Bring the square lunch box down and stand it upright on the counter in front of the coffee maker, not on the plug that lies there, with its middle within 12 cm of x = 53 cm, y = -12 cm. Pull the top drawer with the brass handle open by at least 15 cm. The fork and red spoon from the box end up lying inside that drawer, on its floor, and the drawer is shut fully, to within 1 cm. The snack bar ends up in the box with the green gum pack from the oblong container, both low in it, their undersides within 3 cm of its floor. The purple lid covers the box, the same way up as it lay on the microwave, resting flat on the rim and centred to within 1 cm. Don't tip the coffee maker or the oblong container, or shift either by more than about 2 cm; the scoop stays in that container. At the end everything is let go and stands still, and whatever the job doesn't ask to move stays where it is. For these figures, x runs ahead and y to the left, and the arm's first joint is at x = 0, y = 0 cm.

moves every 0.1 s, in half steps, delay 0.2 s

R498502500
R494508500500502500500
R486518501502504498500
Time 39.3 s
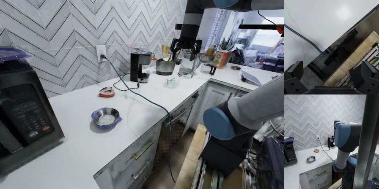C532 R555541401500600501600500507085

R476530500502508498500
R468542498504510496500
R462550495504512496500
R453560491506512494500
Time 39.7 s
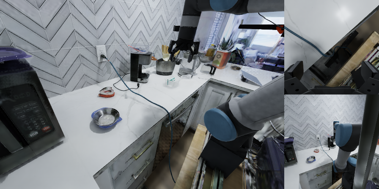C532 R552544402501600502600499504085

R447568486506514496500
R442576480508516495500
R440580472510518497500
R437586462512520497500
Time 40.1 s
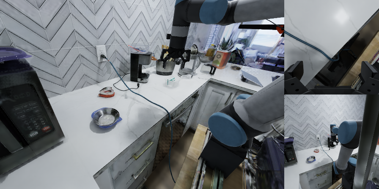C532 R543554401504600506600497495085

R436590452512522499500
R438594442512522499500
R441596432512522501500
R446598424514522503500
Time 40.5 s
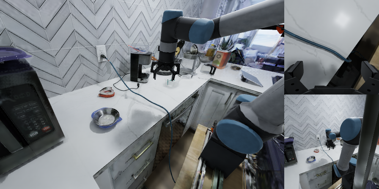C532 R531569394506599513598497482085

R454596415515524507500
R463594408515524509500
R471592402515524511500
R481588399515522511500
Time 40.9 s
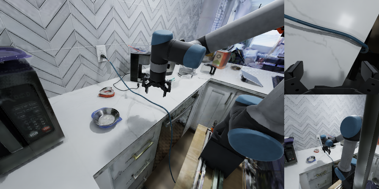C532 R521585381505598521595503468085

R491584396515522513500
R501578398513522515500
R509572399511522517500
R517564405509520517500
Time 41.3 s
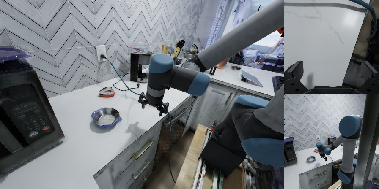C532 R517600363500595530588514455085

R526558410507518518500
R530552418507516518500
R533546425505516518500
R535540433505514516500
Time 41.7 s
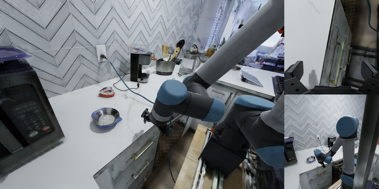C532 R519611346493593536579527446085

R536532441503512516500
R535528451503510514500
R531522460503510512500
R528518470503508510500
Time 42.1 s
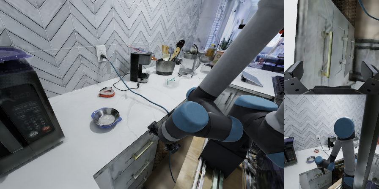C532 R525618335486591540571537440085

R522512476500506506500
R515508487
R510506493
R506504498
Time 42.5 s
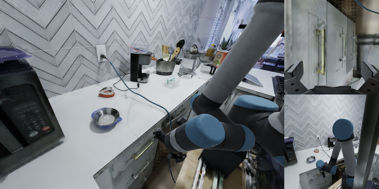C532 R528620329482589541565542437085

R506504500
R506502500
R506502500
R504502500
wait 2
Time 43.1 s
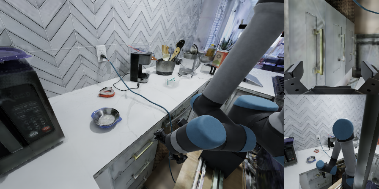C532 R529621329483589541565542437085

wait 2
R496510504504500502460
R493518511508502503460
R489526515510504505460
R489526515510504505460
R487528515510504503470
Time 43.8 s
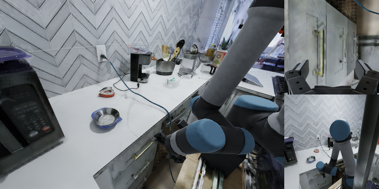C532 R529623330482588544564544438062

R489526513510502503480
R487526513510504503489
R489526513510502505500
R487528515510504505500
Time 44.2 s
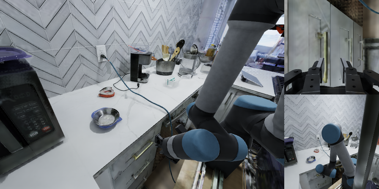C532 R527628333481584550562550439025

R489526513508502503500
R487524513508504503500
R487524513508504503500
R487526515510504505500
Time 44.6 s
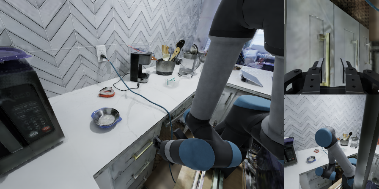C532 R525632335480581555560555441024

R487528513510502503500
R487526513510502503500
R487526513510504503500
R489526515510504505500
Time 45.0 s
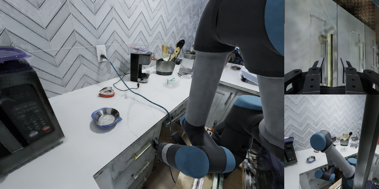C532 R523637338479577561557560444024

R489526513510504505500
R489526513508502503500
R487526513508504503500
R489526515508502503500
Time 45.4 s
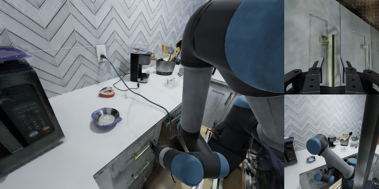C532 R521642340479572566555565447024

R489526517508504503500
R489526517508502503500
R487526519506504504500
R489524521
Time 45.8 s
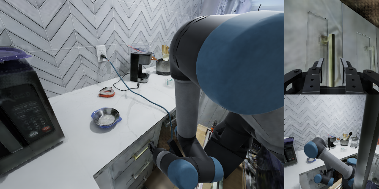C532 R520646343479568570553568449024

R492524523504502502500
R492522525
R492522525
R492520525
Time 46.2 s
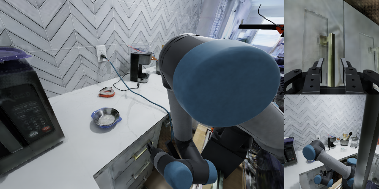C532 R518650346479566572551571451024

R494522523
R493520521
R493518519
R500512506
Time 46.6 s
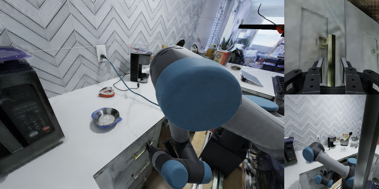C532 R517654350479565573551571451024

R508510495
R515506487498500500500
R517506485498500498500
R523504482496500496500
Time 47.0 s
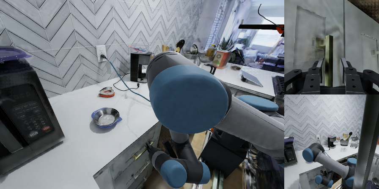C532 R517656351479565573551571451024

R525504478494500494500
R526504476493500492500
R524504476493500492500
R524502476493500492500
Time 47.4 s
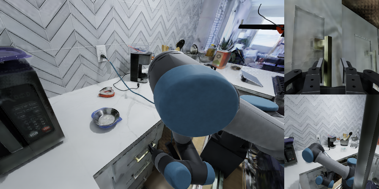C532 R521656348480567571552569450025

R524502476494500494500
R524502474494500494500
R524502474494500494500
R524502474493500492500
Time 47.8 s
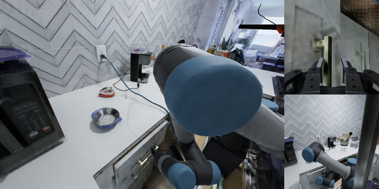C532 R525656344483570569555565447025

R524502474493500492500
R524502474494500494500
R524502474492500495500
R524502474492500495500
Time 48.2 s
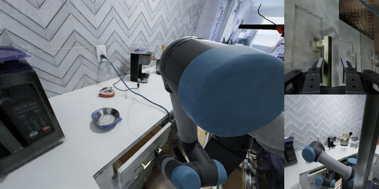C532 R529656339486573567557561445025

R524502476494500494500
R524502476496500494500
R524502476496500494500
R524500474496500496500
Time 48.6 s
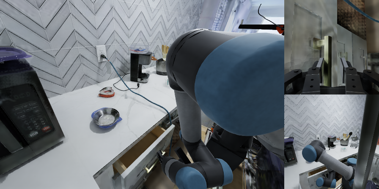C532 R533656336488576564559558443025

R524500474
R524500474
R522502476498500498500
R522502476
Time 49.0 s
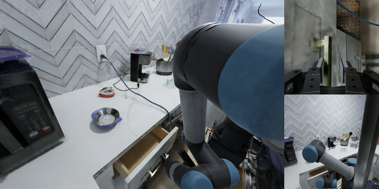C532 R538656331489577563560556442025

R522502476
R524500474
R524500474
R524500474
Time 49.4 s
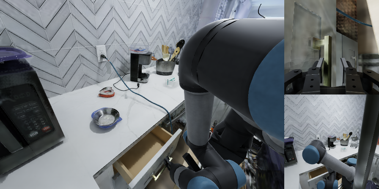C532 R542657327490577563560555442025

R524500476
R524500476
R524500476
R522500476
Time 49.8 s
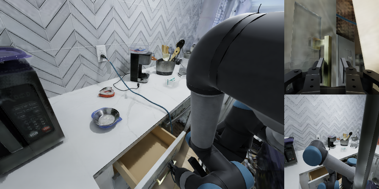C532 R546657323490577563560555442025

R522500474
R522500476
R524500474
R515472483
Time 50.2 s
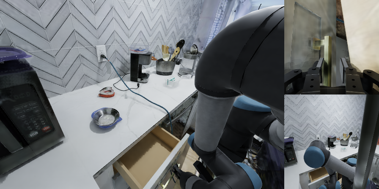C532 R550657319490577563560555442025

R507444491
R500408498
R498392500
R494382504496498500500
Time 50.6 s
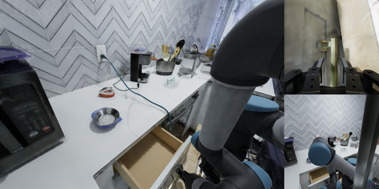C532 R553652317490577563560555442025

R491382511492498501500
R487388521486496501500
R482390529482496501500
R475398542476492502500
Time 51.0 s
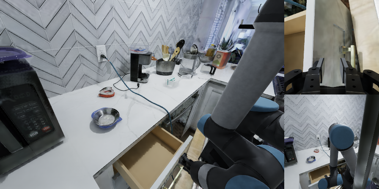C532 R552630318489579560561553441025

R470402550472492502500
R466406559468490502500
R464406561466490502500
R464406563466490502500
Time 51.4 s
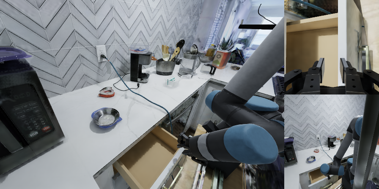C532 R548611325486587547564544437025

R462406563466490502500
R468418554470490502500
R471430546474492502500
R484462527486496501500
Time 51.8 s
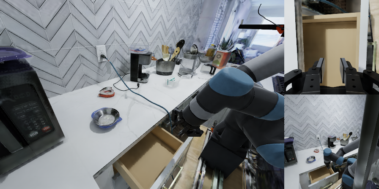C532 R542595336483595527568531433025

R491482515
hold
hold
hold
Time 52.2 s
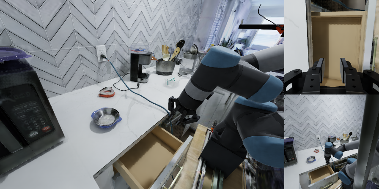C532 R539589341482597518570526433025

R494494504
R483484513500498500500
R468470526500496498500
R451454544500492496500
R434438561498490496500
R422426580498488496500
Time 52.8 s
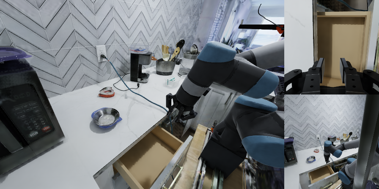C532 R535585344482597518571525434025

R413416598498488496500
R410410617498486494500
R409404635498484494500
R413400655498482494500
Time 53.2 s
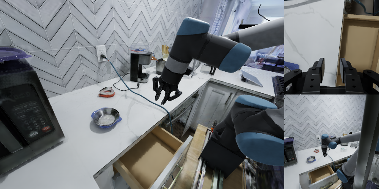C532 R521572359483597515576523439025

R418398672498482496500
R429400688496480496500
R442404699496480498500
R459408709496480498500
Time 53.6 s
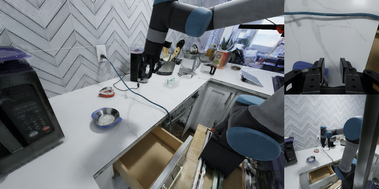C532 R506553387485598512583519448025

R475414716498480500500
R494420717498480500500
R511428714498480502500
R527436707498482502500
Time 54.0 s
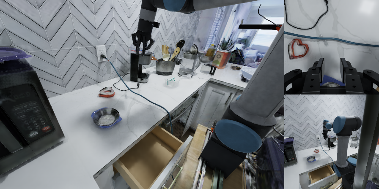C532 R499537424484598508589518459025

R542446697498482504500
R553454685500484504500
R562464670500484504500
R565470650500486504500
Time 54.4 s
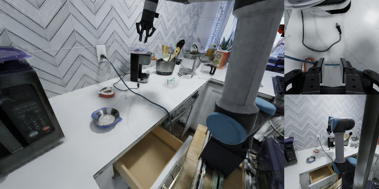C532 R504525461482598505593519469025

R565476630500488504500
R562482608500490504500
R554488584502492502500
R542492561500494502500
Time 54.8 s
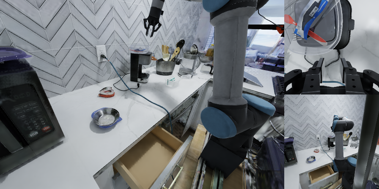C532 R515519488479598504595521478025

R527496536
R511500517
R502502506
R502502504
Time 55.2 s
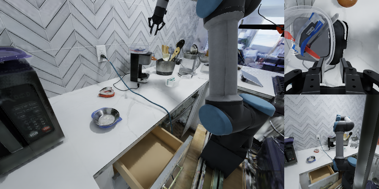C532 R522518498478597504596522481025

R502502502
R502504502
hold
hold
hold
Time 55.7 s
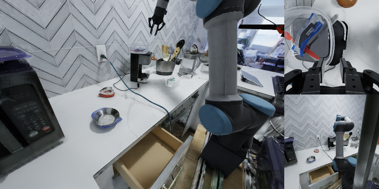C532 R522518498478597504596522481025

hold
R498510504500498500507
R497522508500498500507
R495530510500498500507
R495532508
R492530507500498500500
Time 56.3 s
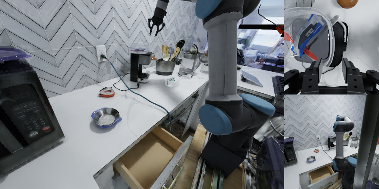C532 R522519499478597504596522482031

R492532507
R492532507
R492532507500496500500
R490532507
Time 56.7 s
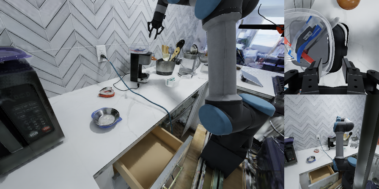C532 R521525501478597504596523482032

R490532507
R490532505
R490532505
R490532503
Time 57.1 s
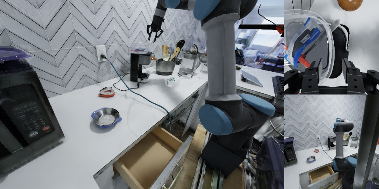C532 R521530502478597504596523484032

R490534503500498500500
R490532501
R488534501
R488532499
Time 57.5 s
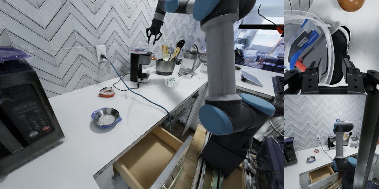C532 R520536504478597504596523484032

R488534499
R490526499
R492520499
R492514497
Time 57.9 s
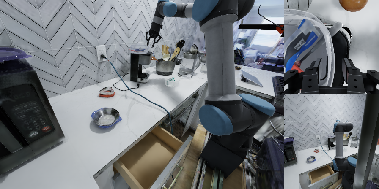C532 R518541504477597504596523484032

R494514496
R494510496
R496506496
R496502496500498500469
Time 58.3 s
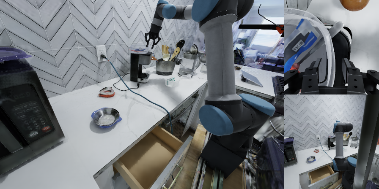C532 R518543504477597504596523484032

R496502496500498500469
R496500496500498500469
R496500498500500500484
R498500498500500500493
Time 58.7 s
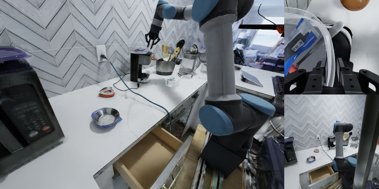C532 R518544504477597504596523485016

R498500498500500500493
R498500498500498500493
hold
hold
hold
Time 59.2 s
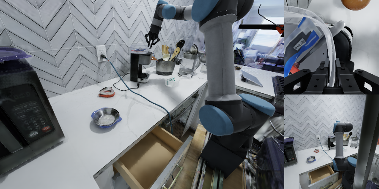C532 R517544504477597504596523485007

hold
R500490498
R502480498
R506470494
R509464487
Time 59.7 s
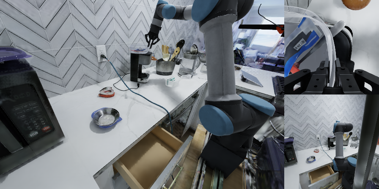C532 R517543504477597503596523486007

R516454477
R522446468
R525446464
R527448464
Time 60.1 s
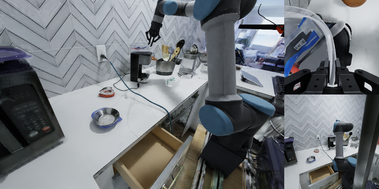C532 R519538500478597503596523486007

R519466479
R511480491
R504494502
R504494502
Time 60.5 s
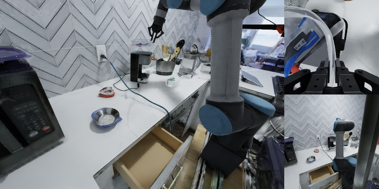C532 R522531495478597503596523486007

R504494502
R504496502
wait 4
R503498492500502500493
R512496471500504500493
R524496442500508500493
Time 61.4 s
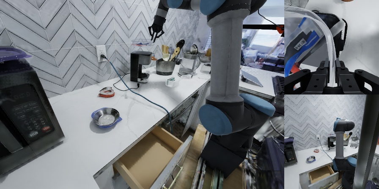C532 R523530495477597503596523486007

R538500413500510500493
R548508388500512498493
R555516370500512498493
R556526360500514500493
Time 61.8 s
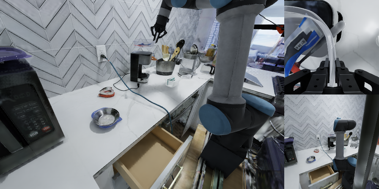C532 R527530484477597504595523481007

R554538358500514500493
R550546364500514500493
R543548379500512500493
R535542405500510500493
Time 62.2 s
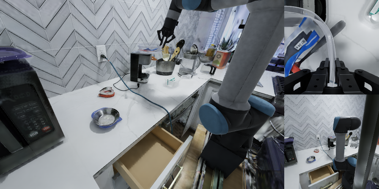C532 R537535459478597506594523473007

R522530440
R510514475
R504504494
hold
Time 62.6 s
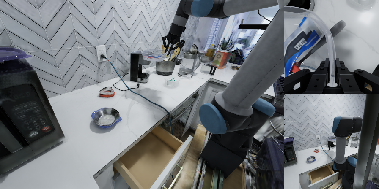C532 R542541443478597507592523468007

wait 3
R502518504
R511560509
R523616514
R539664509
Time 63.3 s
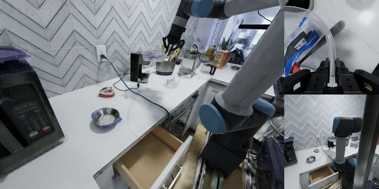C532 R543542443479597507592523468007

R548692495
R554700472
R553688454
R548662442
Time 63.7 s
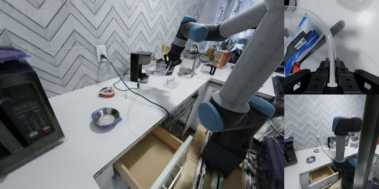C532 R550572443479597507592523468007

R536624443
R523576458
R511534479
R502508494
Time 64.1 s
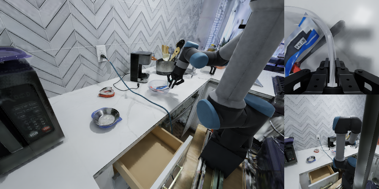C532 R558599434479597507592522468007

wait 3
R498508500
R498516500
R500520500
R500520498
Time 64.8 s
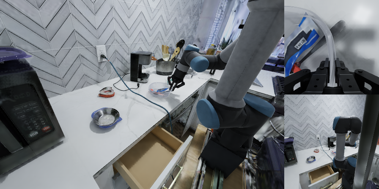C532 R559602432479597507592522468007

R500512498500500500523
R498506498500500500523
R498500500500500500523
R498500500500500500513
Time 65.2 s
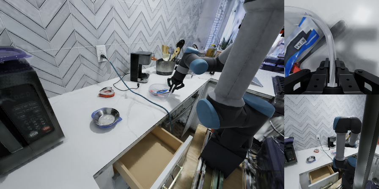C532 R559605432479597507592523468013

R504476498
R508454497500504500500
R502450500498512498500
R494464504498520498500
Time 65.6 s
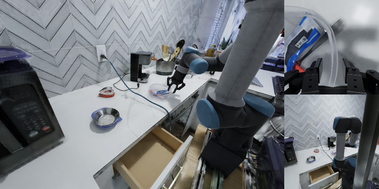C532 R559603432479597507592522468030

R482472507496530498500
R477470510496538498500
R473470510494544496500
R473472510494546494500
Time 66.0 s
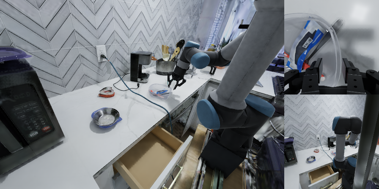C532 R558596432481598508587521455030

R473472510494546494500
R471472510494544496500
R471472508492544497500
R471472508492544497500
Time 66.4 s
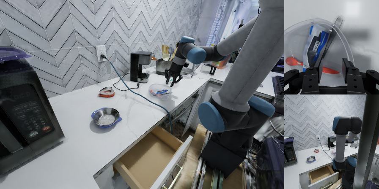C532 R553591434486599509571517431030

R471472508492546497500
R471474510494546496500
R471474510494546496500
R471474508494544494500
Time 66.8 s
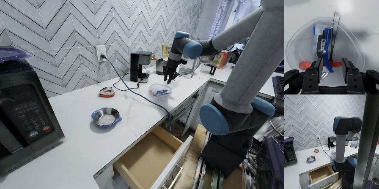C532 R548586436490599508549512413030

R473472508494544494500
R473472508494544496500
R473472510494546496500
R471474508492546497500
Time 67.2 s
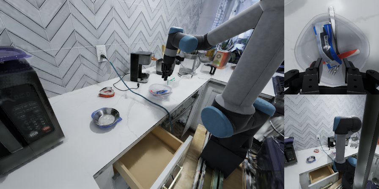C532 R543581438495600506523507403030

R471474508492546495500
R471474508494544496500
R474476508496540496500
R476480506496534496500
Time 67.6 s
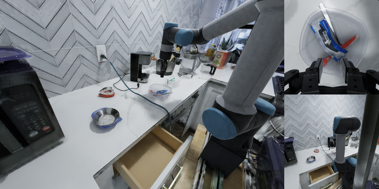C532 R538576439498600502494502400030

R486488503496518498500
R494496500498508498500
hold
hold
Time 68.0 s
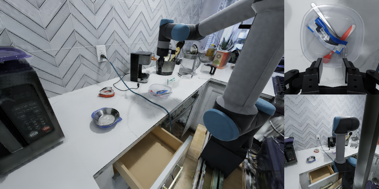C532 R534573440500600500476500403030

hold
hold
R500506498500504500500
R502522494500514500500
R505546484500530500500
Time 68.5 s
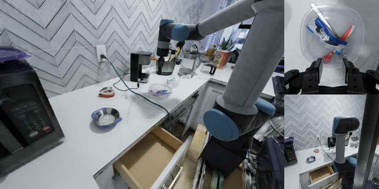C532 R534573440500600500475500403030

R508568475500546500500
R510580465500556500500
R513582461500560500500
R515580457500558500500
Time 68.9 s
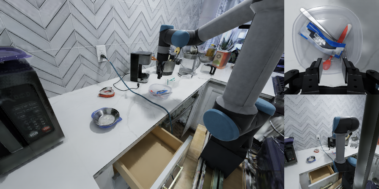C532 R535582437500600500456500410030

R515572459500554500500
R512558465500544500500
R508536477500528500500
R503516490500512500500
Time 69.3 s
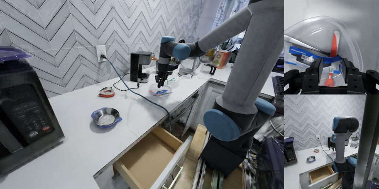C532 R538595430500600500428500431030

R502506496
hold
hold
hold
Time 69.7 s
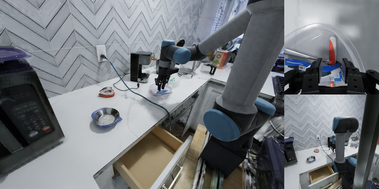C532 R539598428500600500422500437030

hold
R500510500500500500494
R500520500500500500494
R500528500500500500494
R500528500
R500528498
R500530498
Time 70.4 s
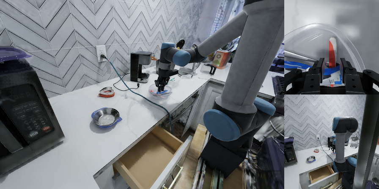C532 R539602428500600500422500437024

R500530498
R500530500
R500528500
R500528500
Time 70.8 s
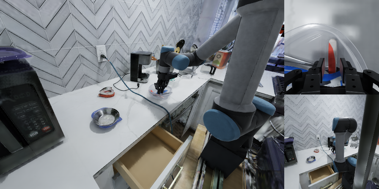C532 R539607428500600500422500438024

R500522498
R500516498
R500512498
R500512500
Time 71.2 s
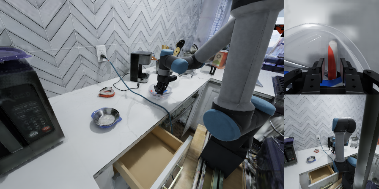C532 R539611428500600500422500438024

R500508500
hold
R500500498500500500476
R500500498500500500476
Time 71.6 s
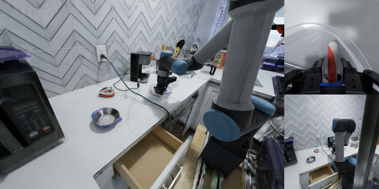C532 R539613428500600500422500438024

R500500500500500500476
R500500500500500500486
R500500500500500500486
R500500500500500500486
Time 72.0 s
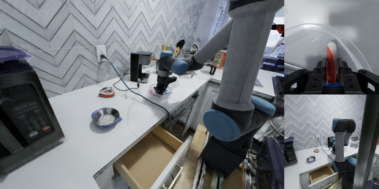C532 R539613428500600500422500438014

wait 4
R498488502491500493490
R496476504483500487490
R495462508472500478490
R495458508468500474490
R493458509468500474490
R492462507470500476490
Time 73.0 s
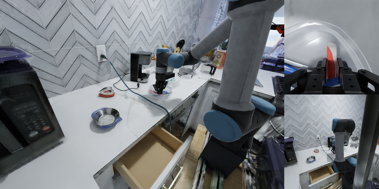C532 R538609428509599488422500438014

R500468498481500483490
R507468491487500489490
R520464476496500496490
R526456468
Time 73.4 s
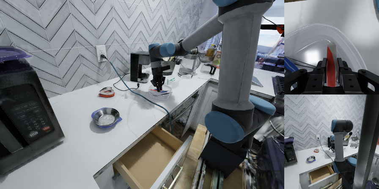C532 R537602429522594473422500438014

R530450466504500504490
R526448470508500505490
R517450483515500513490
R508454493521500517490
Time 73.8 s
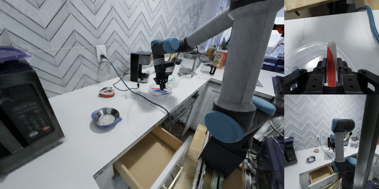C532 R542594423522593472422500437014

R502452502530500524490
R500448504534502526490
R500450504532502526490
R498456504526500522490
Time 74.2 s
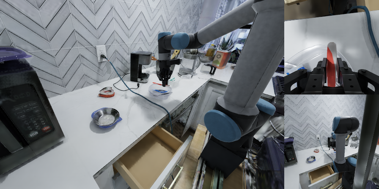C532 R543586422512598486422500437014

R500476502515500513490
R500488502506500506490
hold
hold
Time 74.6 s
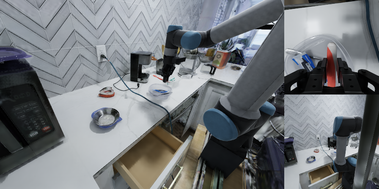C532 R543579422500600500422500437014

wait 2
R496504494500496500490
R480518475502482500490
R458536445506460500490
R440554412510438499490
R431566381512422499490
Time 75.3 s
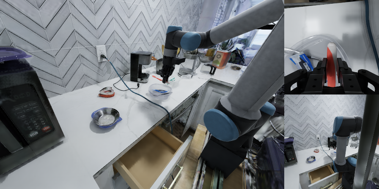C532 R541581420500600501426500433014

R431576355512410499490
R442578334514400499490
R457578321516394499490
R477572315518394499490
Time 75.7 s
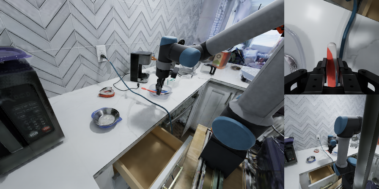C532 R529593398498600508467507406014

R497564318516398499490
R514554331516404499490
R527546352514412501490
R533536377514426501490
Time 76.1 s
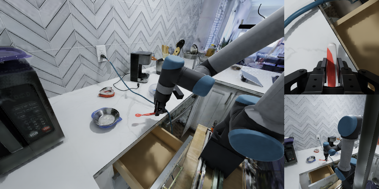C532 R525605366491598515530517406014

R534524409510444501490
R524514442508466499490
R512506475502484500490
R503502492
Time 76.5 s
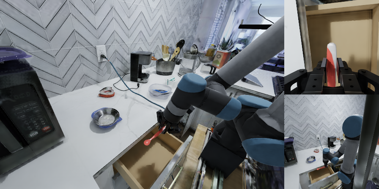C532 R531611345483597517567524429014

hold
hold
hold
R498512500
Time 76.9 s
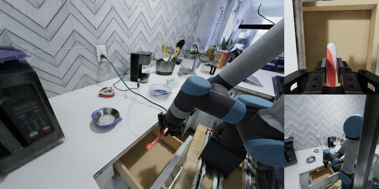C532 R531612343482597516570524432014

R496522502
R496532504
R496532504
R496532504
R496530504
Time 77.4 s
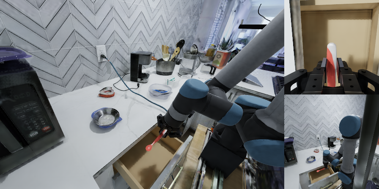C532 R531616344482597516570524433014

R496530504
R496532504
R496532504
R496532504
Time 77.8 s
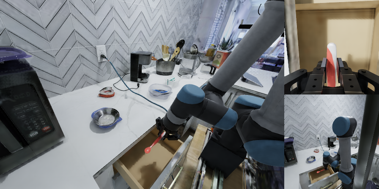C532 R530621344482597516570524433014

R496532504
R496532504
R496532504
R498532504
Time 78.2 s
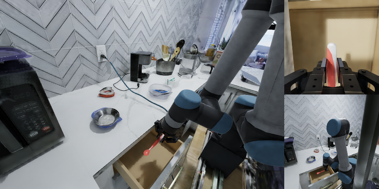C532 R529627345482597516570524433014

R496532504
R496532504
R496532504
R498532502
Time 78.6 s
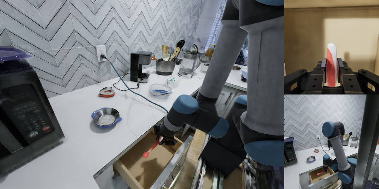C532 R529632345482597516570524433014

R496532502
R496532502
R496532502
R498532502
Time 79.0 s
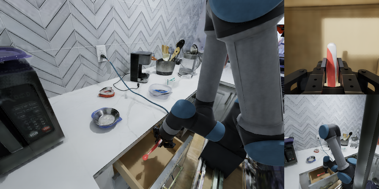C532 R529638346483597516570524433014

R498532502
R496532504
R496532504
R496532504
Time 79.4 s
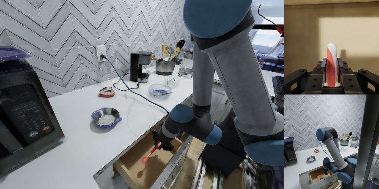C532 R528644346483597516570524433014

R498532502
R496532502
R496532502
R496532502
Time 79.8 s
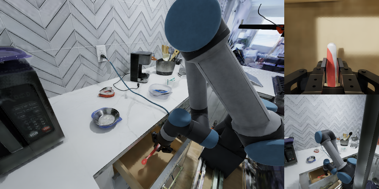C532 R528649346483597516570524433014

R498530502
R498528502
R498524502
R498522502
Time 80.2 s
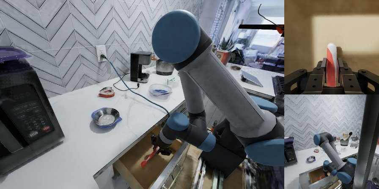C532 R528655346483597516570524433014

R500512502500500500514
R500504500500500500506
R498498500500500500506
hold
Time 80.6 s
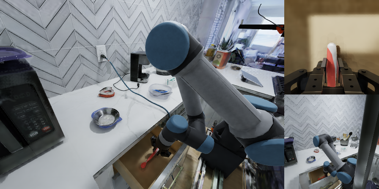C532 R528658347483597516570524433014

R500466500
R502434498
R504392498
R504376496
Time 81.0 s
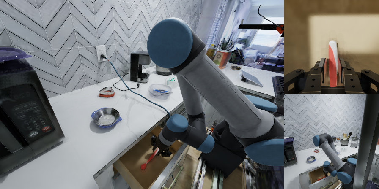C532 R528655346483597516570523433020

R504364496498500498500
R504364494496500496500
R504366496491500491500
R502366496487500487500
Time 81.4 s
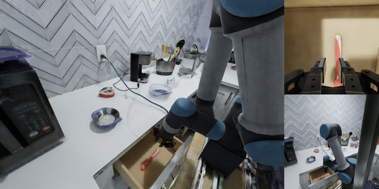C532 R529633345484598515570522432020

R502364498483500483500
R502364496483500483500
R502380498485502485500
R500398498487502489500
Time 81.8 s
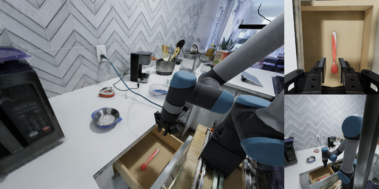C532 R530609344493600507572510431020

R500442500494500494500
R498474500
hold
hold
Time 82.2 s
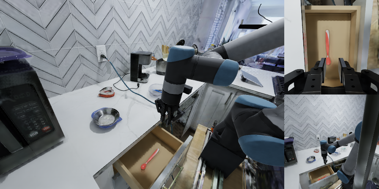C532 R531593344500600500572500431020

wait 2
R493498515500502500500
R481496549500508500500
R469496602500514500500
R463498657500520500500
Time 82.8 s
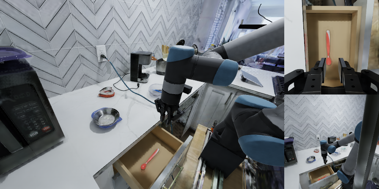C532 R530593344500600500572500431020

R470502703500524500500
R489506737500528500500
R516512757500530500500
R547516759500530500500
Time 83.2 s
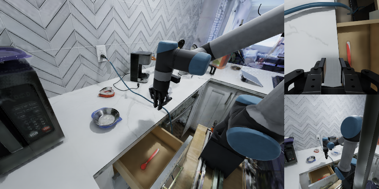C532 R525593374500600500562500422020

R571522742500528500500
R585522708500524500500
R580520661500518500500
R557514602500512500500
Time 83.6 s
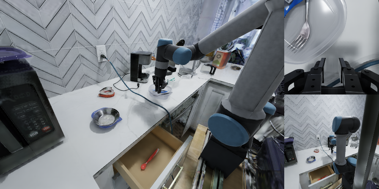C532 R533596419500600500547500412020

R527508546
R507502512
hold
hold
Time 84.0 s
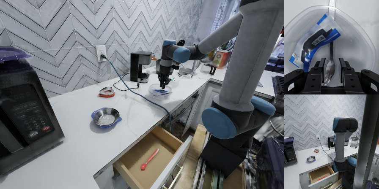C532 R542598436500600500541500409020

hold
R498532504
R498590502
R500616498
R500578496
R500524496
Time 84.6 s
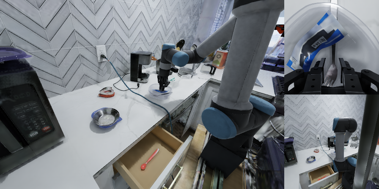C532 R542607437500600501541500409020

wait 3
R500502498
hold
hold
R500502498
hold
R500502500
hold
R500502500
R500502502
hold
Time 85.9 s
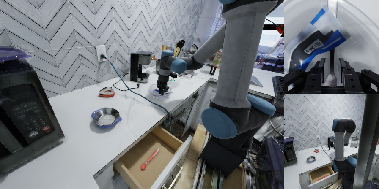C532 R542614436500600500541500409020

R500502500
hold
R500502500
hold
R500500500
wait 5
R500500500500500500489
R500500500500500500489
R500500500500500500489
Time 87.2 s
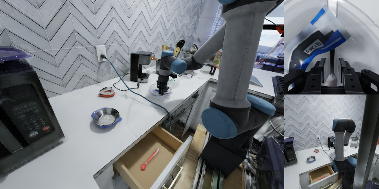C532 R542614436500600500541500409020

R500498500
hold
hold
hold
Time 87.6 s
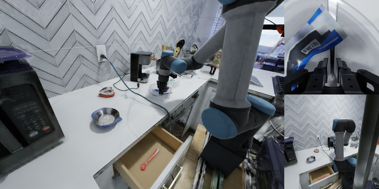C532 R542614436500600500541500409012

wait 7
R502488500497500510500
R504478502491500519500
R508466503486500531500
R508464503482500535500
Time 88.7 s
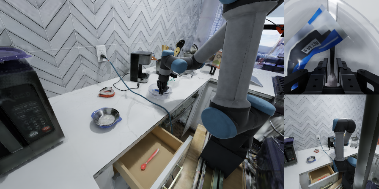C532 R542613436497600499541500409012

R508464503484500535500
R506468502486500529500
R498470498491500521500
R487470493495500512500
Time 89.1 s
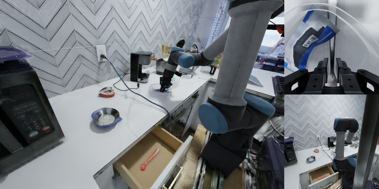C532 R543607437479597490541500409012

R471466486498500506500
R461460483
R459454483502500496500
R465452484503500492500
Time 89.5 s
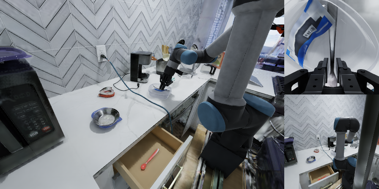C532 R540601435469594487541501409012

R479454489507500483500
R490454495509500479500
R500446498512500471500
R502436500516500465500
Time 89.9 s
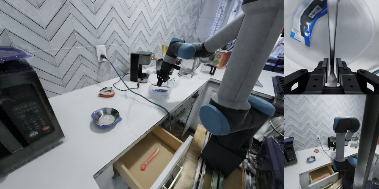C532 R535592433475596489541500409012

R502440500516500467500
R500448500514500471500
R500474500507500483500
R500488500501500492500
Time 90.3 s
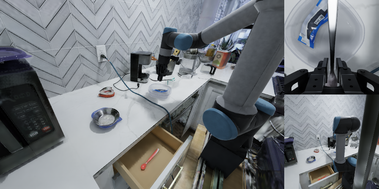C532 R535583433493600497541500409012

hold
hold
hold
hold
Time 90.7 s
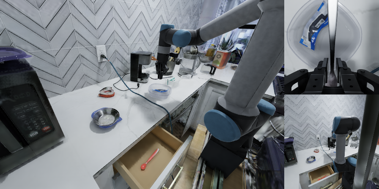C532 R535579433500600500541500409012

R493506490
R471518462500496500500
R442536420500492500500
R419554375500486500500
R410566334500482500500
R413576300500480500500
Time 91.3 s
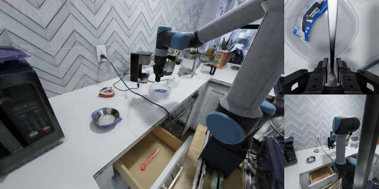C532 R528583424500600500544500410012

R427580271500478500500
R450582257500476500500
R478580251500476500500
R507574259500476500500
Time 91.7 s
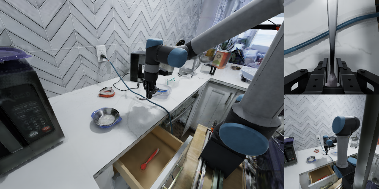C532 R514596388500600500555500416012

R532566277500478500500
R548558306500480498500
R555548344500484498500
R550534384500488498500
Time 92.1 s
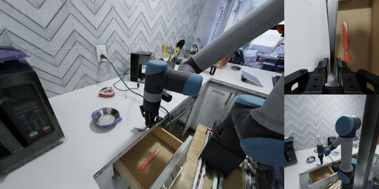C532 R513607350499600500565501424012

R537522429500492500500
R518510469
R505504492
hold
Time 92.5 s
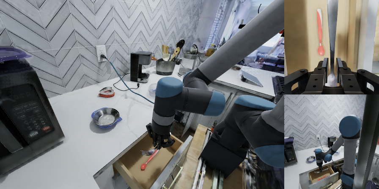C532 R522614327500600500572500430012

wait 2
R500512500
R498524502
R496532504
R496532506
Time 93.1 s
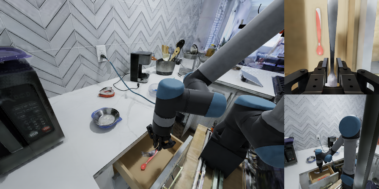C532 R522615326500600500572500430012

R496532506
R496532506
R496532506
R496532506
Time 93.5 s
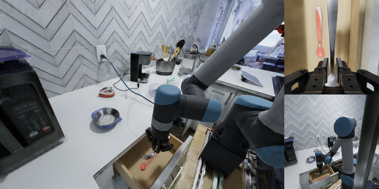C532 R522621327500600500572500431012

R496532506
R496532506
R498532506
R498534504
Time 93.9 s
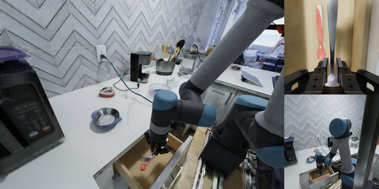C532 R521626327500600500572500431012

R500534504
R500534504
R500532504
R498532504
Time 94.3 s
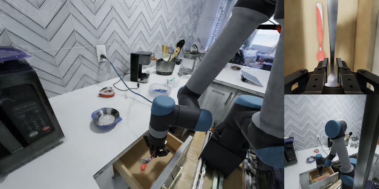C532 R520632328500600500572500431012

R500532502
R500532502
R500532502
R500532502
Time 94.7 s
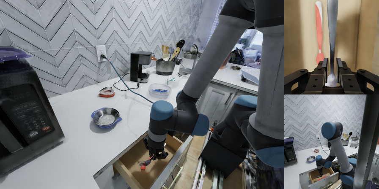C532 R520638328500600500572500431012

R498532502
R498532504
R498532504
R498532504
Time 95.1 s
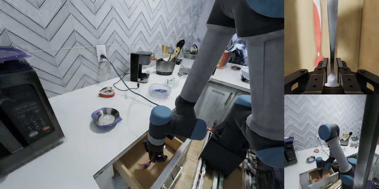C532 R520644328500600500572500431012

R498532502
R498532502
R498534502
R498532502
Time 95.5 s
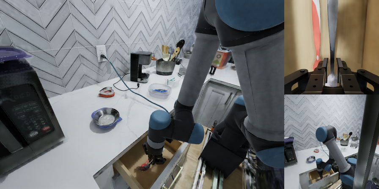C532 R520650328500600500572500431012

R498530502
R498526502
R498524502
R498522502
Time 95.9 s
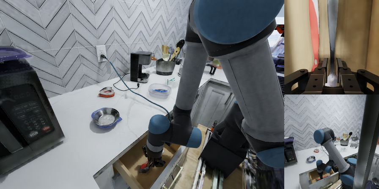C532 R520655328500600500572500431012

R498512502500500500512
R498504502500500500512
R498498502500500500512
hold
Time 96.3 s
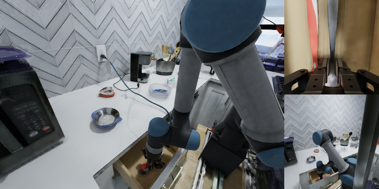C532 R520658328500600500572500431017

R500472502
R500444502
R500408500
R500392500
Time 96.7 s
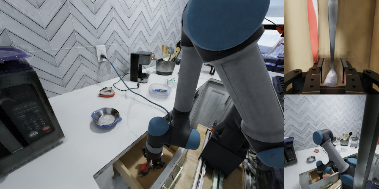C532 R520656329500600500572500431024

R502382498
R504382498
R506382496
R506382494
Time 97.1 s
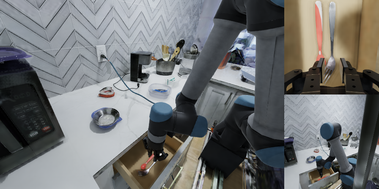C532 R520637329500600500572500431024

R506398494
R504414494
R504454496
R500480498
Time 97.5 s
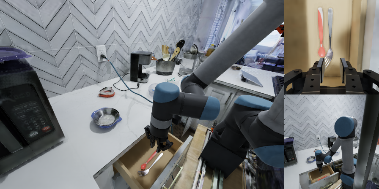C532 R521617328500600500572500430024

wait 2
R504502496
R515508487506502496500
R532518476514504493500
R550526464523508488500
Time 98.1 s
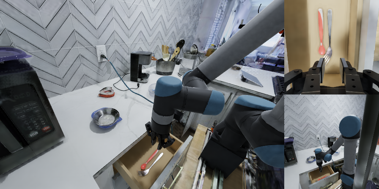C532 R522613327500600501572500430024

R561532460529508490500
R569532459535508491500
R576532462540506495500
R578526466544506501500
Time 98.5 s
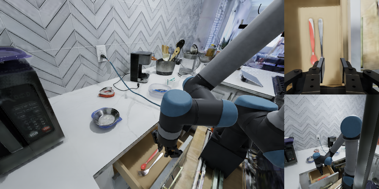C532 R530618321506599515569506428024

R572520473547504509500
R567512477545502515500
R557506482539498519500
R547500485534498522500
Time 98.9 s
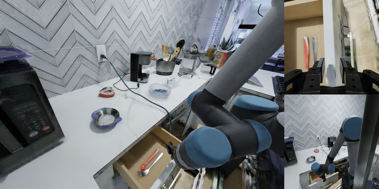C532 R542622316507592538566524429024

R537498489528496522500
R527496492521496519500
R518498495513496511500
R508500497506498506500
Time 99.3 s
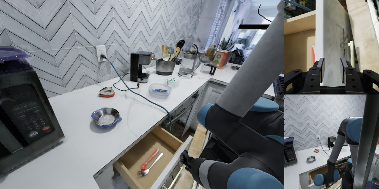C532 R551622313493581559561550439024

R504502500
hold
hold
hold
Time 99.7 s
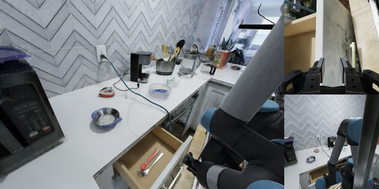C532 R552622312489578562560555442024

R502512502
R502524502
R502532502
R500532500
R500534500
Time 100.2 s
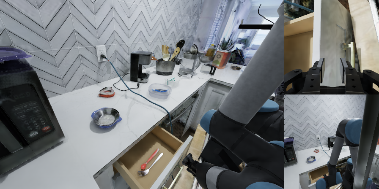C532 R553624312489578562560555442024

R500532500
R500532502
R500532502
R500534502
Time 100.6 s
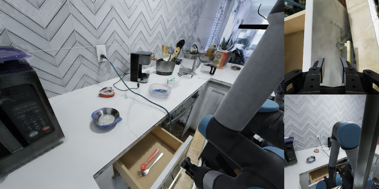C532 R553630312489578562560555442024

R500532500
R498532500
R498532500
R498532500
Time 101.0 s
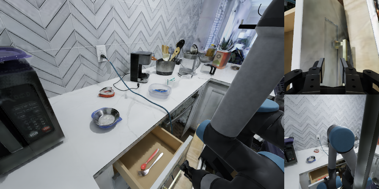C532 R553636312490578562560555442024

R498532500
R498532500
R498532502
R496532504
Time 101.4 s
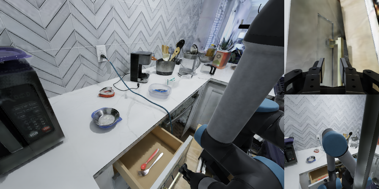C532 R553642312490578562560555442024

R496532504
R496530506
R497530508
R495528514
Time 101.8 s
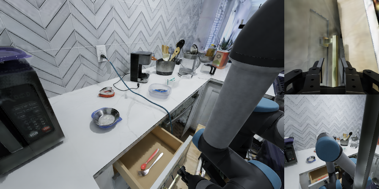C532 R553648313489578562560555442024

R493528517
R493526521
R494524523
R489514521
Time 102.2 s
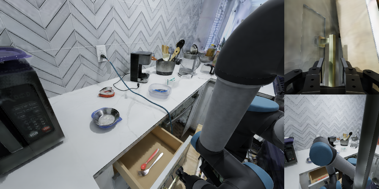C532 R552653315489578562560555442024

R485504519
R481498519
R481496521
R478496524
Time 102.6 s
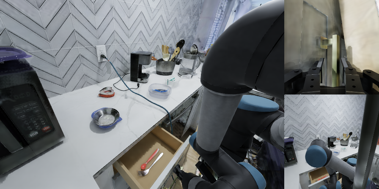C532 R550655319489578562560555442024

R476498524
R474500526
R476500526
R476498526
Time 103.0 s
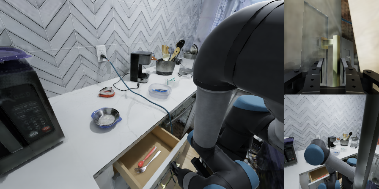C532 R547655322490578562561554442024

R474498524
R474498524
R474498524
R474498526
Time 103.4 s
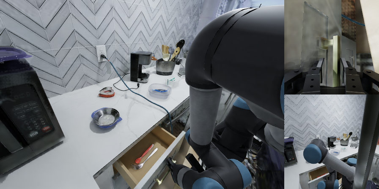C532 R543655326490578562561554442024

R472500526
R472500526
R474500526502500502500
R474498526504500504500
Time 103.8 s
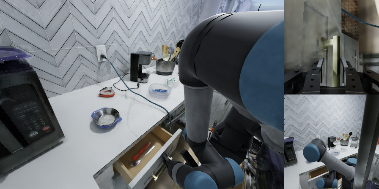C532 R539655330490578562561554442024

R474498526504502506500
R474498526507502508500
R474498526507502508500
R472498526507500508500
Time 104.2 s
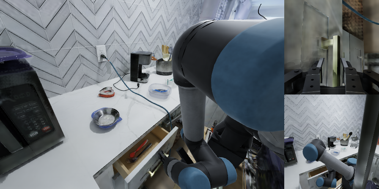C532 R534655334488576563559557443024

R472498526507500508500
R472500526507500508500
R474500524507500508500
R474500526507500508500
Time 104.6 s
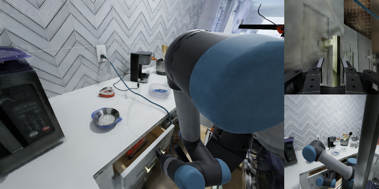C532 R530655339485573566557561445024

R474498526507500508500
R474498526507502508500
R474498526507502508500
R474498526507502508500
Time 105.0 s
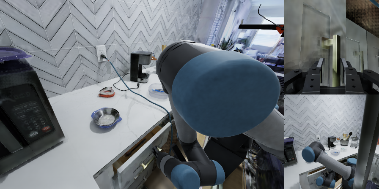C532 R526655342482570569555565448024

R474498526506500506500
R474498526504500504500
R474500526504500504500
R474500526
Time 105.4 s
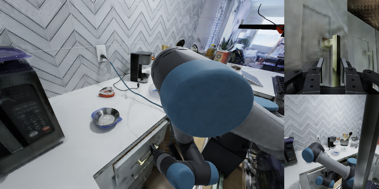C532 R522655347480567572552569450024

R474500526
R479498520
R485498515
R491498511
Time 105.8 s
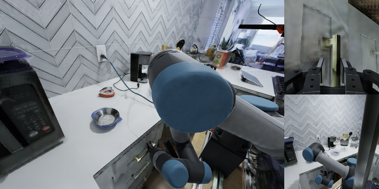C532 R517655351479566572551571451024

R489498511
R493498509
R494498504
R505484486
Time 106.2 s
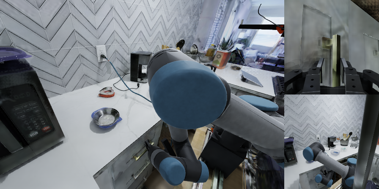C532 R516655352479566572551571451024

R512470467
R518450445
R519438434
R519430432
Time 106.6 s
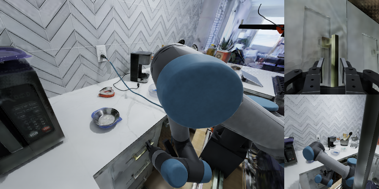C532 R517652349479566573551570451024

R518432437
R513430453
R512428465
R509422483
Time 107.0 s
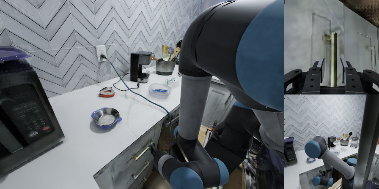C532 R521640337479565573551571451024

R507422491
R504438500
R502456502
R503444510494500500509
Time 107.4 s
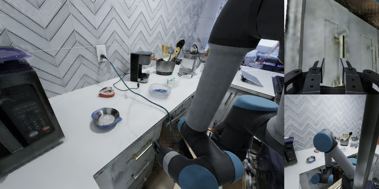C532 R522629334479565573551571451024

R503418516490498499509
R502402526477494494509
R500404530469490492500
R498416532461488489500
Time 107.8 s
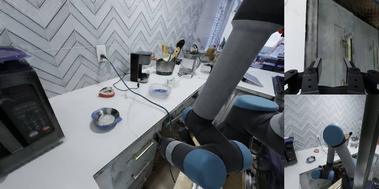C532 R523616336479569569552568449033

R498426528459488491500
R498434528459488489500
R498432528459490491500
R498432528459490489500
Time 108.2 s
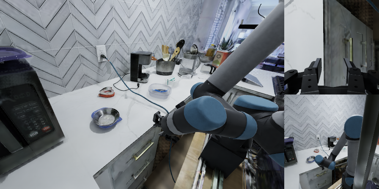C532 R523601341480584550561551439033

R496430528457490489500
R496438526463490491500
R496446522470492494500
R497470514484496497500
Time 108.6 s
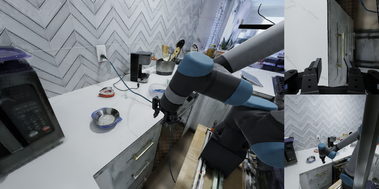C532 R523590345484596525568529432033

R499484508494498500500
R498496502
R498496502
hold
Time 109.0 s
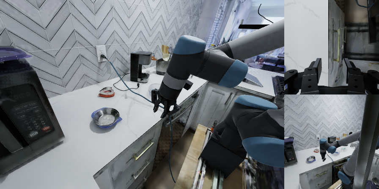C532 R523585347485598514570520432033

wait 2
R497498510
R486494535500500498500
R473490572500502494500
R462488615499502492500
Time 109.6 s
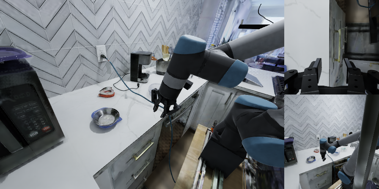C532 R522584348485598515570521432033

R463488655497502490500
R470488693497502490500
R486492726495502488500
R510498750495502488500
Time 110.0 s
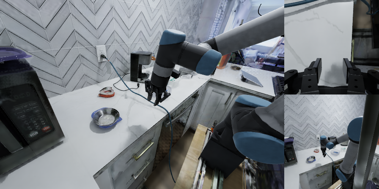C532 R516582370490598514571517431033

R539504768491502489500
R572510776491504491500
R604518775489504493500
R635526761490502495500
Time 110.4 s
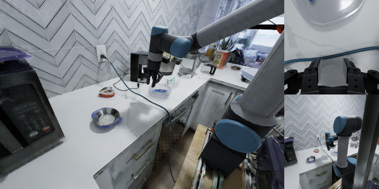C532 R519581415497599511571510430033

R658530739488502497500
R667532707490502499500
R665534673490502499500
R650532634492502501500
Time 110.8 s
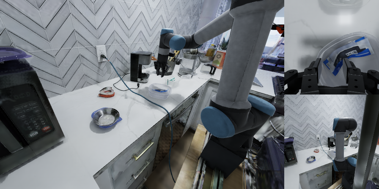C532 R543585462500600505570503429033

R621526596494502500500
R578518555
R534510524
R508506505
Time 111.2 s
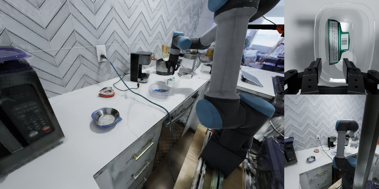C532 R568590485500600501569500428033

hold
hold
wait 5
R508506505
R515510513500498500500
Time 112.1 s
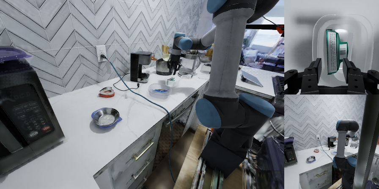C532 R571591487500600500569500428033

R521514519
R520514521
R519518519
R519518519500498500500
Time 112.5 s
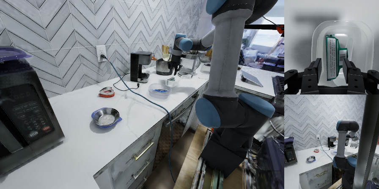C532 R573593489500600500570500428033

R519520517
R517520517
R513524511
R509528509
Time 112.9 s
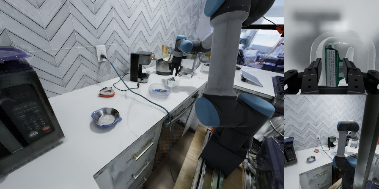C532 R577596492500600500570500429033

R504530504
R502530502
R502524498
R502520498
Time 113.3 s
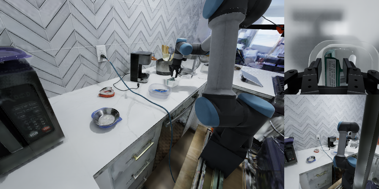C532 R578601493500600500570500429033

R502516496
R502516496
R504516496
R504518496
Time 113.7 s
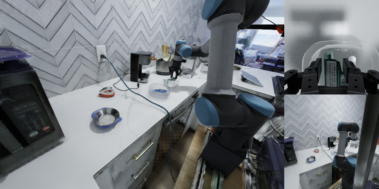C532 R578604493500600500570500429033

R502512496
R500506496
R500502498500498500467
R500502498500498500467
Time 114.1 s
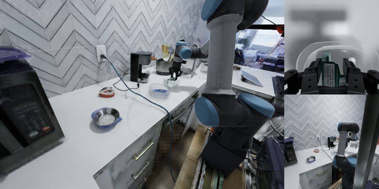C532 R579606493500600500570500429033

R500500498500498500468
R500500498500500500480
R500500500500500500480
R500500500500500500483
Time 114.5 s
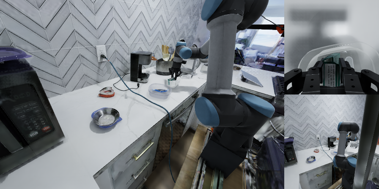C532 R579607493500600500571500429019

R500498500500500500483
R500500500500500500483
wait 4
R500484500
R500470500
R500446502
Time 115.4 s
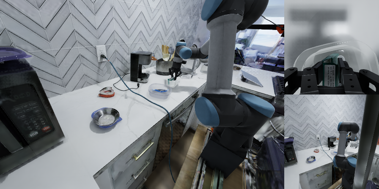C532 R579607492500600500571500429017

R500434502
R500412502
R500402500
R500402502
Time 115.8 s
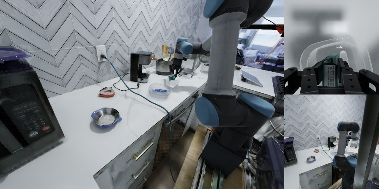C532 R579598492500600499571500429017

R500412502
R500446502
R500474502
hold
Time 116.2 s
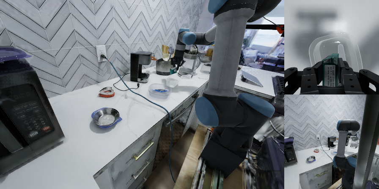C532 R579582492500600500571500429017

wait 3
R498498498500498500490
R489500493502490500490
R479502485502480498490
R466506476504468496490
R458508469506458494490
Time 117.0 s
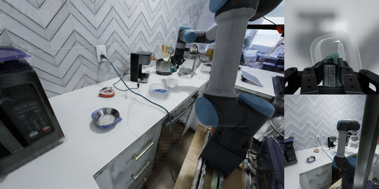C532 R578580492500600500573500432017

R449510460506448494490
R442510452505440492490
R438510446507436489490
R434510441507430487490
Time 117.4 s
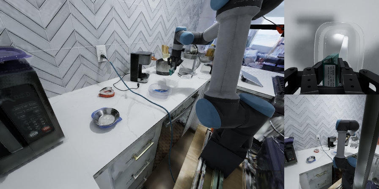C532 R571582486503600504588499453017

R433510435507426487490
R433512429507422485490
R436512424507420483490
R438512422507420481490
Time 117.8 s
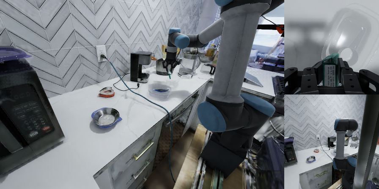C532 R559584476507599510600493495017

R444510422507420481490
R448510420507422481490
R452508421507424481490
R458508423505428482490
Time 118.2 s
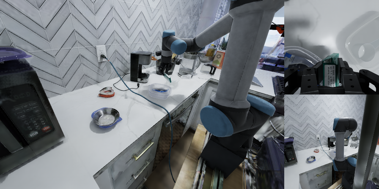C532 R549586462511598519588482543017

R465508426505434482490
R471508432505440484490
R473506438505446484490
R480504447505454486490
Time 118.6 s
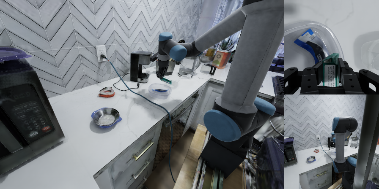C532 R541587449512595527559471576017

R485504455503462488490
R490504467503472492490
R492502478502482496490
R495500490502492498490
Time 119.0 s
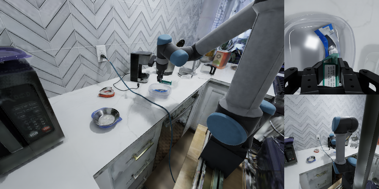C532 R538588440511594533533465588017

R500500496
hold
hold
hold
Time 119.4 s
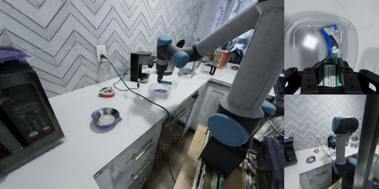C532 R538588438510593534528464589017

hold
R494510500
R488518501
R484526503
R484526503
R484526503
R484526503
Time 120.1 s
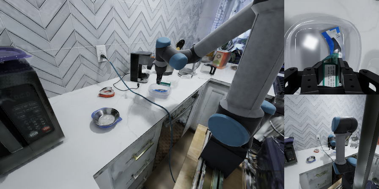C532 R536591438510593534528464589017

R486526505
R486528505
R488528503
R490528503
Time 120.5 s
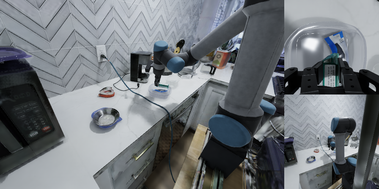C532 R533595439510593534528464589017

R492528503
R494530500
R496532500
R498532500
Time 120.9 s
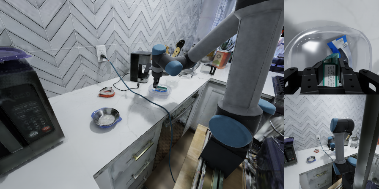C532 R532599439510593535528464589017

R500526500
R502520498
R502516498
R500516498
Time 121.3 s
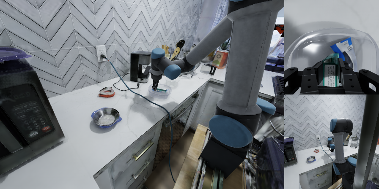C532 R531605440510593535528464589017

R500512500
R500506498
R502504498498500498530
R502504498498500498530
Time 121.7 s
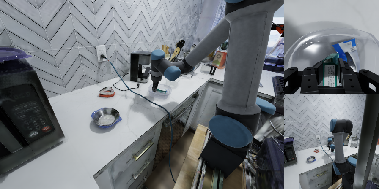C532 R531606439510593535528464589017

R502502500500500500530
R500502500500500500521
R500502500500500500508
hold
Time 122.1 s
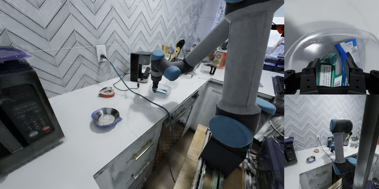C532 R531606439511593534528464589038

hold
hold
hold
hold
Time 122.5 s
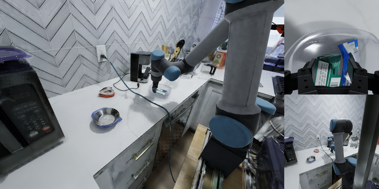C532 R531607439511593534528464589046

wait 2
R500492496
R497484490
R497474486498502500500
R499472486
R508462493492500503500
R512456497488500505500
R528430502478502508500
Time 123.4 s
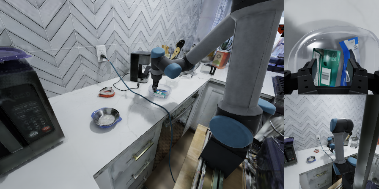C532 R531604437511594533529465589046

R538410505473502510500
R549390509467502512500
R549388509467502512500
R545402507471504512500
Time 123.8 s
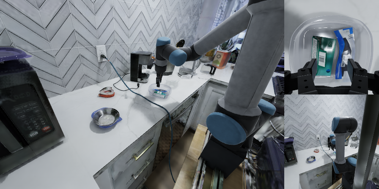C532 R537591437507598519530480593046

R539416507477502510500
R520452505486502505500
R508476503
R500496502
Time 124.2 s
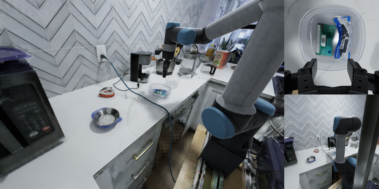C532 R544575438501600501532499595046

R500496502
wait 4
R494496502500498502500
R476488506500494504500
R449474512500488506500
R417462516499482508500
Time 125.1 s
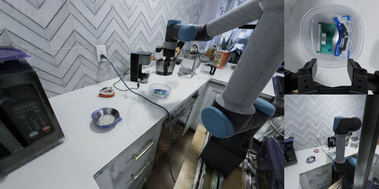C532 R544573439500600500532500595046

R389450518497476512500
R361442514497470514500
R338432506497464516500
R317426493495460518500
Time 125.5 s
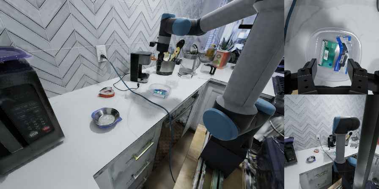C532 R532567441495600499523502597046

R302420476495458520500
R288418455494454523500
R281414432494452523500
R279412410492450523500
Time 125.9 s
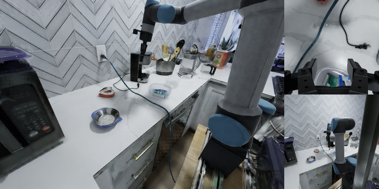C532 R496551440483598494496506600046

R283414385492450523500
R292416363492450523500
R304420342492450523500
R321424326489452521500
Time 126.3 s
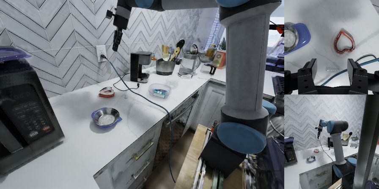C532 R457534424472594483465507593046

R340432315489452521500
R362438309489454519500
R384444310489458519500
R407452318489462517500
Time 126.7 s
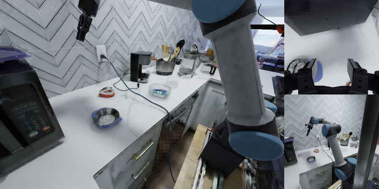C532 R426520393467589468438505578046

R428460333491466515500
R445468352493470513500
R461476376493476509500
R473486406494482506500
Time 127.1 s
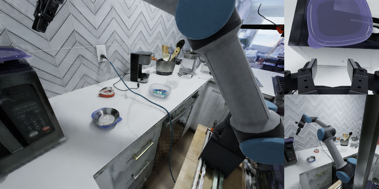C532 R409510362466583455421501562046

R486494441496490502500
R494502470
R497506490
R498508496
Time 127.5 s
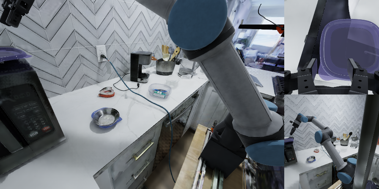C532 R405506347468580450416500554046

R498506496
R498506496
R498506496
R498504496
hold
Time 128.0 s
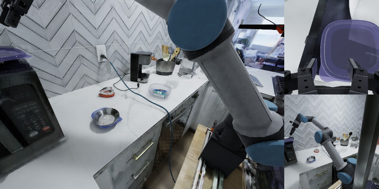C532 R405507346468580449415500553046

hold
hold
hold
R497506490502500500482
R497512480502500500482
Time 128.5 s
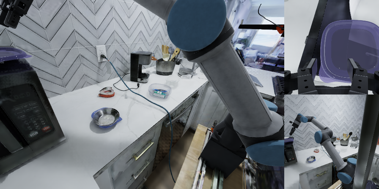C532 R405507346468580449415500553046

R494516472504500498483
R496512472
R494510472504502498500
R496512474504502498500
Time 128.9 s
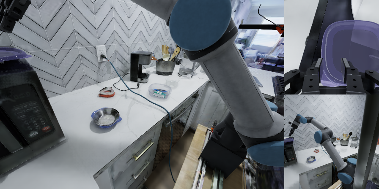C532 R404510343469581450415501553028

R496508474506502498500
R496512474
R494514474504502498500
R494514474504502498500
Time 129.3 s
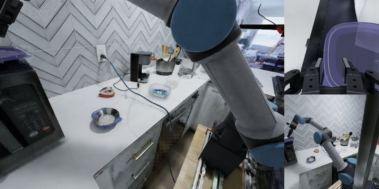C532 R403512338470583452416501554029

R494512474
R494514474506500500500
R494518476
R496516476506502500500
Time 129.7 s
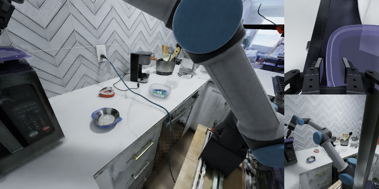C532 R402515333471584454416501555029

R495522480
R497520482
R497520488
R499520490502500500500
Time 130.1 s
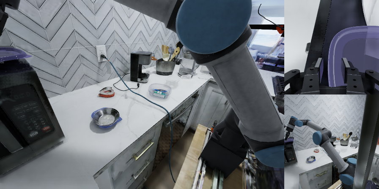C532 R400520329471585456417500555029

R500514494
R500508496
R500506498
R500504500
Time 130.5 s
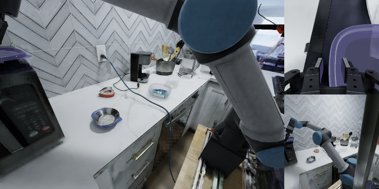C532 R400524327472586457417500555029

hold
R502494500
R502492500500500500472
R502492500500500500472
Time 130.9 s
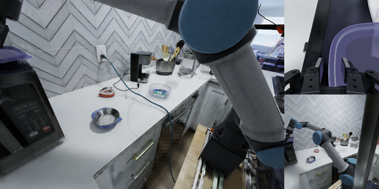C532 R400526327472586457417501555029

R500494502500500500472
R500498502500500500486
R500498502500500500487
R500500500500500500487
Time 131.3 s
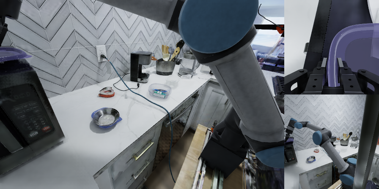C532 R400525327472586457417500555014

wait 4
R502484502
R504468502
R514452503
R522452504
R541434507
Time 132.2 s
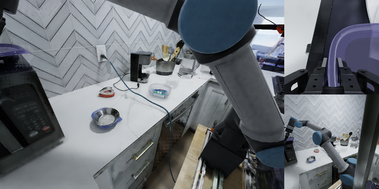C532 R401521327472586457417500555013

R553414508
R555412506
R547422507
R524456504
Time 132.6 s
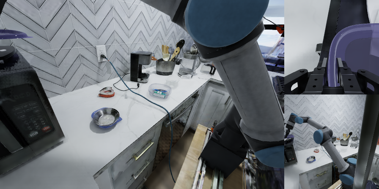C532 R408509328472586457417501555013

R510478503
hold
hold
hold
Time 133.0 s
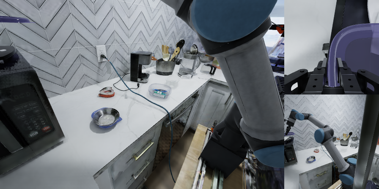C532 R412501328472586457417500555013

R501500508
R502502526500504500490
R506506552500508500490
R510512580500514500490
R516516607500516500490
R525522631500520500490
R539526650500524500490
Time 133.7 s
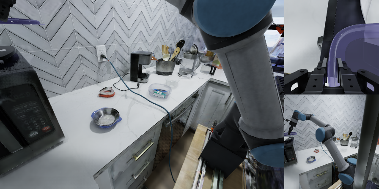C532 R413502336470586458419500559013

R552534665500528500490
R569540676500530500490
R585548680500532500490
R605554681500534500490
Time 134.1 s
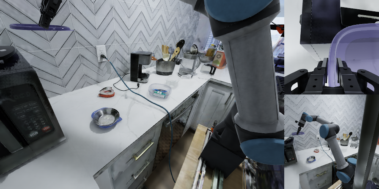C532 R421508365464586463430501571013

R623560678500536500490
R641568670502538500490
R656576657502540500490
R670584640500540500490
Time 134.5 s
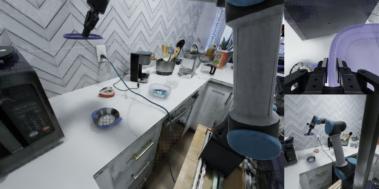C532 R440518398457586472447501585013

R681588621500540500490
R688592599500540500490
R688598577500540500490
R686602555500540500490
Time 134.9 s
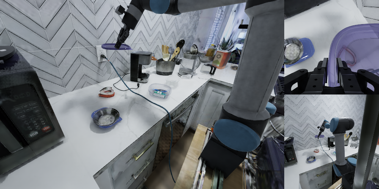C532 R471533423451586484469500595013

R681602535500538500490
R672600516500538500490
R660600499500536500490
R645596484500534500490
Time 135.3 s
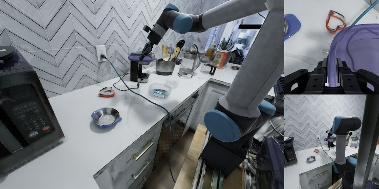C532 R504551432449586497494500600013

R631592475500532500490
R614586468500528500490
R596580463500526500490
R579570462500522500490
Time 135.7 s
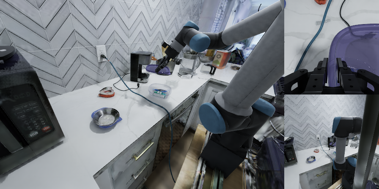C532 R527566430449586506513500599013

R564560463500520500490
R550548468500516500490
R534538475500512500490
R521524484500508500490
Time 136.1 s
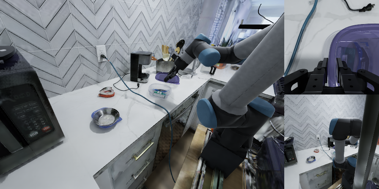C532 R544580423451586515528500596013

R510512493
R502504498
hold
hold
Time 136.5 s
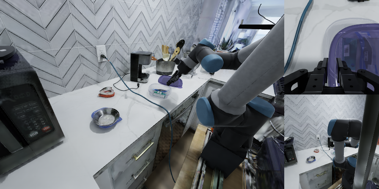C532 R548584421451586517533500594013

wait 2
R492508499
R482514499
R474518500
R474516500
R474516500
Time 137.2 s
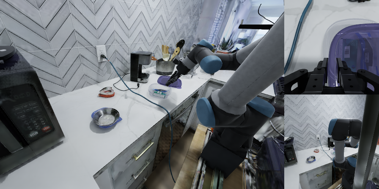C532 R546585421451586517533500594013

R474516500
R472518500
R474516500
R474516502
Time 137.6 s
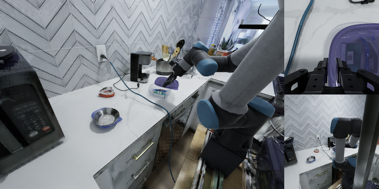C532 R541588421451586517533500594013

R474514502
R474516502
R474518502
R478522502
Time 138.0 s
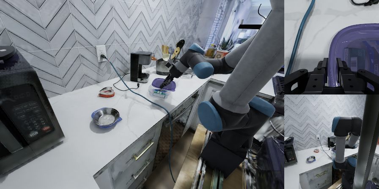C532 R537591421451586517533500594013

R480524501
R486526501
R490528499
R496524498
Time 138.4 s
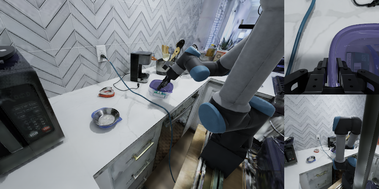C532 R533594422451586517533500594013

R498518496
R500514498
R500514498
R500510498
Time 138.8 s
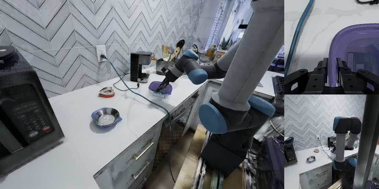C532 R532598422451586517533500594013

R500504498
R500502498500498500516
R500500498500498500516
R500500498500498500516
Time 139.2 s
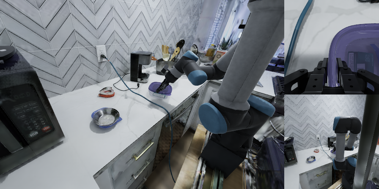C532 R532599422451586517533500594013

R500498498498500500508
R500478500
R502458502500500498500
R507446508499500492540
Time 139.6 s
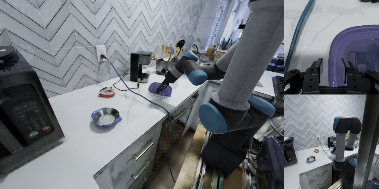C532 R532599421451586516532500595029

R513448513497500484540
R522444521492500474540
R528438524490500467540
R532432528487500463531
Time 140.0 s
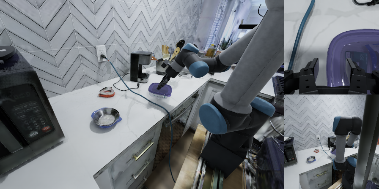C532 R534591423457589515533500595047

R532430528487500461519
R532430528487498463507
R532430528487498461500
R528440524490498467500
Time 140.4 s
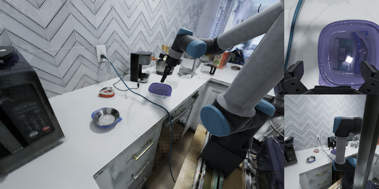C532 R540579427479597507533500594084

R522450521490500471500
R511472509495500484500
R504488504498500494500
hold
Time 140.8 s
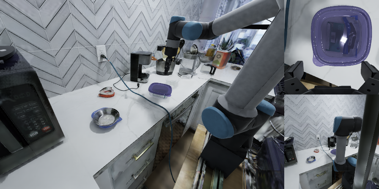C532 R544569432499600500533500595085

hold
hold
hold
hold
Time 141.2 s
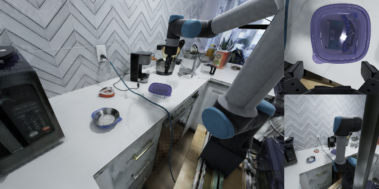C532 R545568432500600500533500595085

hold
hold
hold
hold
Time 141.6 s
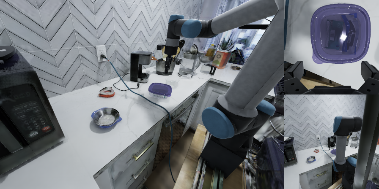C532 R545568432500600500532500595085

hold
hold
hold
hold
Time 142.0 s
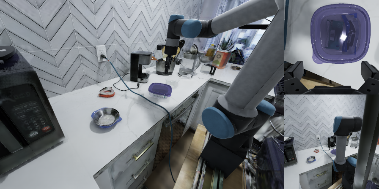C532 R545568432500600500532500595085

hold
hold
hold
hold
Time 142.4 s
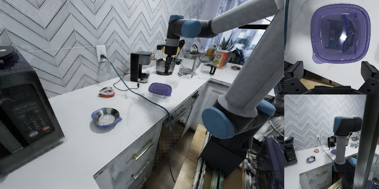C532 R545568432500600500532500595085

done
